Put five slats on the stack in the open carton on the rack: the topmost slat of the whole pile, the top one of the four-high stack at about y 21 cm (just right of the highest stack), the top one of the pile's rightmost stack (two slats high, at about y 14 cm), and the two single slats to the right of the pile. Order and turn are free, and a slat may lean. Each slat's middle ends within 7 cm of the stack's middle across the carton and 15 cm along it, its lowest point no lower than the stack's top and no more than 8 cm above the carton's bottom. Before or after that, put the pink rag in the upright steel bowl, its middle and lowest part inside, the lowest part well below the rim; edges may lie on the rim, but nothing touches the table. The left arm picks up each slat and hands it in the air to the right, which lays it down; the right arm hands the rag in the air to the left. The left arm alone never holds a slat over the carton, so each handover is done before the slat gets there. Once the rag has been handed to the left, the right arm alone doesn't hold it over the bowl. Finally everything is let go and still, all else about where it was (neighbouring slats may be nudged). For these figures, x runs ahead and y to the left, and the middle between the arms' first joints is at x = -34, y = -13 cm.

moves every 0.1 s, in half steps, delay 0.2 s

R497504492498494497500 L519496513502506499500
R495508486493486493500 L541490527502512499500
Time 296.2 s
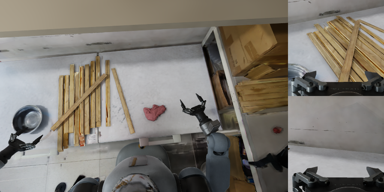C573 R563705318463527589593503537103e591714165 L344710266533558574592497461104e378679144

R497514478486478488500e582426499 L573482549503522498500e472464520
R495520469483472483500e599402502 L595476563504528495500e462454529
R495528462482466478500 L607482569502532496500
R497524461481464479500 L613478575505534497500
R498524462480466478500e579398533 L618474578505536497494
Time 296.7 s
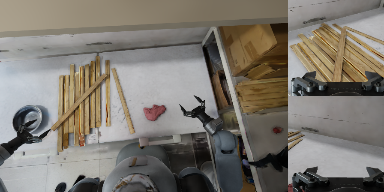C573 R560708312450539577584498555103e605701166 L359705277547555570584496447104e372674150

R498524462480466478500e574394539 L618474578505536497494e449460580
R493526459480462478500 L617474577505534497494e450452589
R497524461481464479500 L615478573504534495500
R498520465482466481500 L615478573504534495500
R497520468483468483500e536432558 L610478577505532497500
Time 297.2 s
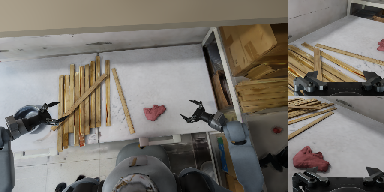C573 R557713302439560551562496578103e622680175 L387699296566550556566496425099e361666167

R497514478488476486500e527444545 L610476577505532497500
R499512481490484490500 L608476578504534495500
R501506492495492493500 L606480577502534496495
L603482577503532498495
L598482573505528497495
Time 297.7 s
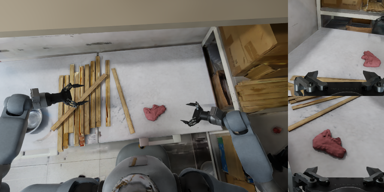C573 R556717294438574527539500592103e629667187 L421691318585543531535498406097e355651204

L590482569504526495500
Re503482500 L565486555502520496500
Re503478500 L545490544502514499500
L517496525500506500500
L504500509
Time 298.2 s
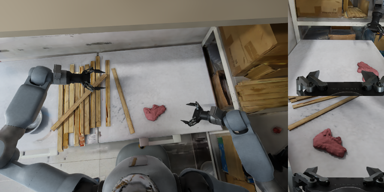C573 R556718294439575526539500592103e630665188 L445686334591539510511500401092e363643237

L496500501
hold
hold
hold
hold
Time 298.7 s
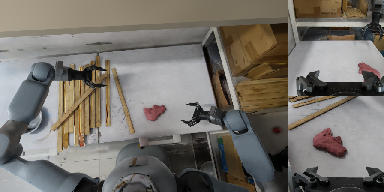C573 R556718294439575526539500592103e630664188 L446685336591540509509500400092e365642241

hold
hold
R491506504500492500500
R483512507499484498500
R472522510498472494495
R464528515498464494495
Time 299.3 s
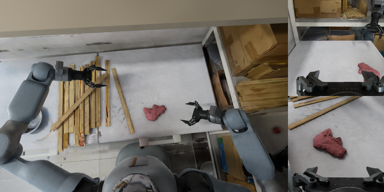C573 R554718295438575524535499594103e630662192 L446685336591540509509500400092e365642241

R459532519498458494493
R459536521497454492495
R457536523499454491494
R460538523499454491495
R463536521499456491494
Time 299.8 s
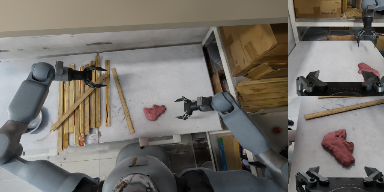C573 R544724299437578503502498600096e633653216 L446685336591540509509500400092e365642241

R467534523499460491500
R477526516498472494500
R486520512498480494500
R496512505498490497500
R500504500
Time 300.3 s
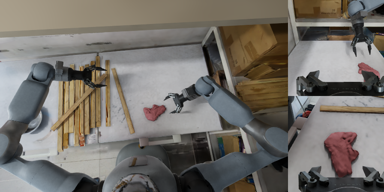C573 R533732305446582480464499593089e623645247 L446685336591540509509500400092e365642241

R503502498
hold
hold
R503502498
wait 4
R490510497
R484518494
R476530490500498500494
R470538489502498499494
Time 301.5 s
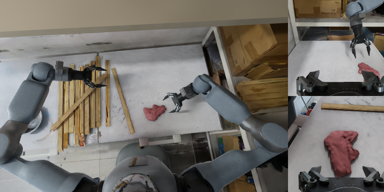C573 R532733305447582478462500592089e622645250 L446685336591540509509500400092e365642241

R478542489499500498495
R483540490
R492532496
R496522498
R497510502503498500460
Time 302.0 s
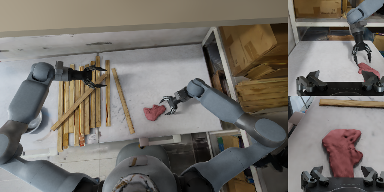C573 R527743303447582477462501592083e620646254 L446685336591540509509500400092e365642241

R497504502502498499460
R497500502500500500460
R498500501500500500460
R501502502500500500460
R501502502502500499460
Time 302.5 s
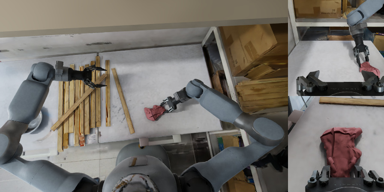C573 R526745303447582477461501592048e619647255 L446685336591540509509500400092e365642241

R502504499502500499460
R502502499500500500460
R502502499499500498460
hold
hold
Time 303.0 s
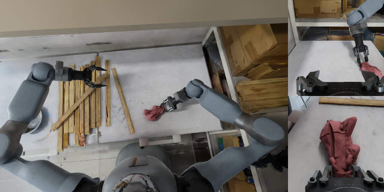C573 R526745303447582478461500592041e619647255 L446685336591540509509500400092e365642241

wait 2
R500492500 L510504498501502504500
R500482500 L524506496501502509500
R489460512502506499490 L543508495501504516500
R481442525503514500490 L558510489501506519500
R468428542503520500490 L567512485500508522500
R462424551502528499490 L567516485500508524500
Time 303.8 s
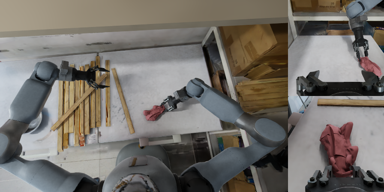C573 R526740304448583479465502594041e619646255 L452687335588547508508500400092e367640242

R452418560503532498490 L570514485501508526500
R449418563505534497490 L570514485501508526500
R451424559505530497490 L566514486500508524500
R455428554503528498490 L561514486500508522500
R465444544502522499490 L545510491501504516500
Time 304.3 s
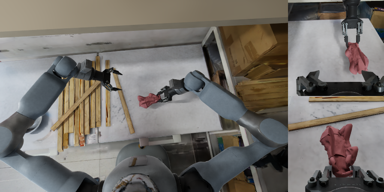C573 R517722319446584495494502600041e617640256 L469692331576565502502500400092e373632249

R475456534503516498490e480460514 L533506494501504512500
R487476519502508499490e487466506 L514502500502502506500
R496488508 L504500502
L498498504
R497496500
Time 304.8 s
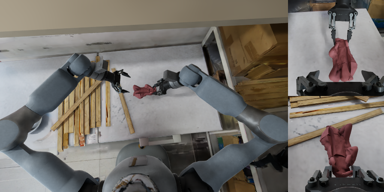C573 R510712327448585504509501600041e613634260 L478694329568573499498500400092e379628254

R497496500 L500498503
R497496500 L501498504
R497496500
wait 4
L512510496
L524522493500498500500
L546540482498498501507
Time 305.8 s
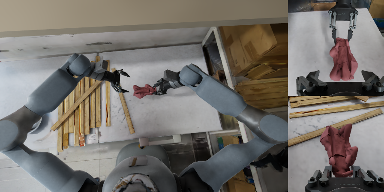C573 R510712327448585504509501600041e613634260 L478694329568573500499501400092e379627254

L560552478497498500507
L563560475497500500509
L557564477497498500506
L546558482
L537554486
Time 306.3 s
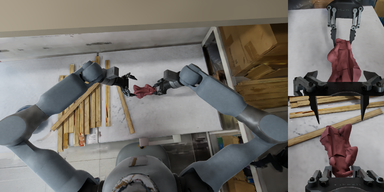C573 R510712327448585504509501600041e613634260 L490705328568574503503502400100e381631258

L525540494
L518530495
L509514496500500500460
L503506498500500500460
L500502497500500500460
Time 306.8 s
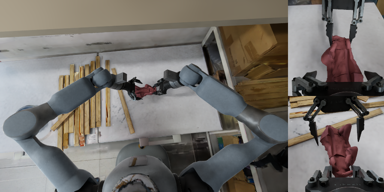C573 R510712327448585504509501600041e613634260 L496715326568573503503501400102e384635263

L500500497500500500460
L500500497499502498460
L500500500499500498460
L501500502500500500464e504492502
L502500499500500500466e504492502
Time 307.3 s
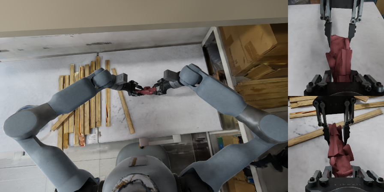C573 R510712327448585504509501600040e613634260 L497716326568574502502501400036e384635263

L500500500500500500467
L500498500500500500467
hold
hold
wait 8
R501500502500500500540
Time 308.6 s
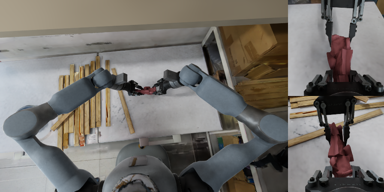C573 R510712327448585504509501600040e613634260 L497716326567574503503501400034e385635263

R501500502500500500540
R501502502500502500534
R501500502500502500514
R500500500
hold
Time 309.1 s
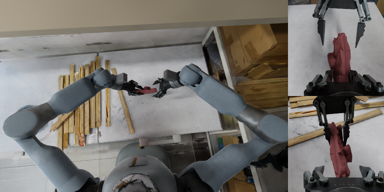C573 R510712327448585504509501600078e613634260 L497716326568574503503501400033e385634263

hold
hold
R507486500 L482498498
R516474499 L466494497
R522460500509498499500 L428488494502492499490
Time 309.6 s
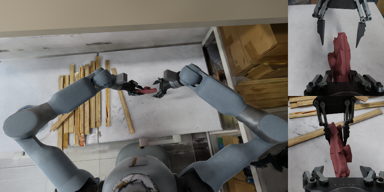C573 R510712327448585504509501600079e613634260 L497716326568574503503501400033e385634263

R524456500514498495500e513466466 L403486487500486497490
R518464497523496491500e511462463 L377486478500476497490
R510472500534494489500 L367488471502470496490
R500486493539492485500 L359488467502466496490
R495494493543492482500 L358490465502462496490
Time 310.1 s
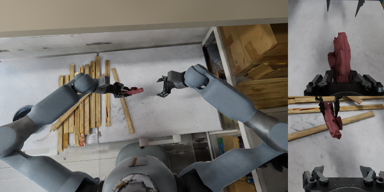C573 R516703327452586515508487599079e617628253 L473713323568572512516501401033e370636244

R492498489545492483500e508480470 L358488465504460495490
R492498489543492485500e505476472 L358488465503460493490
R494498487543490482500 L357488466503460493490
R492498489543492482500 L355486467503460493490
R491500487542492483500 L358488465502462496490
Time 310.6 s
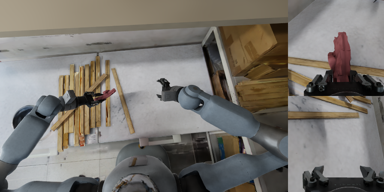C573 R516701328463580547498448586079e620625245 L433710314562569538551502414033e355649204

R491500487541490486500e477440494 L360486464500464497490
R494498487540486491500 L364490456499466498490
R494498485539482497500 L362494453497468500490
R495498482536480509496 L366500445496472501490
R495500479531476517500e540550442 L365504440492474503490e525500438
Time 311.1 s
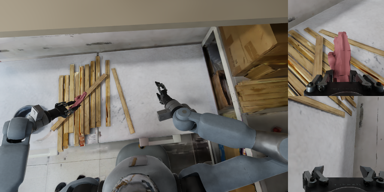C573 R515698328466558574484419556079e619621242 L396708303548568556576500435033e359667173

R501500484529474521493e538556436 L365504436492476503490e523484445
R502494489531474520495 L362506435491476504490
R509496496531478520494 L362508435492474503490
R508494497531476520500 L363504437492474503490
R509500496531476520494 L361506434492474503490e511464470
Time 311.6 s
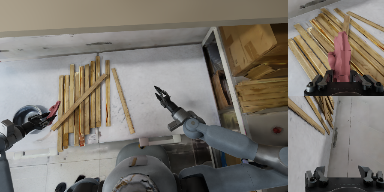C573 R512695323440525576489403523072e628635230 L362708287533573560588499452033e365669159

R510502498533476519500 L362504435492474503490e507454475
R508504497531476517494 L360510429491472504490
R505504497531476517500 L361506431491474504490
R504504495530476515495 L371504434492476503490
R503506498528476515500 L378504441495478503490e495458506
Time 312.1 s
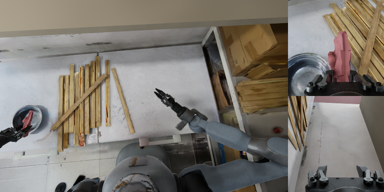C573 R513691320422488561507401490064e627640237 L328709271517578560596500473033e367662154

R503504500522482511500 L407504455495482503490e495454506
R501506502516488506500 L429506462494486502490
R501502502507494503500e497520510 L466502482497494500490
Re504514495 L487502492
hold
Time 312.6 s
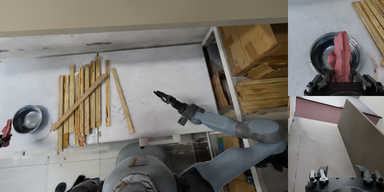C573 R513691318416469543521406473060e620643254 L304710259507581558599501488033e366656155

hold
hold
L502508513500500493490
L502516528500500483490
L503528547499498471490
L499536554498496462490e460490596
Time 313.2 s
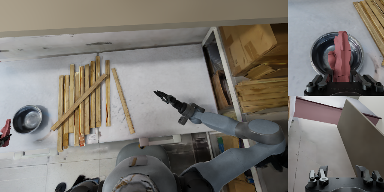C573 R513691318415468543521406473060e620645253 L304710259508581558599499488033e365655157

L497544556500496461490e460492611
L490552549498496465490
L486554529496496473490
L487554519499496484490
L486554500498494494490
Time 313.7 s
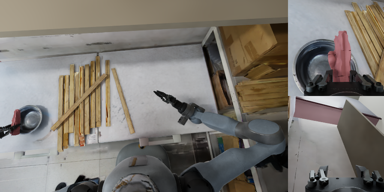C573 R513691319415468543521406473060e620645253 L307720275534574558593467487033e356655182

L489552491
L494540492
L498530497
L496516498498500501540
L497506495498500501540
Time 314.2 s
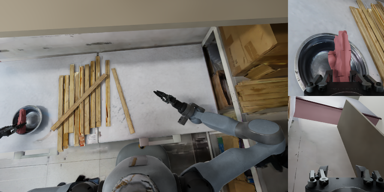C573 R513691319415468543521406473060e620645253 L306732278538571559591460489033e354656193

L498502497500500500536
L499502498500500500517
hold
hold
hold
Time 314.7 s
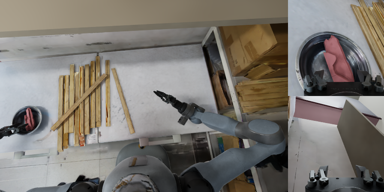C573 R513691319415468543521406473060e620645253 L306734278538572558591460489074e354656194

hold
L498486497
L497472495
L501448494502500503500
L506434491503500508500
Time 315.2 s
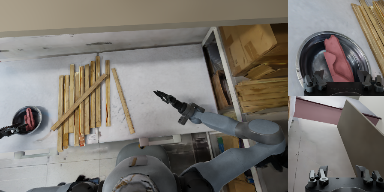C573 R513691319415468543521406473060e620645253 L306734277538572558591461489074e354656194

L517424493507500517500
L526426492506502523500e524518395
L535440495505504521500e524520415
L533452506508504519500
L524476503502504510500
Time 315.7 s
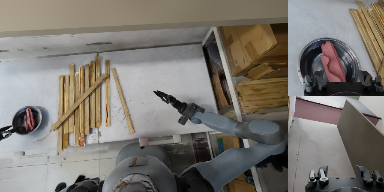C573 R513691319415468543521406473060e620645253 L307717272527576559596474490074e357656175

L510492500
hold
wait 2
L522500511501500502500
L545500522501500504500
L584502536503500508494
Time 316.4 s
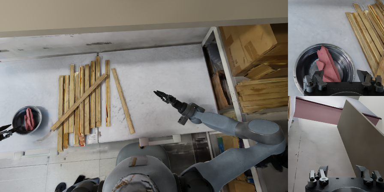C573 R513691319415468543521406473060e620645253 L310713273523577560597480489074e360657167

L608504549504500509494e521468453
L635508557502504510490e518438463
L644516556498504511493
L648516555500502510491
L646514554501502512494
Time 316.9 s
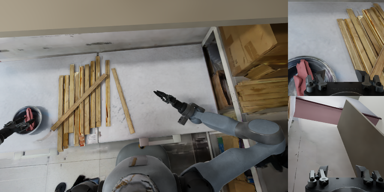C573 R513691319415468543521406473060e620645253 L329713283515576563599488491067e364652159

L646512552501502512491
L646512552501502509494
L650516547499500506493
L645516540499496506495
L643518529498494504500
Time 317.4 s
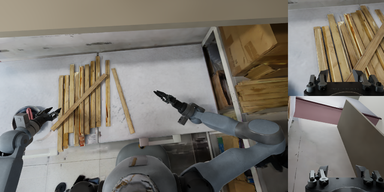C573 R513691319415468543521406473060e620645253 L366716300505576565600499495054e363645163

L642518525496490501500
L639516525496488498500
L638516523497488500500
L634518521497486500500
L639520520496488498500
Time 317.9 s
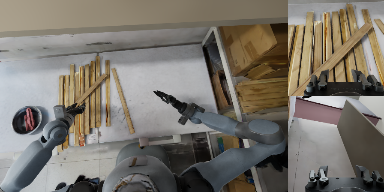C573 R513691319415468543521406473060e620645253 L400721308495578562600501507051e356653188

L633522519494488499500e529512692
L630520521494486499500e551488699
L619512527497484502494
L623518526497484500494
L609528524494484499500e606450651
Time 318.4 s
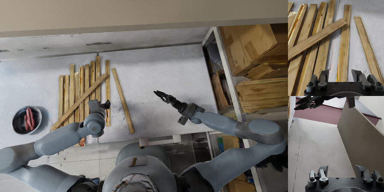C573 R513691319415468543521406473060e620645253 L435726314487580558598500522050e362660234

L592528526496486501500e609432624
L556528534500490503500
L535536529500492503500
L511538519e533480526
L500532510e518464512
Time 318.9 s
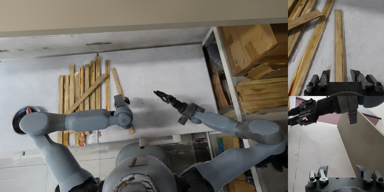C573 R513691319415468543521406473060e620645253 L459732319482582554595501531045e385653267

L490512510
L495504503
hold
hold
L497504502498500497500
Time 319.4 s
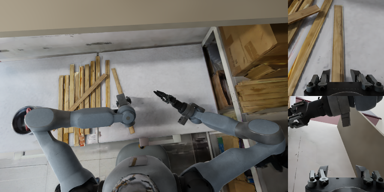C573 R513691319415468543521406473060e620645253 L460738321480582553594501534045e390650270

L495508503495500496500
L491508504494500499500e500470497
L495510503494500499500e504466499
L493506507497500500500
L493510505496500498500
L494510502
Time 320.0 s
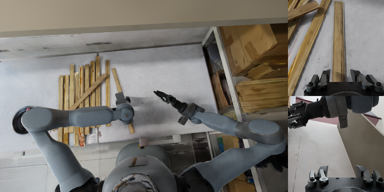C573 R513691319415468543521406473060e620645253 L459740322482585550594501533045e390646270

L494512502e503488500
L497514500e506486501
L498510501
L500508500
L498506501
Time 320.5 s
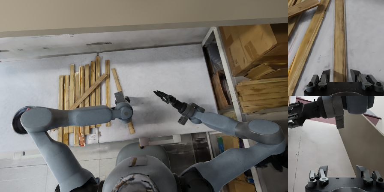C573 R513691319415468543521406473060e620645253 L458743322482586549594501533045e389645269

L500508500
L500508500
L500508500
L500508500
L500508500
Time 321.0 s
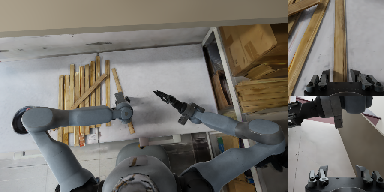C573 R513691319415468543521406473060e620645253 L458745322482586549594501533045e390646270

L500508500
L501508502
L500508500e504494502
L500510500e504494502
L498512497
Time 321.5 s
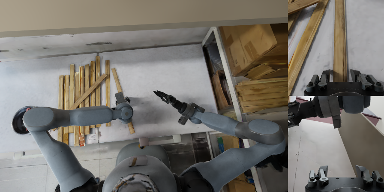C573 R513691319415468543521406473060e620645253 L458746323482585549594500533045e390646270

L500500500
L500500500500500500500
hold
hold
hold
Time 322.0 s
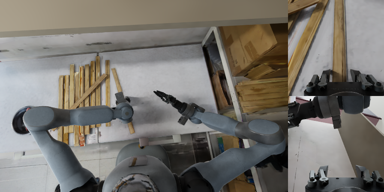C573 R513691319415468543521406473060e620645253 L459746323482585549594500533045e391645270

hold
L500502497500500500474
L499502498500500500474
L502502499500500500482
L502502499500500500490
L499502498500500500490
L499502498500500500490
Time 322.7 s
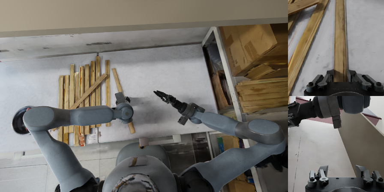C573 R513691319415468543521406473060e620645253 L459746323482585550594500533030e391645270

L499496498
L499490498
L502472499
L502456503500500497490
L513440515505504489490
L517434517507506485490
L532430524512510475490
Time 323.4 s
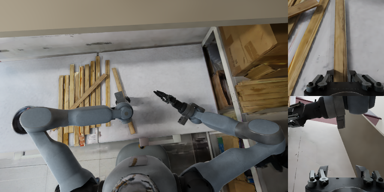C573 R513691319415468543521406473060e620645253 L460741323485586549595498532030e389643268

L544430528513514466490
L545432529512514462490
L549432532514514461490e445538446
L546434531514514461490e450548450
L547438528513514459490
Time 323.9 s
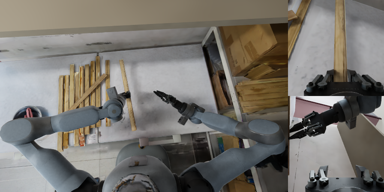C573 R513691319415468543521406473060e620645253 L469726328510582556594473522030e378642258

L545436532514514461490
L544436535514514461490
L542436536514512461490
L538436537514512461490
L540438536514514461490e493538490
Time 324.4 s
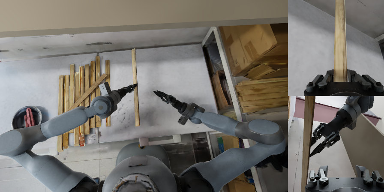C573 R513691319415468543521406473060e620645253 L484709336551561561576435501030e368652247

L536438538512512462490e500538500
L538440537512512462490
L541438537514512461490
L539444534512512465490
L534448535511512468490
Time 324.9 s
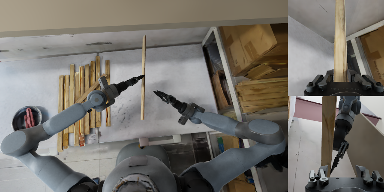C573 R513691319415468543521406473060e620645253 L497693343576530557546413483030e368660247

L523458530510508476490e521500529
L514472524507504483490e517490525
L504480517504502492490
L498490511
L496492508
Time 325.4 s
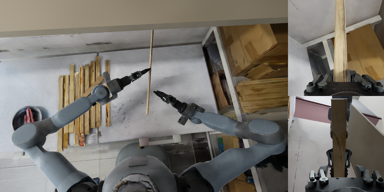C573 R513691319415468543521406473060e620645253 L506683348586506551523406473030e372663253

L496494505
L498494504
L498494504
L500496503
hold
hold
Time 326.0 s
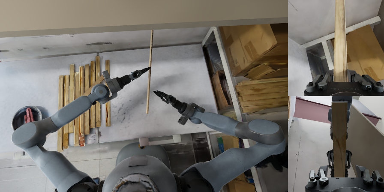C573 R513691319415468543521406473060e620645253 L505683349586506551523406473030e373663253

hold
R490500500500500500495
R480500499500500500495
R467496499501500502491
R460494499501500502493e494514512
R463496496500498500490e499516506
R472494495500498500493
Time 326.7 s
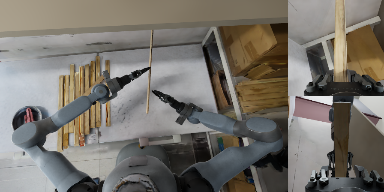C573 R509691319416468543521406472052e619645255 L505682349586506551523406473030e373663253

R481496497500500500493
R483496497
R489498498498500501474
R493498497500498500476
R495500496500498500484
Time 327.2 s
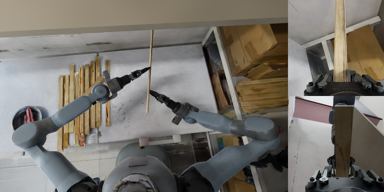C573 R504690319416468543521406472042e618647257 L505682349586506551523406473030e373663253

R496500498500500500489
R496500498500500500489
R496500498500498500489
R498500497
R498500497
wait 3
L499500498502500499519
L500500500502500499519
L498502501500498500514
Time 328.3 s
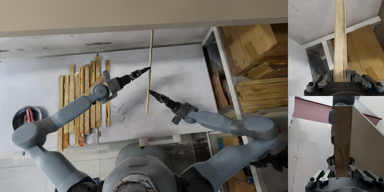C573 R503690319416468543522406472030e618647257 L505683349586506551523406473030e373663253

R502500503 L499504498
R502500503 L500504497
hold
hold
R510500508 L486498500
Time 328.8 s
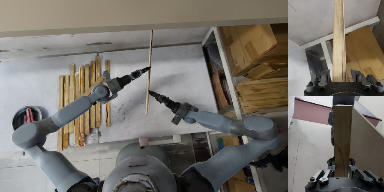C573 R503690318415468542522406473030e618647257 L506682349585505552522407472047e372663253

R519500513499502498490 L473496500
R525498522491506491490 L451494496500502503500
R523494526485510486490 L438492492502502506500
R510478522479514481490 L413504488506502515500
R499474520471516476490 L404520474508504521500e461464437
R491462516470518475490 L392530471510504528500e461464427
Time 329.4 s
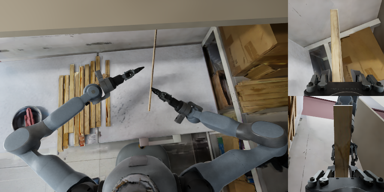C573 R507691324416480550511402481030e622644249 L494682348586509551526408472047e367661246

R486462515468518471490 L390540462511506534500
R482458513468518471490 L383542462511506536500
R483458514471518472490 L385544461511506536500
R483460514471516472490e484446519 L384540464512506535500
R483464517468516469490e465418541 L383542462511506536500
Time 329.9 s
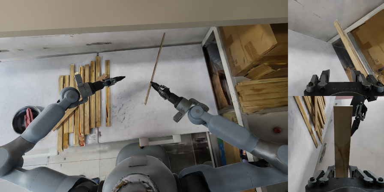C573 R507687330427523565483403516030e628637232 L464693339582529548550422462047e358655226

R485464518470518467490 L383542465511506536500
R489462522470518467490 L383540465511506536500
R509462506473522468490 L382544463510506535500
R525456494477526467490 L383542465511504534500
R548458461478528469490 L380544464512504535500
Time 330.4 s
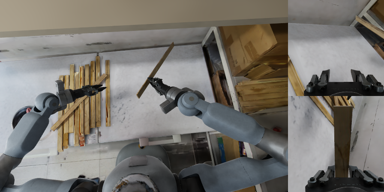C573 R504682333452563561463422551030e617615240 L433705329572552547570449450047e354654208

R566456441483532468490 L383542462511506536500
R577458422483534468490e453414430 L383542465510506535500
R581460409481532469490e446412413 L383540465511506534500
R590460412479534471490 L393544470510504532500
R588462414476536473490 L408546474510504528500
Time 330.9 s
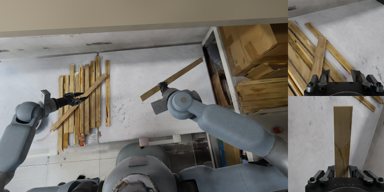C573 R521674318491585552462449577030e604594232 L402717319554568550579481441047e354655194

R594466432476534476490e441444422 L441548485507504520500
R599470450478530479490e440450425 L462552495502500513500
R614482479480526482490 L488540504500500507500
R623492502480520485490 L500532507
R634504521481516487490e476486500 L505516507
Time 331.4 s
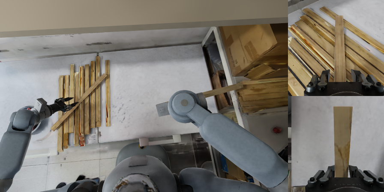C573 R546668298525593528478477595030e590579214 L384729315541574553579500439047e355656187

R640508536482514488490e470484513 L501506502
R643510537485514489490
R641514533486512490490
R634518528490508492490e498502526
R631522523494506495490e495500518
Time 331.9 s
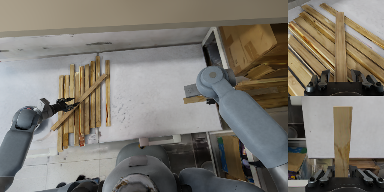C573 R582670304538592509488496599030e587577216 L385732316540575553579501439047e355656188

R630522519498504494490
R628524515
R626528512500502497490
R627526514e522516514
R624528513500502497490e520516518
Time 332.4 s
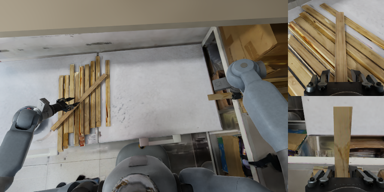C573 R612676308543590503491501600030e591580220 L385731316540575553579500439047e355656188

R630524511501502494490
R618526512
R611522512502502496490
R587514510
R562512505
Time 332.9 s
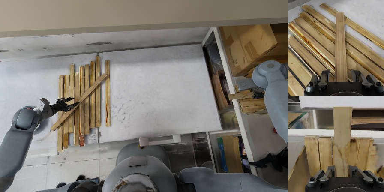C573 R646684312546589504491501600030e599586224 L385731316540575553579500439047e355656188

R533504506
R514500502
R504498502
hold
hold
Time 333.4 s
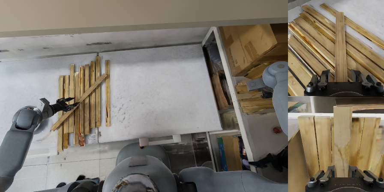C573 R657686313547588504491500600030e602590226 L385731316540575553579500439047e355656189

L503504500
L504510502
L506510501
L504510499
L504510502
L506512501
L506512501
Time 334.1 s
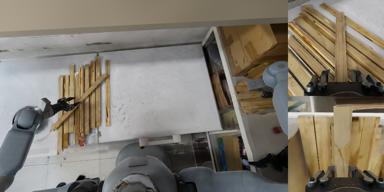C573 R657686313547588504491500600030e602590226 L385733317540575553579501439047e354656189

L503514500
L503514500
L502514499
L502514499
L500510497
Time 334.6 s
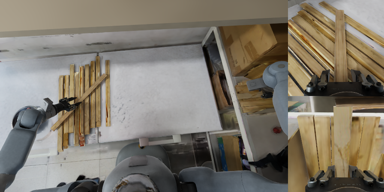C573 R657686313547588504491500600030e602590226 L386736317540575553579501439047e354655191

L500508497
L499506498
L499508498
L500508500
L500510497
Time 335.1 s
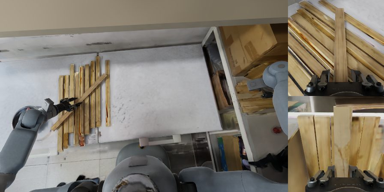C573 R657686313547588504491500600030e602590226 L386737317540575553579501439047e354655191

L500510497
L500508497
L502508499
L502508499
L500510497
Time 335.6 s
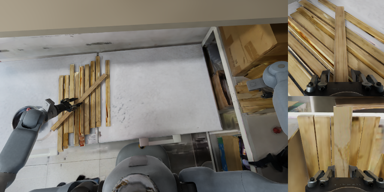C573 R657686313547588504491500600030e602590226 L386739317540575553579501439047e354655192

L499512496
L499514496
L500500500500500500500
L500500500
hold
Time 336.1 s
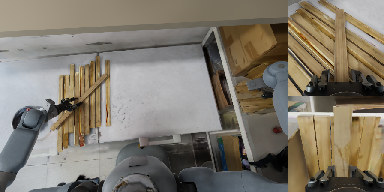C573 R657686313547588504491500600030e602590226 L387739318541574554579501439047e354655192

hold
R506504498 L499500498
R513508498500502497490 L499498498
R522514497
R525518494
R523516494
R518514497499500498490
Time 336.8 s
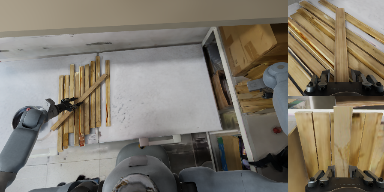C573 R659687313548588504492500600030e603591227 L387739318541574554579501439047e354655192

R512510499
R505508497
R502504499500500500515 L500500500500500500483
R500502500500500500515 L500500500500500500483
R499500498500500500511 L500500500500500500488
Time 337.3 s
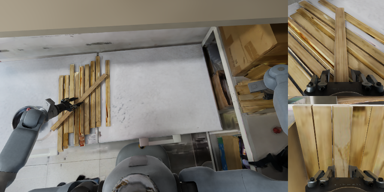C573 R663691313548587504492500600031e604592227 L387739318541574553579501439045e354655192

R499500498
R502500499
R500500500
hold
L500500500500500500489
L500500500500500500489
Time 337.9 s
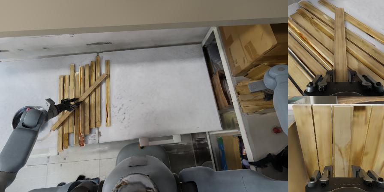C573 R664691313548587504492500600043e604592227 L387739318541574553579501439032e354655192

L500500500500500500490
L500500500500500500491
L500500500500500500491
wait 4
R494490499 L500494500
R492480499 L500488500
R469462497 L506470501
R448454495 L510456503500500497490
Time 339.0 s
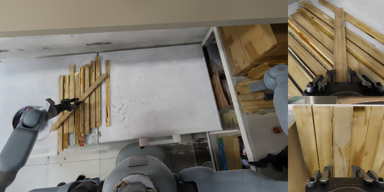C573 R663690312548588504492500600043e604591227 L387739318541574553579501439030e354655192

R416450498500498503511 L532444511500498490490
R393454494498498504511 L552440515499496481490
R372462502493492515511 L584442522497494475490
R359474504488488525506 L603448528495494469490
R354482512485484535500 L618450529496496466490
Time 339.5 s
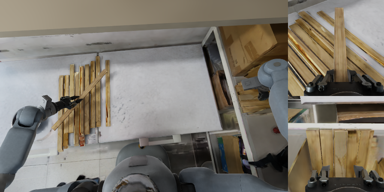C573 R643679311545590503491501600053e597585223 L394727320546571553581492442030e354655192

R349486518481480543500e477494540 L614454530495492465490
R351492521485480542500e475494544 L618454529494492463490
R357496522489482537500 L617458528493494466490
R355508519505480531500 L617456528493494466490
R356520521520478528500 L617454528495492465490
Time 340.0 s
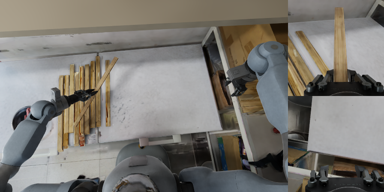C573 R603676314510599494474508596057e593583227 L424714328563556554577462449030e354655202

R349530511532478521500e507492444 L617456528495492465490
R352538508543480516500e513496432 L620456526494494463490
R351542500546478514500 L619456527494492463490
R350546498546478514500 L616456526493492466490
R348546496545478512500 L618456525493494466490e522500577
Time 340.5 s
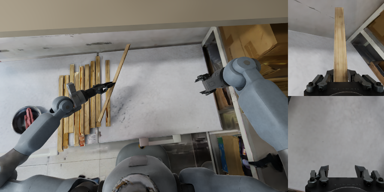C573 R569680321490598519459479589057e595583221 L451703336573537557565437457030e355655215

R347546495545478512500e538534512 L619454527494492463490e529504583
R368544492545478515500e549546529 L616458526493492466490
R384542488544478518500 L616458523493494466490
R419532486543482519500 L608460525493494466490
R443526481541482520500 L599464523494492467490
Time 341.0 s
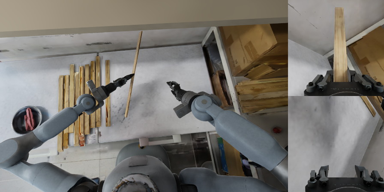C573 R530689325469573562451432555057e606592219 L484690345577513562541415467030e363657237

R470520485543484523500 L573472520496494476490
R483520483542486525500e559592532 L555480513497496482490e534510545
R490518485536484526500e556602531 L520488515499496491490e519498523
R489516488532482529500 L507500503
R497514495527480532500 L496496505
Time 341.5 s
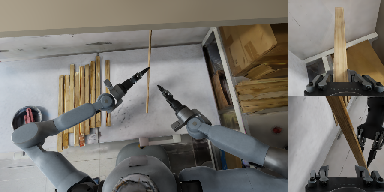C573 R518690323446531578463408511057e618610228 L505682349575499566523407473030e373663253

R499518496523474533500 L497498502
R500512500520470532500
R502514503516468533500
R500512503515468531500
R496518501514470527500
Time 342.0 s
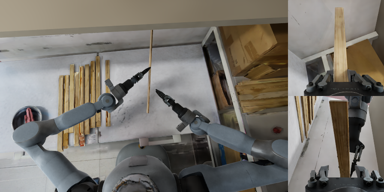C573 R514690319425495566491402483057e627634233 L505682349575499566522406473030e373662254

R496516501511476519500
R497516502508484514500
R500510503503492508500e494526519
R500510503e505516497
R502504503
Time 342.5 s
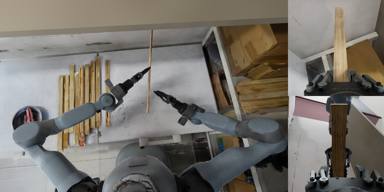C573 R513690318416468543522406473057e619642254 L505682349575499566522406473030e373662254

hold
hold
hold
hold
hold
hold
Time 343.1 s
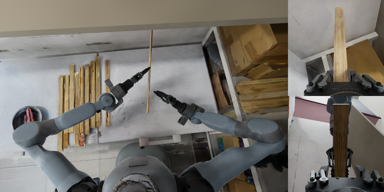C573 R513691319416468543522406473057e619644254 L505682349575499566522406473030e373662254

R490498500
R480496499
R470494499500500500492
R463494496500500500492e498514504
R468492496500498500489e503516500
R476492497501500502493
R482494498501500502492
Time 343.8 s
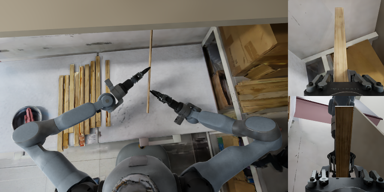C573 R507691319415469543521406473051e618645256 L505682349575499566522406473030e373662254

R485496496498500501495
R493498497498500501474
R496498498500500500476
R499498498500500500485
R499500498500500500489
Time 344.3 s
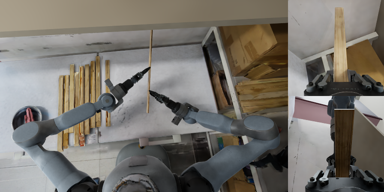C573 R503690319415468543521406473034e618646257 L505682349575499566522406473030e373662254

R500500500500500500489
R500500500500500500489
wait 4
L500500500500500500519
L500500500500500500519
L500500500500500500514
hold
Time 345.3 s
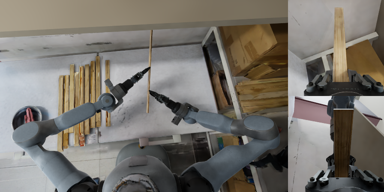C573 R503689319416468543521406473030e618646257 L505682350575499566522406473033e373662254

hold
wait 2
R509498506 L487498499
R517500510499500498490 L476496500
R524496520491506491490 L453496499500500503500
R524494527485510486490 L441500495497498507500
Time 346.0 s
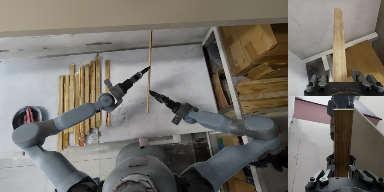C573 R504689319415468543522406473030e618645256 L503682350575499566523406473047e372661252

R512480524477514482490 L422516493495496518500
R500478522471516476490 L420532487492496527500
R490466514470516475490 L412544489489494537500
R488464514468518471490e530502413 L413554483488494542500
R484460511468518471490e517498444 L410554483489494544500
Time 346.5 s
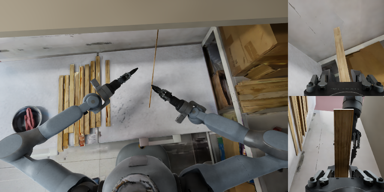C573 R508690327418496557500400493030e625639241 L484687349572514568538410479047e364656240

R483458514469518473490 L410558483487494544500
R483460514471518472490 L409556485487494544500
R483464517469516470490 L409558485489494544500
R484466516468516469490 L408558487489492544500
R492466523470518467490 L408560484487492544500
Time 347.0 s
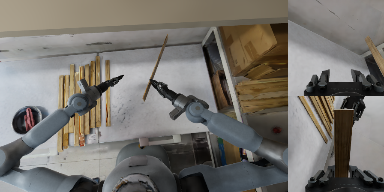C573 R505685332435539565475408530030e626631233 L459702345554549568572431492047e359650228

R507464510473522468490 L409558485488494545500
R524462496475526468490 L408558487488494545500
R545460463478528469490 L408558487487492544490
R565458442480530468490 L408558487488492545490
R575458423481532469490 L415560491490494541492
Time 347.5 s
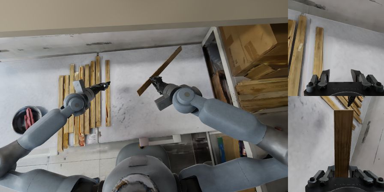C573 R507680332462571559460430559030e611606241 L437716341527572565593463503047e358647226

R582458415483534468490e449416413 L425562494488496535500
R583462410479534471490e438416404 L441562500491496526500
R590462412478534472490 L457560505494496519500
R594466429477534477490 L477548506495498511500
R596472442476532480490e442456428 L492534510
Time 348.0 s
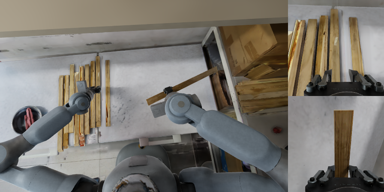C573 R527673311503588547465457583030e598586225 L417731340497581558599496510038e360646231

R610484472477526482490e448464443 L497518507
R623488494481522484490 L498510501
R634502514481518487490
R639508527482512488490e479490512
R639516532483512490490e478490520
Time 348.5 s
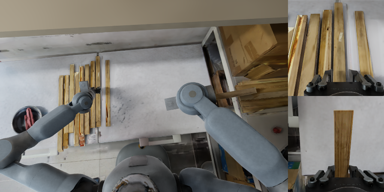C573 R559668298532593520483485597030e587577212 L414738341493582557599501511038e362647235

R641512531485512489490
R635518525488510494490
R633520522494508495490e505506521
R629524517497504495490e505504511
R627522514
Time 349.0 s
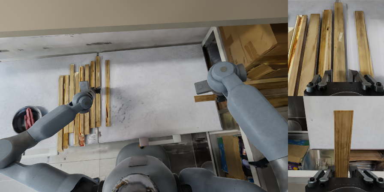C573 R594672305541591505491499600030e587578217 L414738341493582557599501511038e362647235

R626526512500502497490
R626526512
R623528512500502497490e528520515
R626526512e527522520
R617524511500502497490
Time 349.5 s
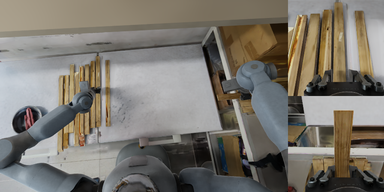C573 R627679309545589504491500600030e593582220 L414738341493582557599501511038e362647236

R613522511
R585516509500502497490
R565512506
R531506505
R513502501
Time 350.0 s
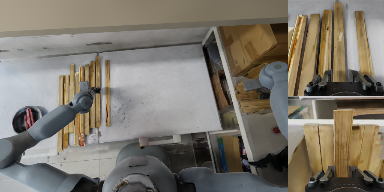C573 R653684311547588504492500600030e600587224 L414738341493582557599501511038e362647236

hold
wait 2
R507506500 L498504504
R516510501 L499510508497500500500
R523514501500500497490 L498516511496498498500
R530516501 L498520514494498499500
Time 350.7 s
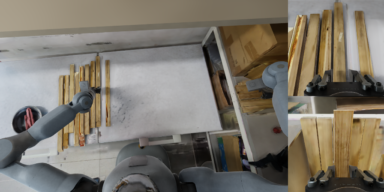C573 R656685312547588504492500600030e601589225 L414739342493582556599501511038e362647236

R523518498 L497520510
R519516499 L497516507
R510512500 L498514501
R507510500 L500508500
R504504499 L500504500
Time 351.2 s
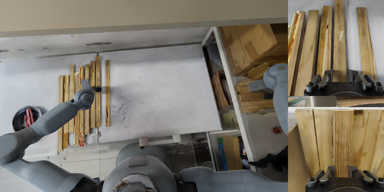C573 R661689312548588504492500600030e603591227 L413743344493584554599501511038e364648240

R503502498
R503500498499500498515 L500500500500500500493
R502500499499500498515 L500500500500500500493
R500502500500500500511 L500500500500500500495
hold
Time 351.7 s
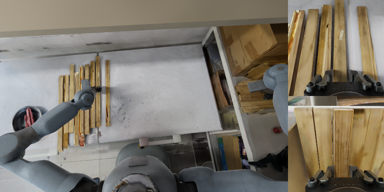C573 R662690312548587504492500600036e603591227 L413744344493584554599501512034e364648240

hold
hold
hold
L500500500500500500489
L500500500500500500489
L500500500500500500491
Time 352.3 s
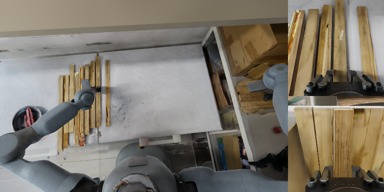C573 R662690312548587504492500600043e603591228 L413744344493584554599501512032e364648240

L500500500500500500491
L500500500500500500491
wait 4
R494488499 L500494500
R492478499 L500488500
R469462497 L504470499499500498490
R448454495 L508454501500500497490
R416450498500496503511 L529436507505502487490
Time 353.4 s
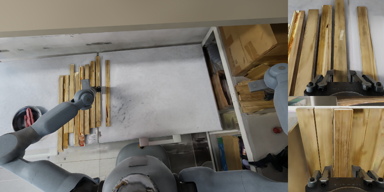C573 R661687312548587504492500600043e602590226 L414743344493584553599501511030e364648240

R394454496496496505511 L548432503505506479490
R372464502493492515511 L577428505507508468490
R361474507490488524505 L598428507509510460490
R356484511484484536500 L605430507511510456490
R353490517481482543500 L607430506512510455490
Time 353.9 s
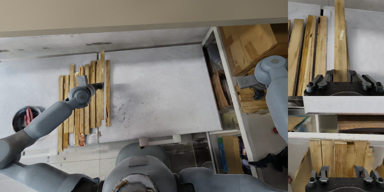C573 R635677311540592502489503599055e595583223 L427728345512582556598481507030e362646236

R357498522485480542500e478496542 L607434503511510456490
R355502523490480541500e473494538 L607438503508510455490e501502504
R360510520505480531500 L608436505509510454490
R360520520520478525500 L608436505511510456490
R350530512534478520500 L608436505511512456490
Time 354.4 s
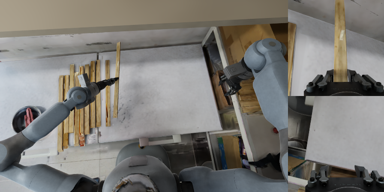C573 R595676315504600495470506595056e592583229 L456710347549562561581442494030e361647234

R350538510543478516500 L610436504508512455490
R348542499545476515500 L605438507508510455490
R345544499546478514500 L606436509509510454490
R347546497546478514500 L599444506507510458490
R347548495546476514500e541534510 L591448507508508463490
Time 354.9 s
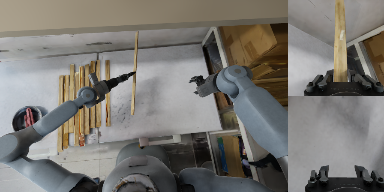C573 R558683322486594532456465582056e597584218 L485693348575530559549415480030e365652243

R368542492545478515500e549546529 L566458507507506471490e528540539
R382540488544478518500 L549470504504504478490e522534528
R416530488544480521500 L521484505502500489490
R443526481540482523500 L506496501
R470520485540486523500 L497496502
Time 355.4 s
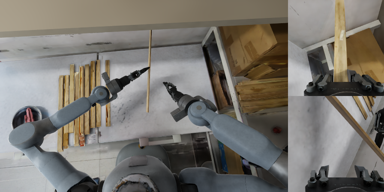C573 R525689325465565567451426546056e607594221 L505683349584505555523407473030e372660253

R482518481540486523500 L497496502
R487516485538484527500e555600533 L497496502
R491518487532482529500e555614530 L497496502
R498516497527478532500 L497498502
R499514498523474533500
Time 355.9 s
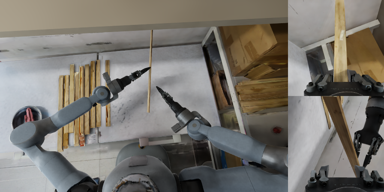C573 R516690322441523578467406503056e620614230 L505682349584504555522406473030e373661253

R502514503519472533500
R500512500517468535500
R501514502515468531500
R496518501514468527500
R497516502511476519500
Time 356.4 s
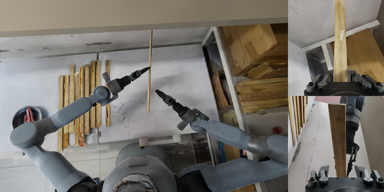C573 R514689319422487561500402479056e626637237 L505682349584504555522406473030e373661253

R498518504506484513500
R500508503505492507500e494524516
R500508503e505516497
R502504503
hold
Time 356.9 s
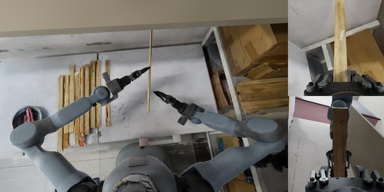C573 R513691318416468543522407472056e619643255 L505682350584504555522406473030e373661253

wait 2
R491500501
R481498501
R468496500497500500493
R462494498497500500493e499514506
R465492495500498500489e500516503
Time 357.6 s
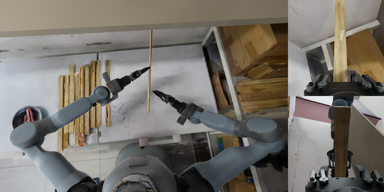C573 R511691319416468543521406472056e619644255 L505682350584504555522406473030e373661253

R473494497501500502493
R479496498501500502493
R482498495
R492498499498500501474
R496498498498500501476e505506494
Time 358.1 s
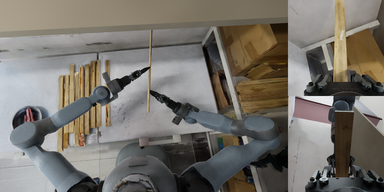C573 R504690319416468543521406472043e618646257 L505682350584504555522406473030e372661253

R496498498500500500484e505506494
R499500498500500500489
R499500498500498500489
R499500498500498500489
hold
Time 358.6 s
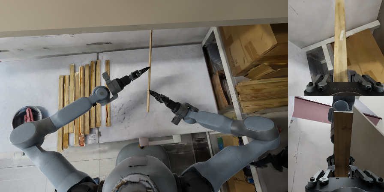C573 R503689319416468543521406473030e618647257 L505682350583504555523406473030e372661253

hold
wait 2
L502498499500502500519
L502498499500502500519
L500500500500500500514
hold
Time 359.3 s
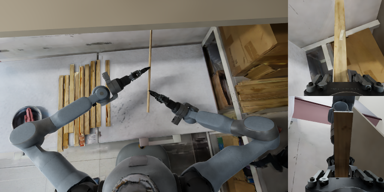C573 R503689318415468543522406473030e618647257 L505682349584504554522406473039e372660253

hold
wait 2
R509500506499502498490 L487500499
R518500512 L474496498
R524496520493506493490 L453496499500498503500
R523496526486510488490 L443498496500498507500
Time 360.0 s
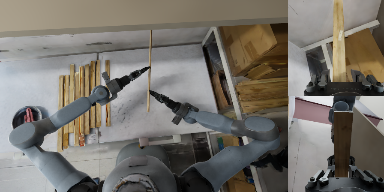C573 R503690319415469543521406473030e618647256 L504682349584504554522406473047e372660253

R512482524477514482490 L433516491498496518500
R502478520470516475490 L429530486495494528500
R492462513470516475490 L430542481492492535500
R485462513469518473490 L433552478493492542500
R482462513469518473490 L434558475494492543500
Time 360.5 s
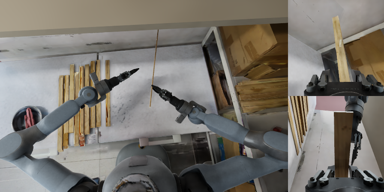C573 R508690327418496558500400493030e626641240 L486687348579519558538410478047e365656242

R484460511469518473490 L432556477494490543500
R483460514469516470490e486450515 L431560475492490545500
R481462515471516469490 L434556475494492543500
R487464519471518469490 L432558477493492542500
R489468520468518469490 L432558477491492543500
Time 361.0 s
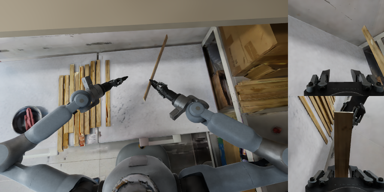C573 R505685332435539565475408529030e626632233 L467703343558553562573433489047e361650233

R507464510471522469490 L431558478492490545500
R520460498475524468490 L433558478492490545500
R545460466478528469490 L435560477492492545500
R564458445483530468490 L433558478494492543500
R574460424483532468490e456414433 L440558484493492539500
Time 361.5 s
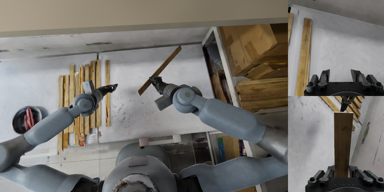C573 R508680331465573558460432562030e611606241 L447719337525576561595468502047e361646234

R580462412481532469490e447410417 L448560488492494535500
R590462412479534471490 L461558496496494525500
R588464414476536473490 L471558503497496517500
R590466427476534476490e442442421 L484546509497498510500
R595470441478532479490e438448422 L491534511
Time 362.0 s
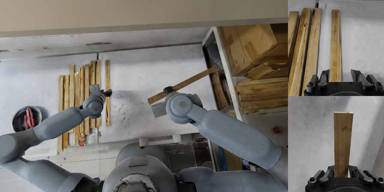C573 R529672309505589545467459585030e599587225 L433734334497582557600498509047e365645241

R612480468479528481490 L496516508e501514504
R620492489479522483490 L498506501e498512497
R631502513481518487490
R637508528482514488490e474486501
R638514530483512490490e471484511
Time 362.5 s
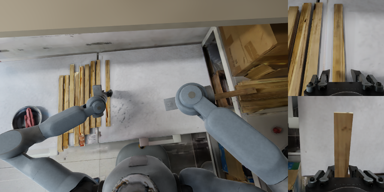C573 R558668298531593520483484597030e589578213 L432740336494582556600500510047e367648245

R643512529485512489490
R638516526489510491490
R633520522493508493490e502502520
R626522517498504497490e501502509
R627520514499504496490
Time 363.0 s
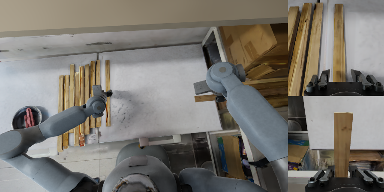C573 R593672305541591505490499600030e588578217 L432739336494582556600501510047e367648245

R626522512
R624524513500502497490
R626524512e525518514
R626524512500502497490e523520518
R622522510
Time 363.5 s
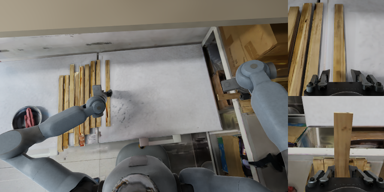C573 R623677308544590503491501600030e593581219 L432739336494582556600501510047e367648245

R610522511500502497490
R585516509
R563512507
R532506504
R513502501
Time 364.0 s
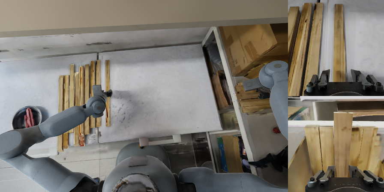C573 R652683311546589503491501600030e600587224 L432739336494582556600501510047e367648245

hold
hold
R508504501500500497490 L500506503
R516508501 L497512507497500500500
R522516500 L500518510493500497500
R530518501500500497490 L501522512492500499500
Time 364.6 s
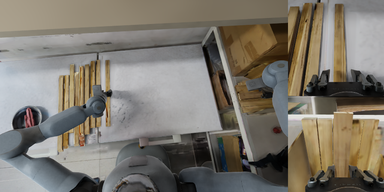C573 R655684312547588504492500600030e601588225 L431740336494583556600501510047e367648245

R526516502 L499520508
R517516500 L501518504
R512512499 L501514502
R506510498 L504510502
R503504498 L504504502
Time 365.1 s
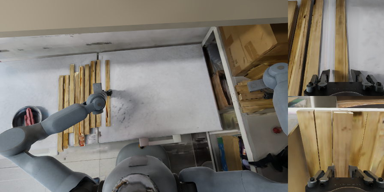C573 R660687312549587504491500600030e603590226 L430745338494585553600501510047e368649247

R502502499 L503504500
R502502499500502500515 L503502500499500498483
R500502500500502500515 L503502500499500498483
R500502500500500500511 L503500500500500500488
hold
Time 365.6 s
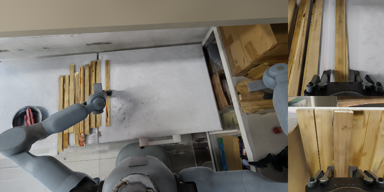C573 R661688312549587504492500600036e603591227 L430746338494585552600501510039e368650247

hold
hold
hold
L501500502500500500489
L500500500500500500489
L500500500500500500491
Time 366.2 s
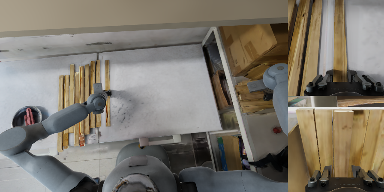C573 R661688312549587504492500600043e603591227 L431746338494585552600501510031e368650247

L500500500500500500491
L500500500500500500491
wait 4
R496488501 L500494500
R492478499 L500488500
R469462497 L503470500500500497490
R449452497 L507454503
R417450497500498503511 L523438508504504488490
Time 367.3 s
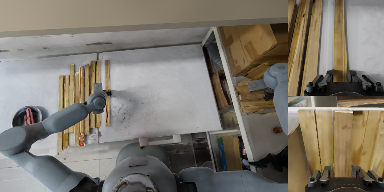C573 R660686312548587504492500600043e602589226 L431744337495585552600500510030e368649247

R396454495498498504511 L543430509505506479490
R375466500493492515511 L561428511508506470490
R364476505488488525505 L581428514511510460490
R362486511484486536500 L585432514511510456490
R359494518481482543500e475494544 L586432515509510454490
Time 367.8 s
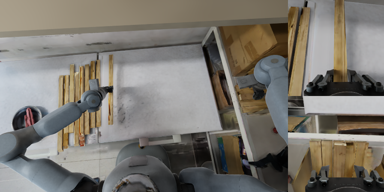C573 R634676311540592502488503599055e595583223 L442729340513582555598481505030e365647242

R361502521485482542500e475494544 L588434514509510454490
R365502519489482537500 L582434516509508454490
R362512519506480533500 L584434515509510454490
R360522520520480528500 L582434516508510455490
R352532511534478520500e505490445 L583436518508508455490
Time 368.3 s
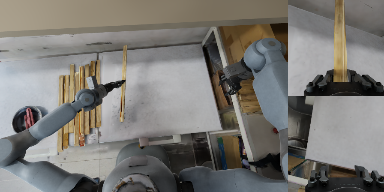C573 R598675314507600493472508596056e592583230 L464713343547566559584446494030e363649238

R350540510543478516500e512494433 L586434518511508456490
R352544498544478513500 L586436515509510454490
R351546500546480514500 L585436516509510454490
R350546498546480514500 L576442515507508458490
R350548495545478512500e542534512 L572446513507508461490
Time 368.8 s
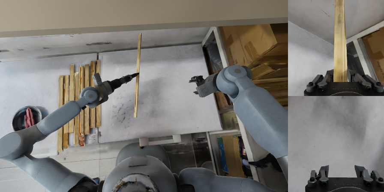C573 R562682322487595528456469585057e596583218 L487695346575534557552417481030e365655243

R369544491545478515500e549546529 L555458513507506471490
R384540488544478518500 L539472510505504479490
R420532487543482519500 L516482509502502489490
R446528482541484520500 L503494505
R472522485540486523500 L500496503
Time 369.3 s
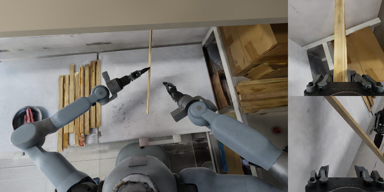C573 R525689325465565567452426546057e607594221 L505683349585505553523407473030e372662253

R483520483539486524500e560592534 Le500486503
R494518487537486528500e559604532 Le500486503
R492518489533482530500
R500520497528480529500
R502518499522476531500
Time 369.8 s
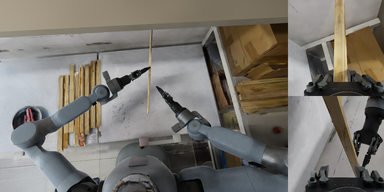C573 R516689322441522578468405503057e620615230 L505682350585505553522406473030e373662253

R500514500519470533500
R501514502516466533500
R505518504513470530500
R500520503514470527500
R496518501511476519500
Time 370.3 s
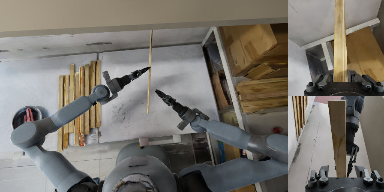C573 R514689319420484558504402478057e625637239 L505682350585505553522406473030e373661254

R498518504506484513500e481538545
R500510503503492508500e496528515
R502510506
R498504501
hold
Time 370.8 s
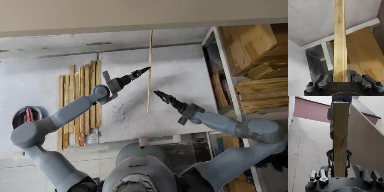C573 R513691319416468543522406473057e620644254 L505682350585505553522406473030e373661254

hold
R490502500
R481498501
R470496499499500498493
R463494496499500498493e500512503
R466494497500500500489e501516502
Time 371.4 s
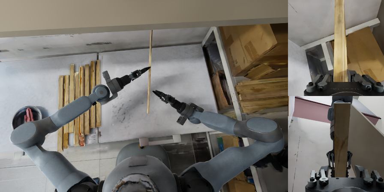C573 R511690319416468543522406473056e619644255 L505682350585505553522406473030e373661254

R474494498501500502492
R482498498500500500493
R484498499
R493500500497500500474
R497502500498500501476
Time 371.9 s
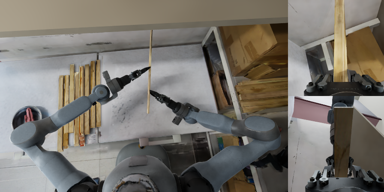C573 R504689318416468543521406472043e618646257 L505682350585505553522406473030e373661254

R500502500500500500484
R500500500500500500489
R500500500500500500489
R500500500500500500489
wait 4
L498500501500500500519
L498500501500500500519
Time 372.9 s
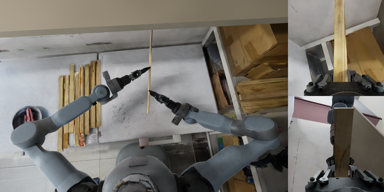C573 R503689318416468543522406473030e618646257 L505682350585505553522406473030e373661254

L499500498500500500515
hold
hold
hold
hold
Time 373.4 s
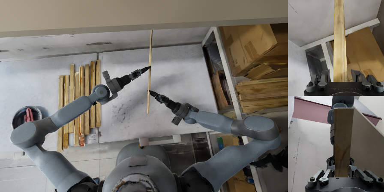C573 R503689318416468543522406473030e618646256 L505682350585505553522406473048e372661253

R509500506 L487498499
R518500512499500498490 L474496498
R522498521491506491490 L452496497501498504500
R523498526485510486490 L437500493499498508500
R510484522477514482490 L416516485495494518500
R500480522470516475490 L406530478495492528500
R490466514469516473490 L398542466494492536500
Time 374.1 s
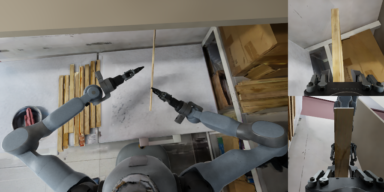C573 R508690324416480550512403481030e622643249 L493682349583509554527407474048e367659245

R488464514469518473490 L393552462493490542500
R482464510469518473490e515498448 L392554461494490543500
R482466513468518471490e499476484 L395554461493490542500
R483462514468518471490 L393554462491488543500
R483466514468516469490 L392556461492488545500
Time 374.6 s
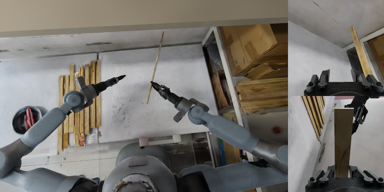C573 R507687330427522565484402515030e628637231 L464695341569541560560422484048e358653225

R484468516468516469490 L392554461492490545500
R489468522470518467490 L390556462491490543500
R509466509473522468490 L392554464492490545500
R524466493474524467490 L390556462492488545500
R545464463477528467490 L392556461491488543489
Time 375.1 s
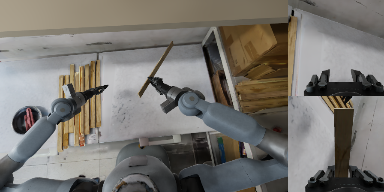C573 R504682333451562561463422550030e616614239 L434710331539568562588452498048e355652211

R564460441480532468490 L389558460491490543489
R576460420481532469490 L399558468491490540492
R583462413481532469490e449418413 L410560473492490535500
R585466409478534472490e438416404 L438560485493494525500
R590464412478536472490 L457558494494496516500
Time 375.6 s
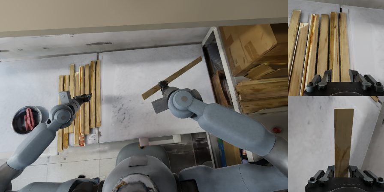C573 R518675321486583554461446574030e605595234 L407722323505580559599487510038e354653204

R594468429477534474490 L476546504499498508500
R598474441475532478490e442456431 L490538507
R612486468477526482490e449466445 L498520504
R624492492481522484490 L498508501e501490509
R634504514481518487490 Le500488507
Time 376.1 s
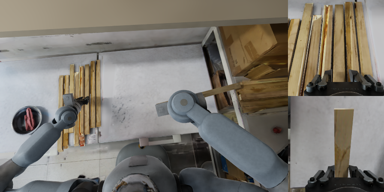C573 R545668298524593529478476595030e589578214 L397735322492582557599500513038e354653206

R639510527479514488490e480490517 L500498503
R640516529481514491490e476488524
R643514529485512489490
R638516526489508491490
R631520520491508494490
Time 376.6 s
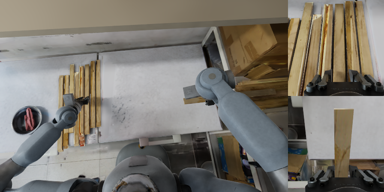C573 R580670303538592509488495599030e585576214 L397735322492582557599500513038e354652207

R627522514497506495490e508506511
R626522512e506504505
R629520510499502496490
R628522513
R625524510500502497490
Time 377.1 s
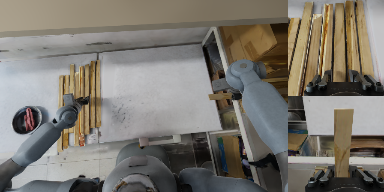C573 R614675308543590504491500600030e588579219 L397736322492582557599500513038e354652207

R627522511
R617520511500502497490
R612518510e524524524
R583514508e518518522
R567510505499502496490
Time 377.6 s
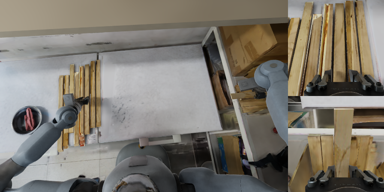C573 R645680311546589504491500600030e598585222 L397735322492582557599500513038e354652207

R534506503
R510506498 Le501490504
Le501490504
hold
hold
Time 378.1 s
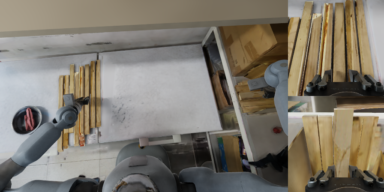C573 R656682312547588504492500600030e600587225 L397736322492582557599500513038e354651207

hold
hold
hold
hold
hold
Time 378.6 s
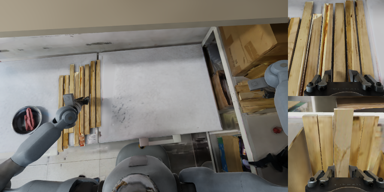C573 R656682312547588504492500600030e600587225 L397736322492582557599500513038e354651207

hold
R508504501 L499504506
R514508502 L500510510
R523512501 L498516514
R528514502 L496522515
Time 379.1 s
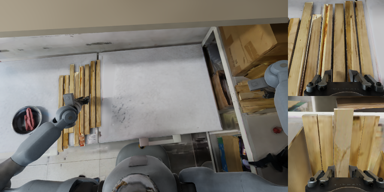C573 R657683312547588504492500600030e600588225 L397736323492582557599500513038e354651208

R526514502500502497490 L495522511
R518514502 L495520506
R510510503 L496516501
R507506500 L497512500
R504500502 L499508498
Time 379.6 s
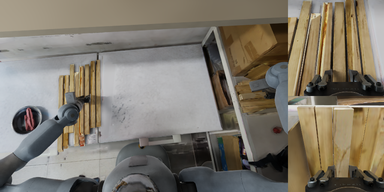C573 R662686312548588504492500600030e602590227 L397740326493582557599500513038e355650212

L499504498
R503498500500500500515 L499502498498500501493
R501498502500500500515 L499502498498500501493
R501498502500500500511 L499502498498500501495
hold
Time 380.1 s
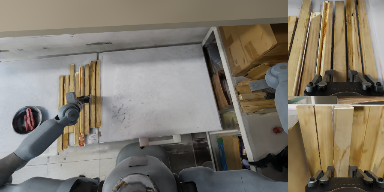C573 R663687312548587503492501600036e603590227 L397741326492582557599500513034e355650213

hold
hold
hold
L500500500500500500489
L500500500500500500489
L500500500500500500490
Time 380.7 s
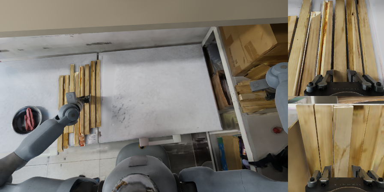C573 R663687312548587503492501600043e603590227 L396741326492582556599501513031e355650213

L500500500500500500491
L500500500500500500491
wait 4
R494488499 L500494500
R490478500 L500490500
R468460500 L503474500
R450452498 L505458504
R417450497501498502511 L525444512504502492490
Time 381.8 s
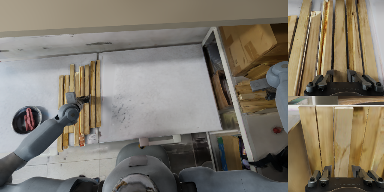C573 R661685312548588503492501600043e601589227 L396740325492583555599501513030e355650213

R394454496499496506511 L542438512506504484490
R372466502494492516511 L569438518507508475490
R361480504490490524505 L589442523510508469490
R356492511485484535500 L600444525510508466490
R349500515481480543500e478496542 L608444525510510466490
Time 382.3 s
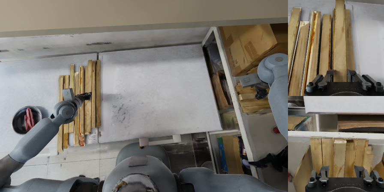C573 R635674311540592501489503599055e594583223 L407728328505581558599486510030e355649211

R356506521485482542500e477496543 L608444525511510463490
R358506521490482539500 L606446526511510463490
R357516519506480533500 L603450525509508464490e506486530
R357524519521478527500e500492473 L603450525509508464490e508486536
R350532510534478520500e506488442 L602448524509508464490
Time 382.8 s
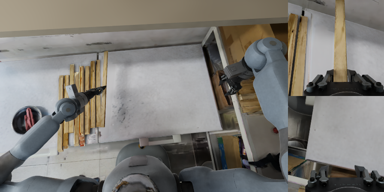C573 R595676315504600495470506595056e592583229 L436714334536569563589454499030e356648216

R354538507544480513500 L602450524509508464490
R347542502546478514500 L603450525509510464490
R347546497546478514500 L602450524508510463490
R350546498546478514500e545532481 L599450526509508464490
R350546495545478515500e547538508 L600452525508508465490
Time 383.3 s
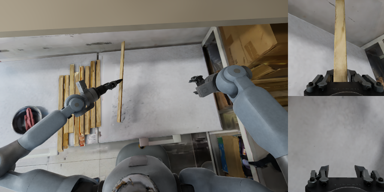C573 R558683322486594532455465582056e596583218 L464701340562547563567427488030e359647228

R365542492546478517500 L602450524508508463490
R385540490546480517500 L602450527508508463490
R419532486544482521500 L593456525509508467490
R446526482542482522500 L587456522508506470490e537550560
R471520483540486523500 L563468520506504477490e530552543
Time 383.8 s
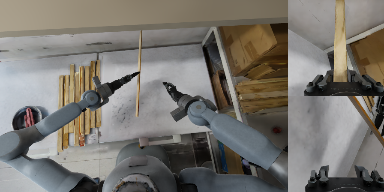C573 R525690326464566567452426547056e606593221 L492688346578518559538410477030e366650244

R483516483542486525500e562592532 L546476514503504481490
R490514485538484527500e561604531 L520484511503500490490
R491516487532482529500 L503494505
R497512495529480531500 L497496502
R499512496525476532500 L498496501
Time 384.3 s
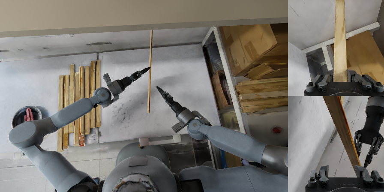C573 R516690322441523577468405503056e620614230 L505682349582503557522406473030e373658254

R499508498520470535500 L498496501
R497508500517466535500 L498496501e498512497
R501512502516468530500 L498496501e497512495
R497514500515470529500
R494512499510476522500
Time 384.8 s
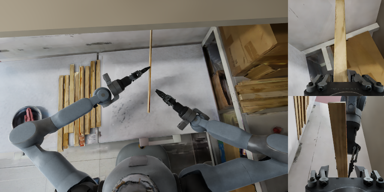C573 R514689319420485558503402478056e625637240 L505682350582503557522406473030e373659254

R496514501508482514500
R497506500505492507500e496526515
R498506501e507516493
hold
hold
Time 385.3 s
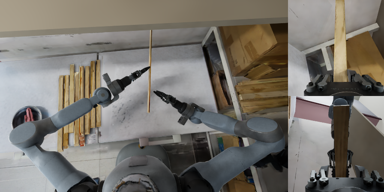C573 R513691319415468543521406473056e619643255 L505682350582503557522406473030e373660254

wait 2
R489498498
R480496499
R470494499500500500493
R463494499500500500493e499514506
R466494497500498500489e501518502
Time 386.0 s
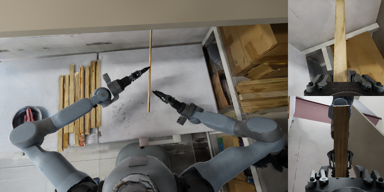C573 R511691319416468543521406473056e619644255 L505682350582503557522406473030e373660253

R474492498501500502493
R484494501500502500493
R486498498
R493496500500500500474
R497496502501500502476
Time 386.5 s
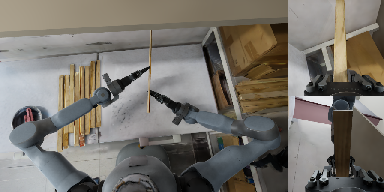C573 R504690318415469543521406473043e618646257 L505682350582503557522406473030e373660253

R500498503501500502484
R501498502502500499488e505506494
R501498502502500499488e505506494
R501498502500500500488
hold
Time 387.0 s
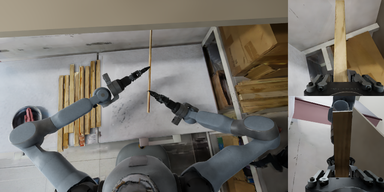C573 R503689318415468543522406473030e618646257 L505682350582503558523407473030e373660253

hold
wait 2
L500502500500500500519
L500500500500500500519
L500500500500500500514
hold
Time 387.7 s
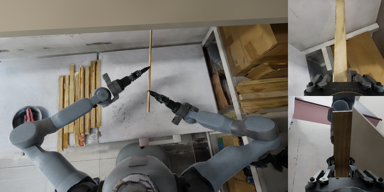C573 R503689318415468542522406473030e618646257 L505682350582503557523407473039e372660253

hold
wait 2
R509502506 L487496499
R518502512499502498490 L474494498
R524498520493506493490 L456492499500498503500
R520494522485508486490 L447490498500498507500
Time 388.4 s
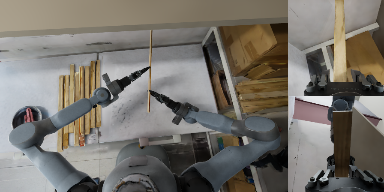C573 R504689319415469543521406474030e619646255 L503682349582503557522406473047e372659252

R509482523478514479490 L442494497501494516500
R498474521472518473490 L442500494500492524500
R489464512468518476490 L449504487500492534506
R484462511467518474490 L452506484501490540506
R481462511468516471490 L457504481503490542507e484478467
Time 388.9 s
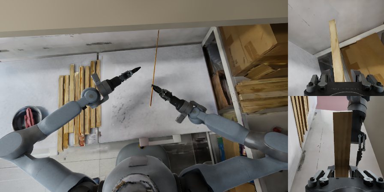C573 R508690326418493556502401490030e626641240 L490682349579512560534409475047e366655243

R482460513469516470490 L456508479501488543500e489480474
R483462517469518470490 L456506482501488540505
R481466515468518469490 L457504481501490540500
R484466516469516466490e448398551 L454510483501490543505
R492466520469518466490e433394551 L454508483501488543500
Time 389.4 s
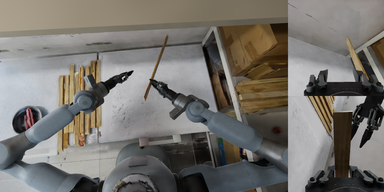C573 R506685332434536566477407527030e627633232 L477685345561541568568430481056e362648236

R510464508473524468490 L457508484501488543505
R528462490477526467490 L460508481501490543500
R552462456479528466490 L457508484501490543505
R572458435481532467490 L455508485501490543500
R579458418481534469490e453414426 L458508485500490539505
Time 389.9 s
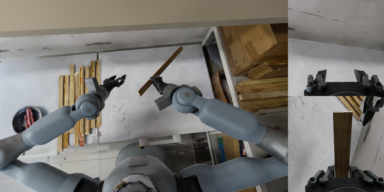C573 R509679330468575558460434563030e610605240 L462689340528561574594467492063e364639238

R583462410480534468490e444410413 L462508485501490536500
R593462413478536469490 L471506491501494529500
R591464414476536473490 L481504494502496520500
R596468435477534477490e441446419 L486500498501496512500
R602476451478530479490e438450426
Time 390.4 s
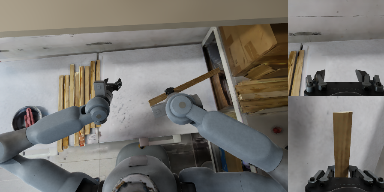C573 R529672309505589545466459585030e599587225 L453691337503566575600496499068e369632244

R623486480479526481490
R632496503481520484490
R640506522481516487490e477488499
R643510529482514488490e472484512
R648510533486514488490
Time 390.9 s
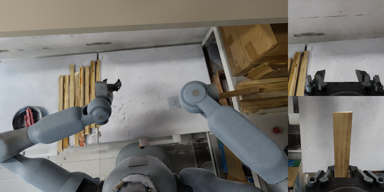C573 R561669299532593518483486598030e590579213 L452691336499566575600501501068e370631245

R642514528486512490490 Le502486496
R635516522490508492490e498500521 Le502484496
R636516520495506493490e496500512
R635514515498506494490
R631518513499504496490
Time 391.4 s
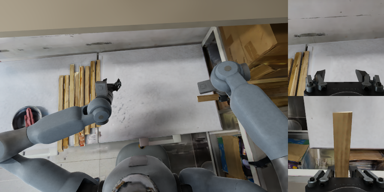C573 R597673306541591505490500599030e588578217 L451691337498566575600501501068e371629245

R630518514
R628518513502502496490e518514512
R631516513e516512516
R632514510501504494490
R622516510501504494490
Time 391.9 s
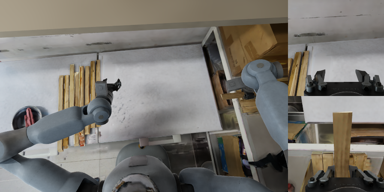C573 R631677309544590504490500600030e595582220 L451691337499566575600501501068e371629245

R607520510
R583518508502502496490
R567518505 Le502488496
R541516503 Le502488496
R529516499
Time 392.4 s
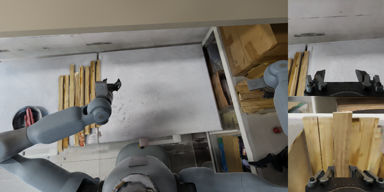C573 R657682312547588504492500600030e601588224 L451691337499566575600501501068e371629245

R516510501
R510506500
R506502501
R504500499
hold
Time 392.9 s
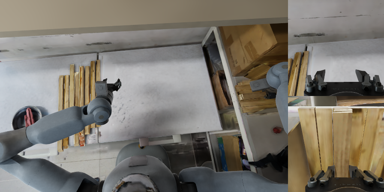C573 R661686312547588504492500600030e603590226 L451691337499566575600501501068e371628244

hold
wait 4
R500500500499500498515
R500500500499500498515
R500500500500500500511
hold
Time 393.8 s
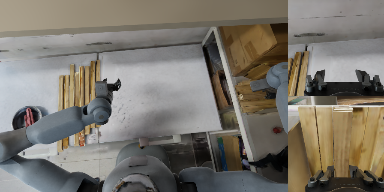C573 R662686312548588504492500600037e603590226 L451691337499566575600501501068e371628244

hold
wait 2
R496490501
R493480500
R477464499
R464454498
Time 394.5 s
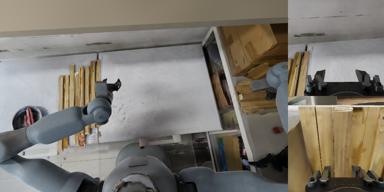C573 R662685312548588504492500600043e602590225 L451691337499566575600501501068e371628244

R443448499
R428448494
R419450493
R419454493
R438466495
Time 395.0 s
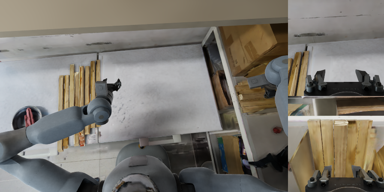C573 R649672311548588504492500600043e596584222 L451691337499566575600501501068e371628244

R453476496498498501500e456474497
R478490496e467480501
R498496497
R502506496
R499504498
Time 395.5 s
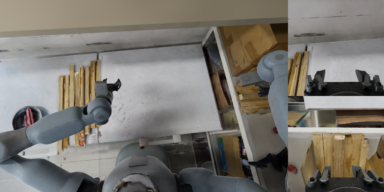C573 R637665310548588504492500600043e588578219 L451691337499566575600501501068e371628244

R499504498
R499504498
hold
hold
hold
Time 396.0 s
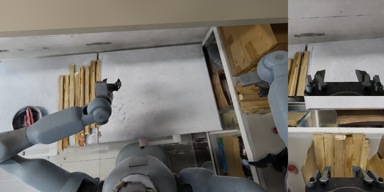C573 R637665310548588504492500600043e588578219 L451691337499566575600501501068e371628244

hold
hold
hold
hold
hold
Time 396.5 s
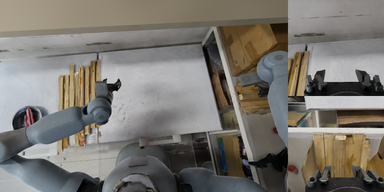C573 R637665310548588504492500600043e588578219 L451691337499566575600501501068e371628244

hold
hold
hold
hold
hold
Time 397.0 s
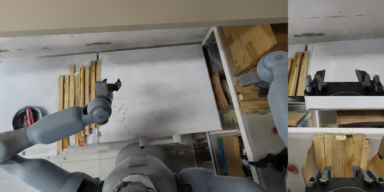C573 R637665310548588504492500600043e588578219 L451691337499566575600501501068e371628244

done
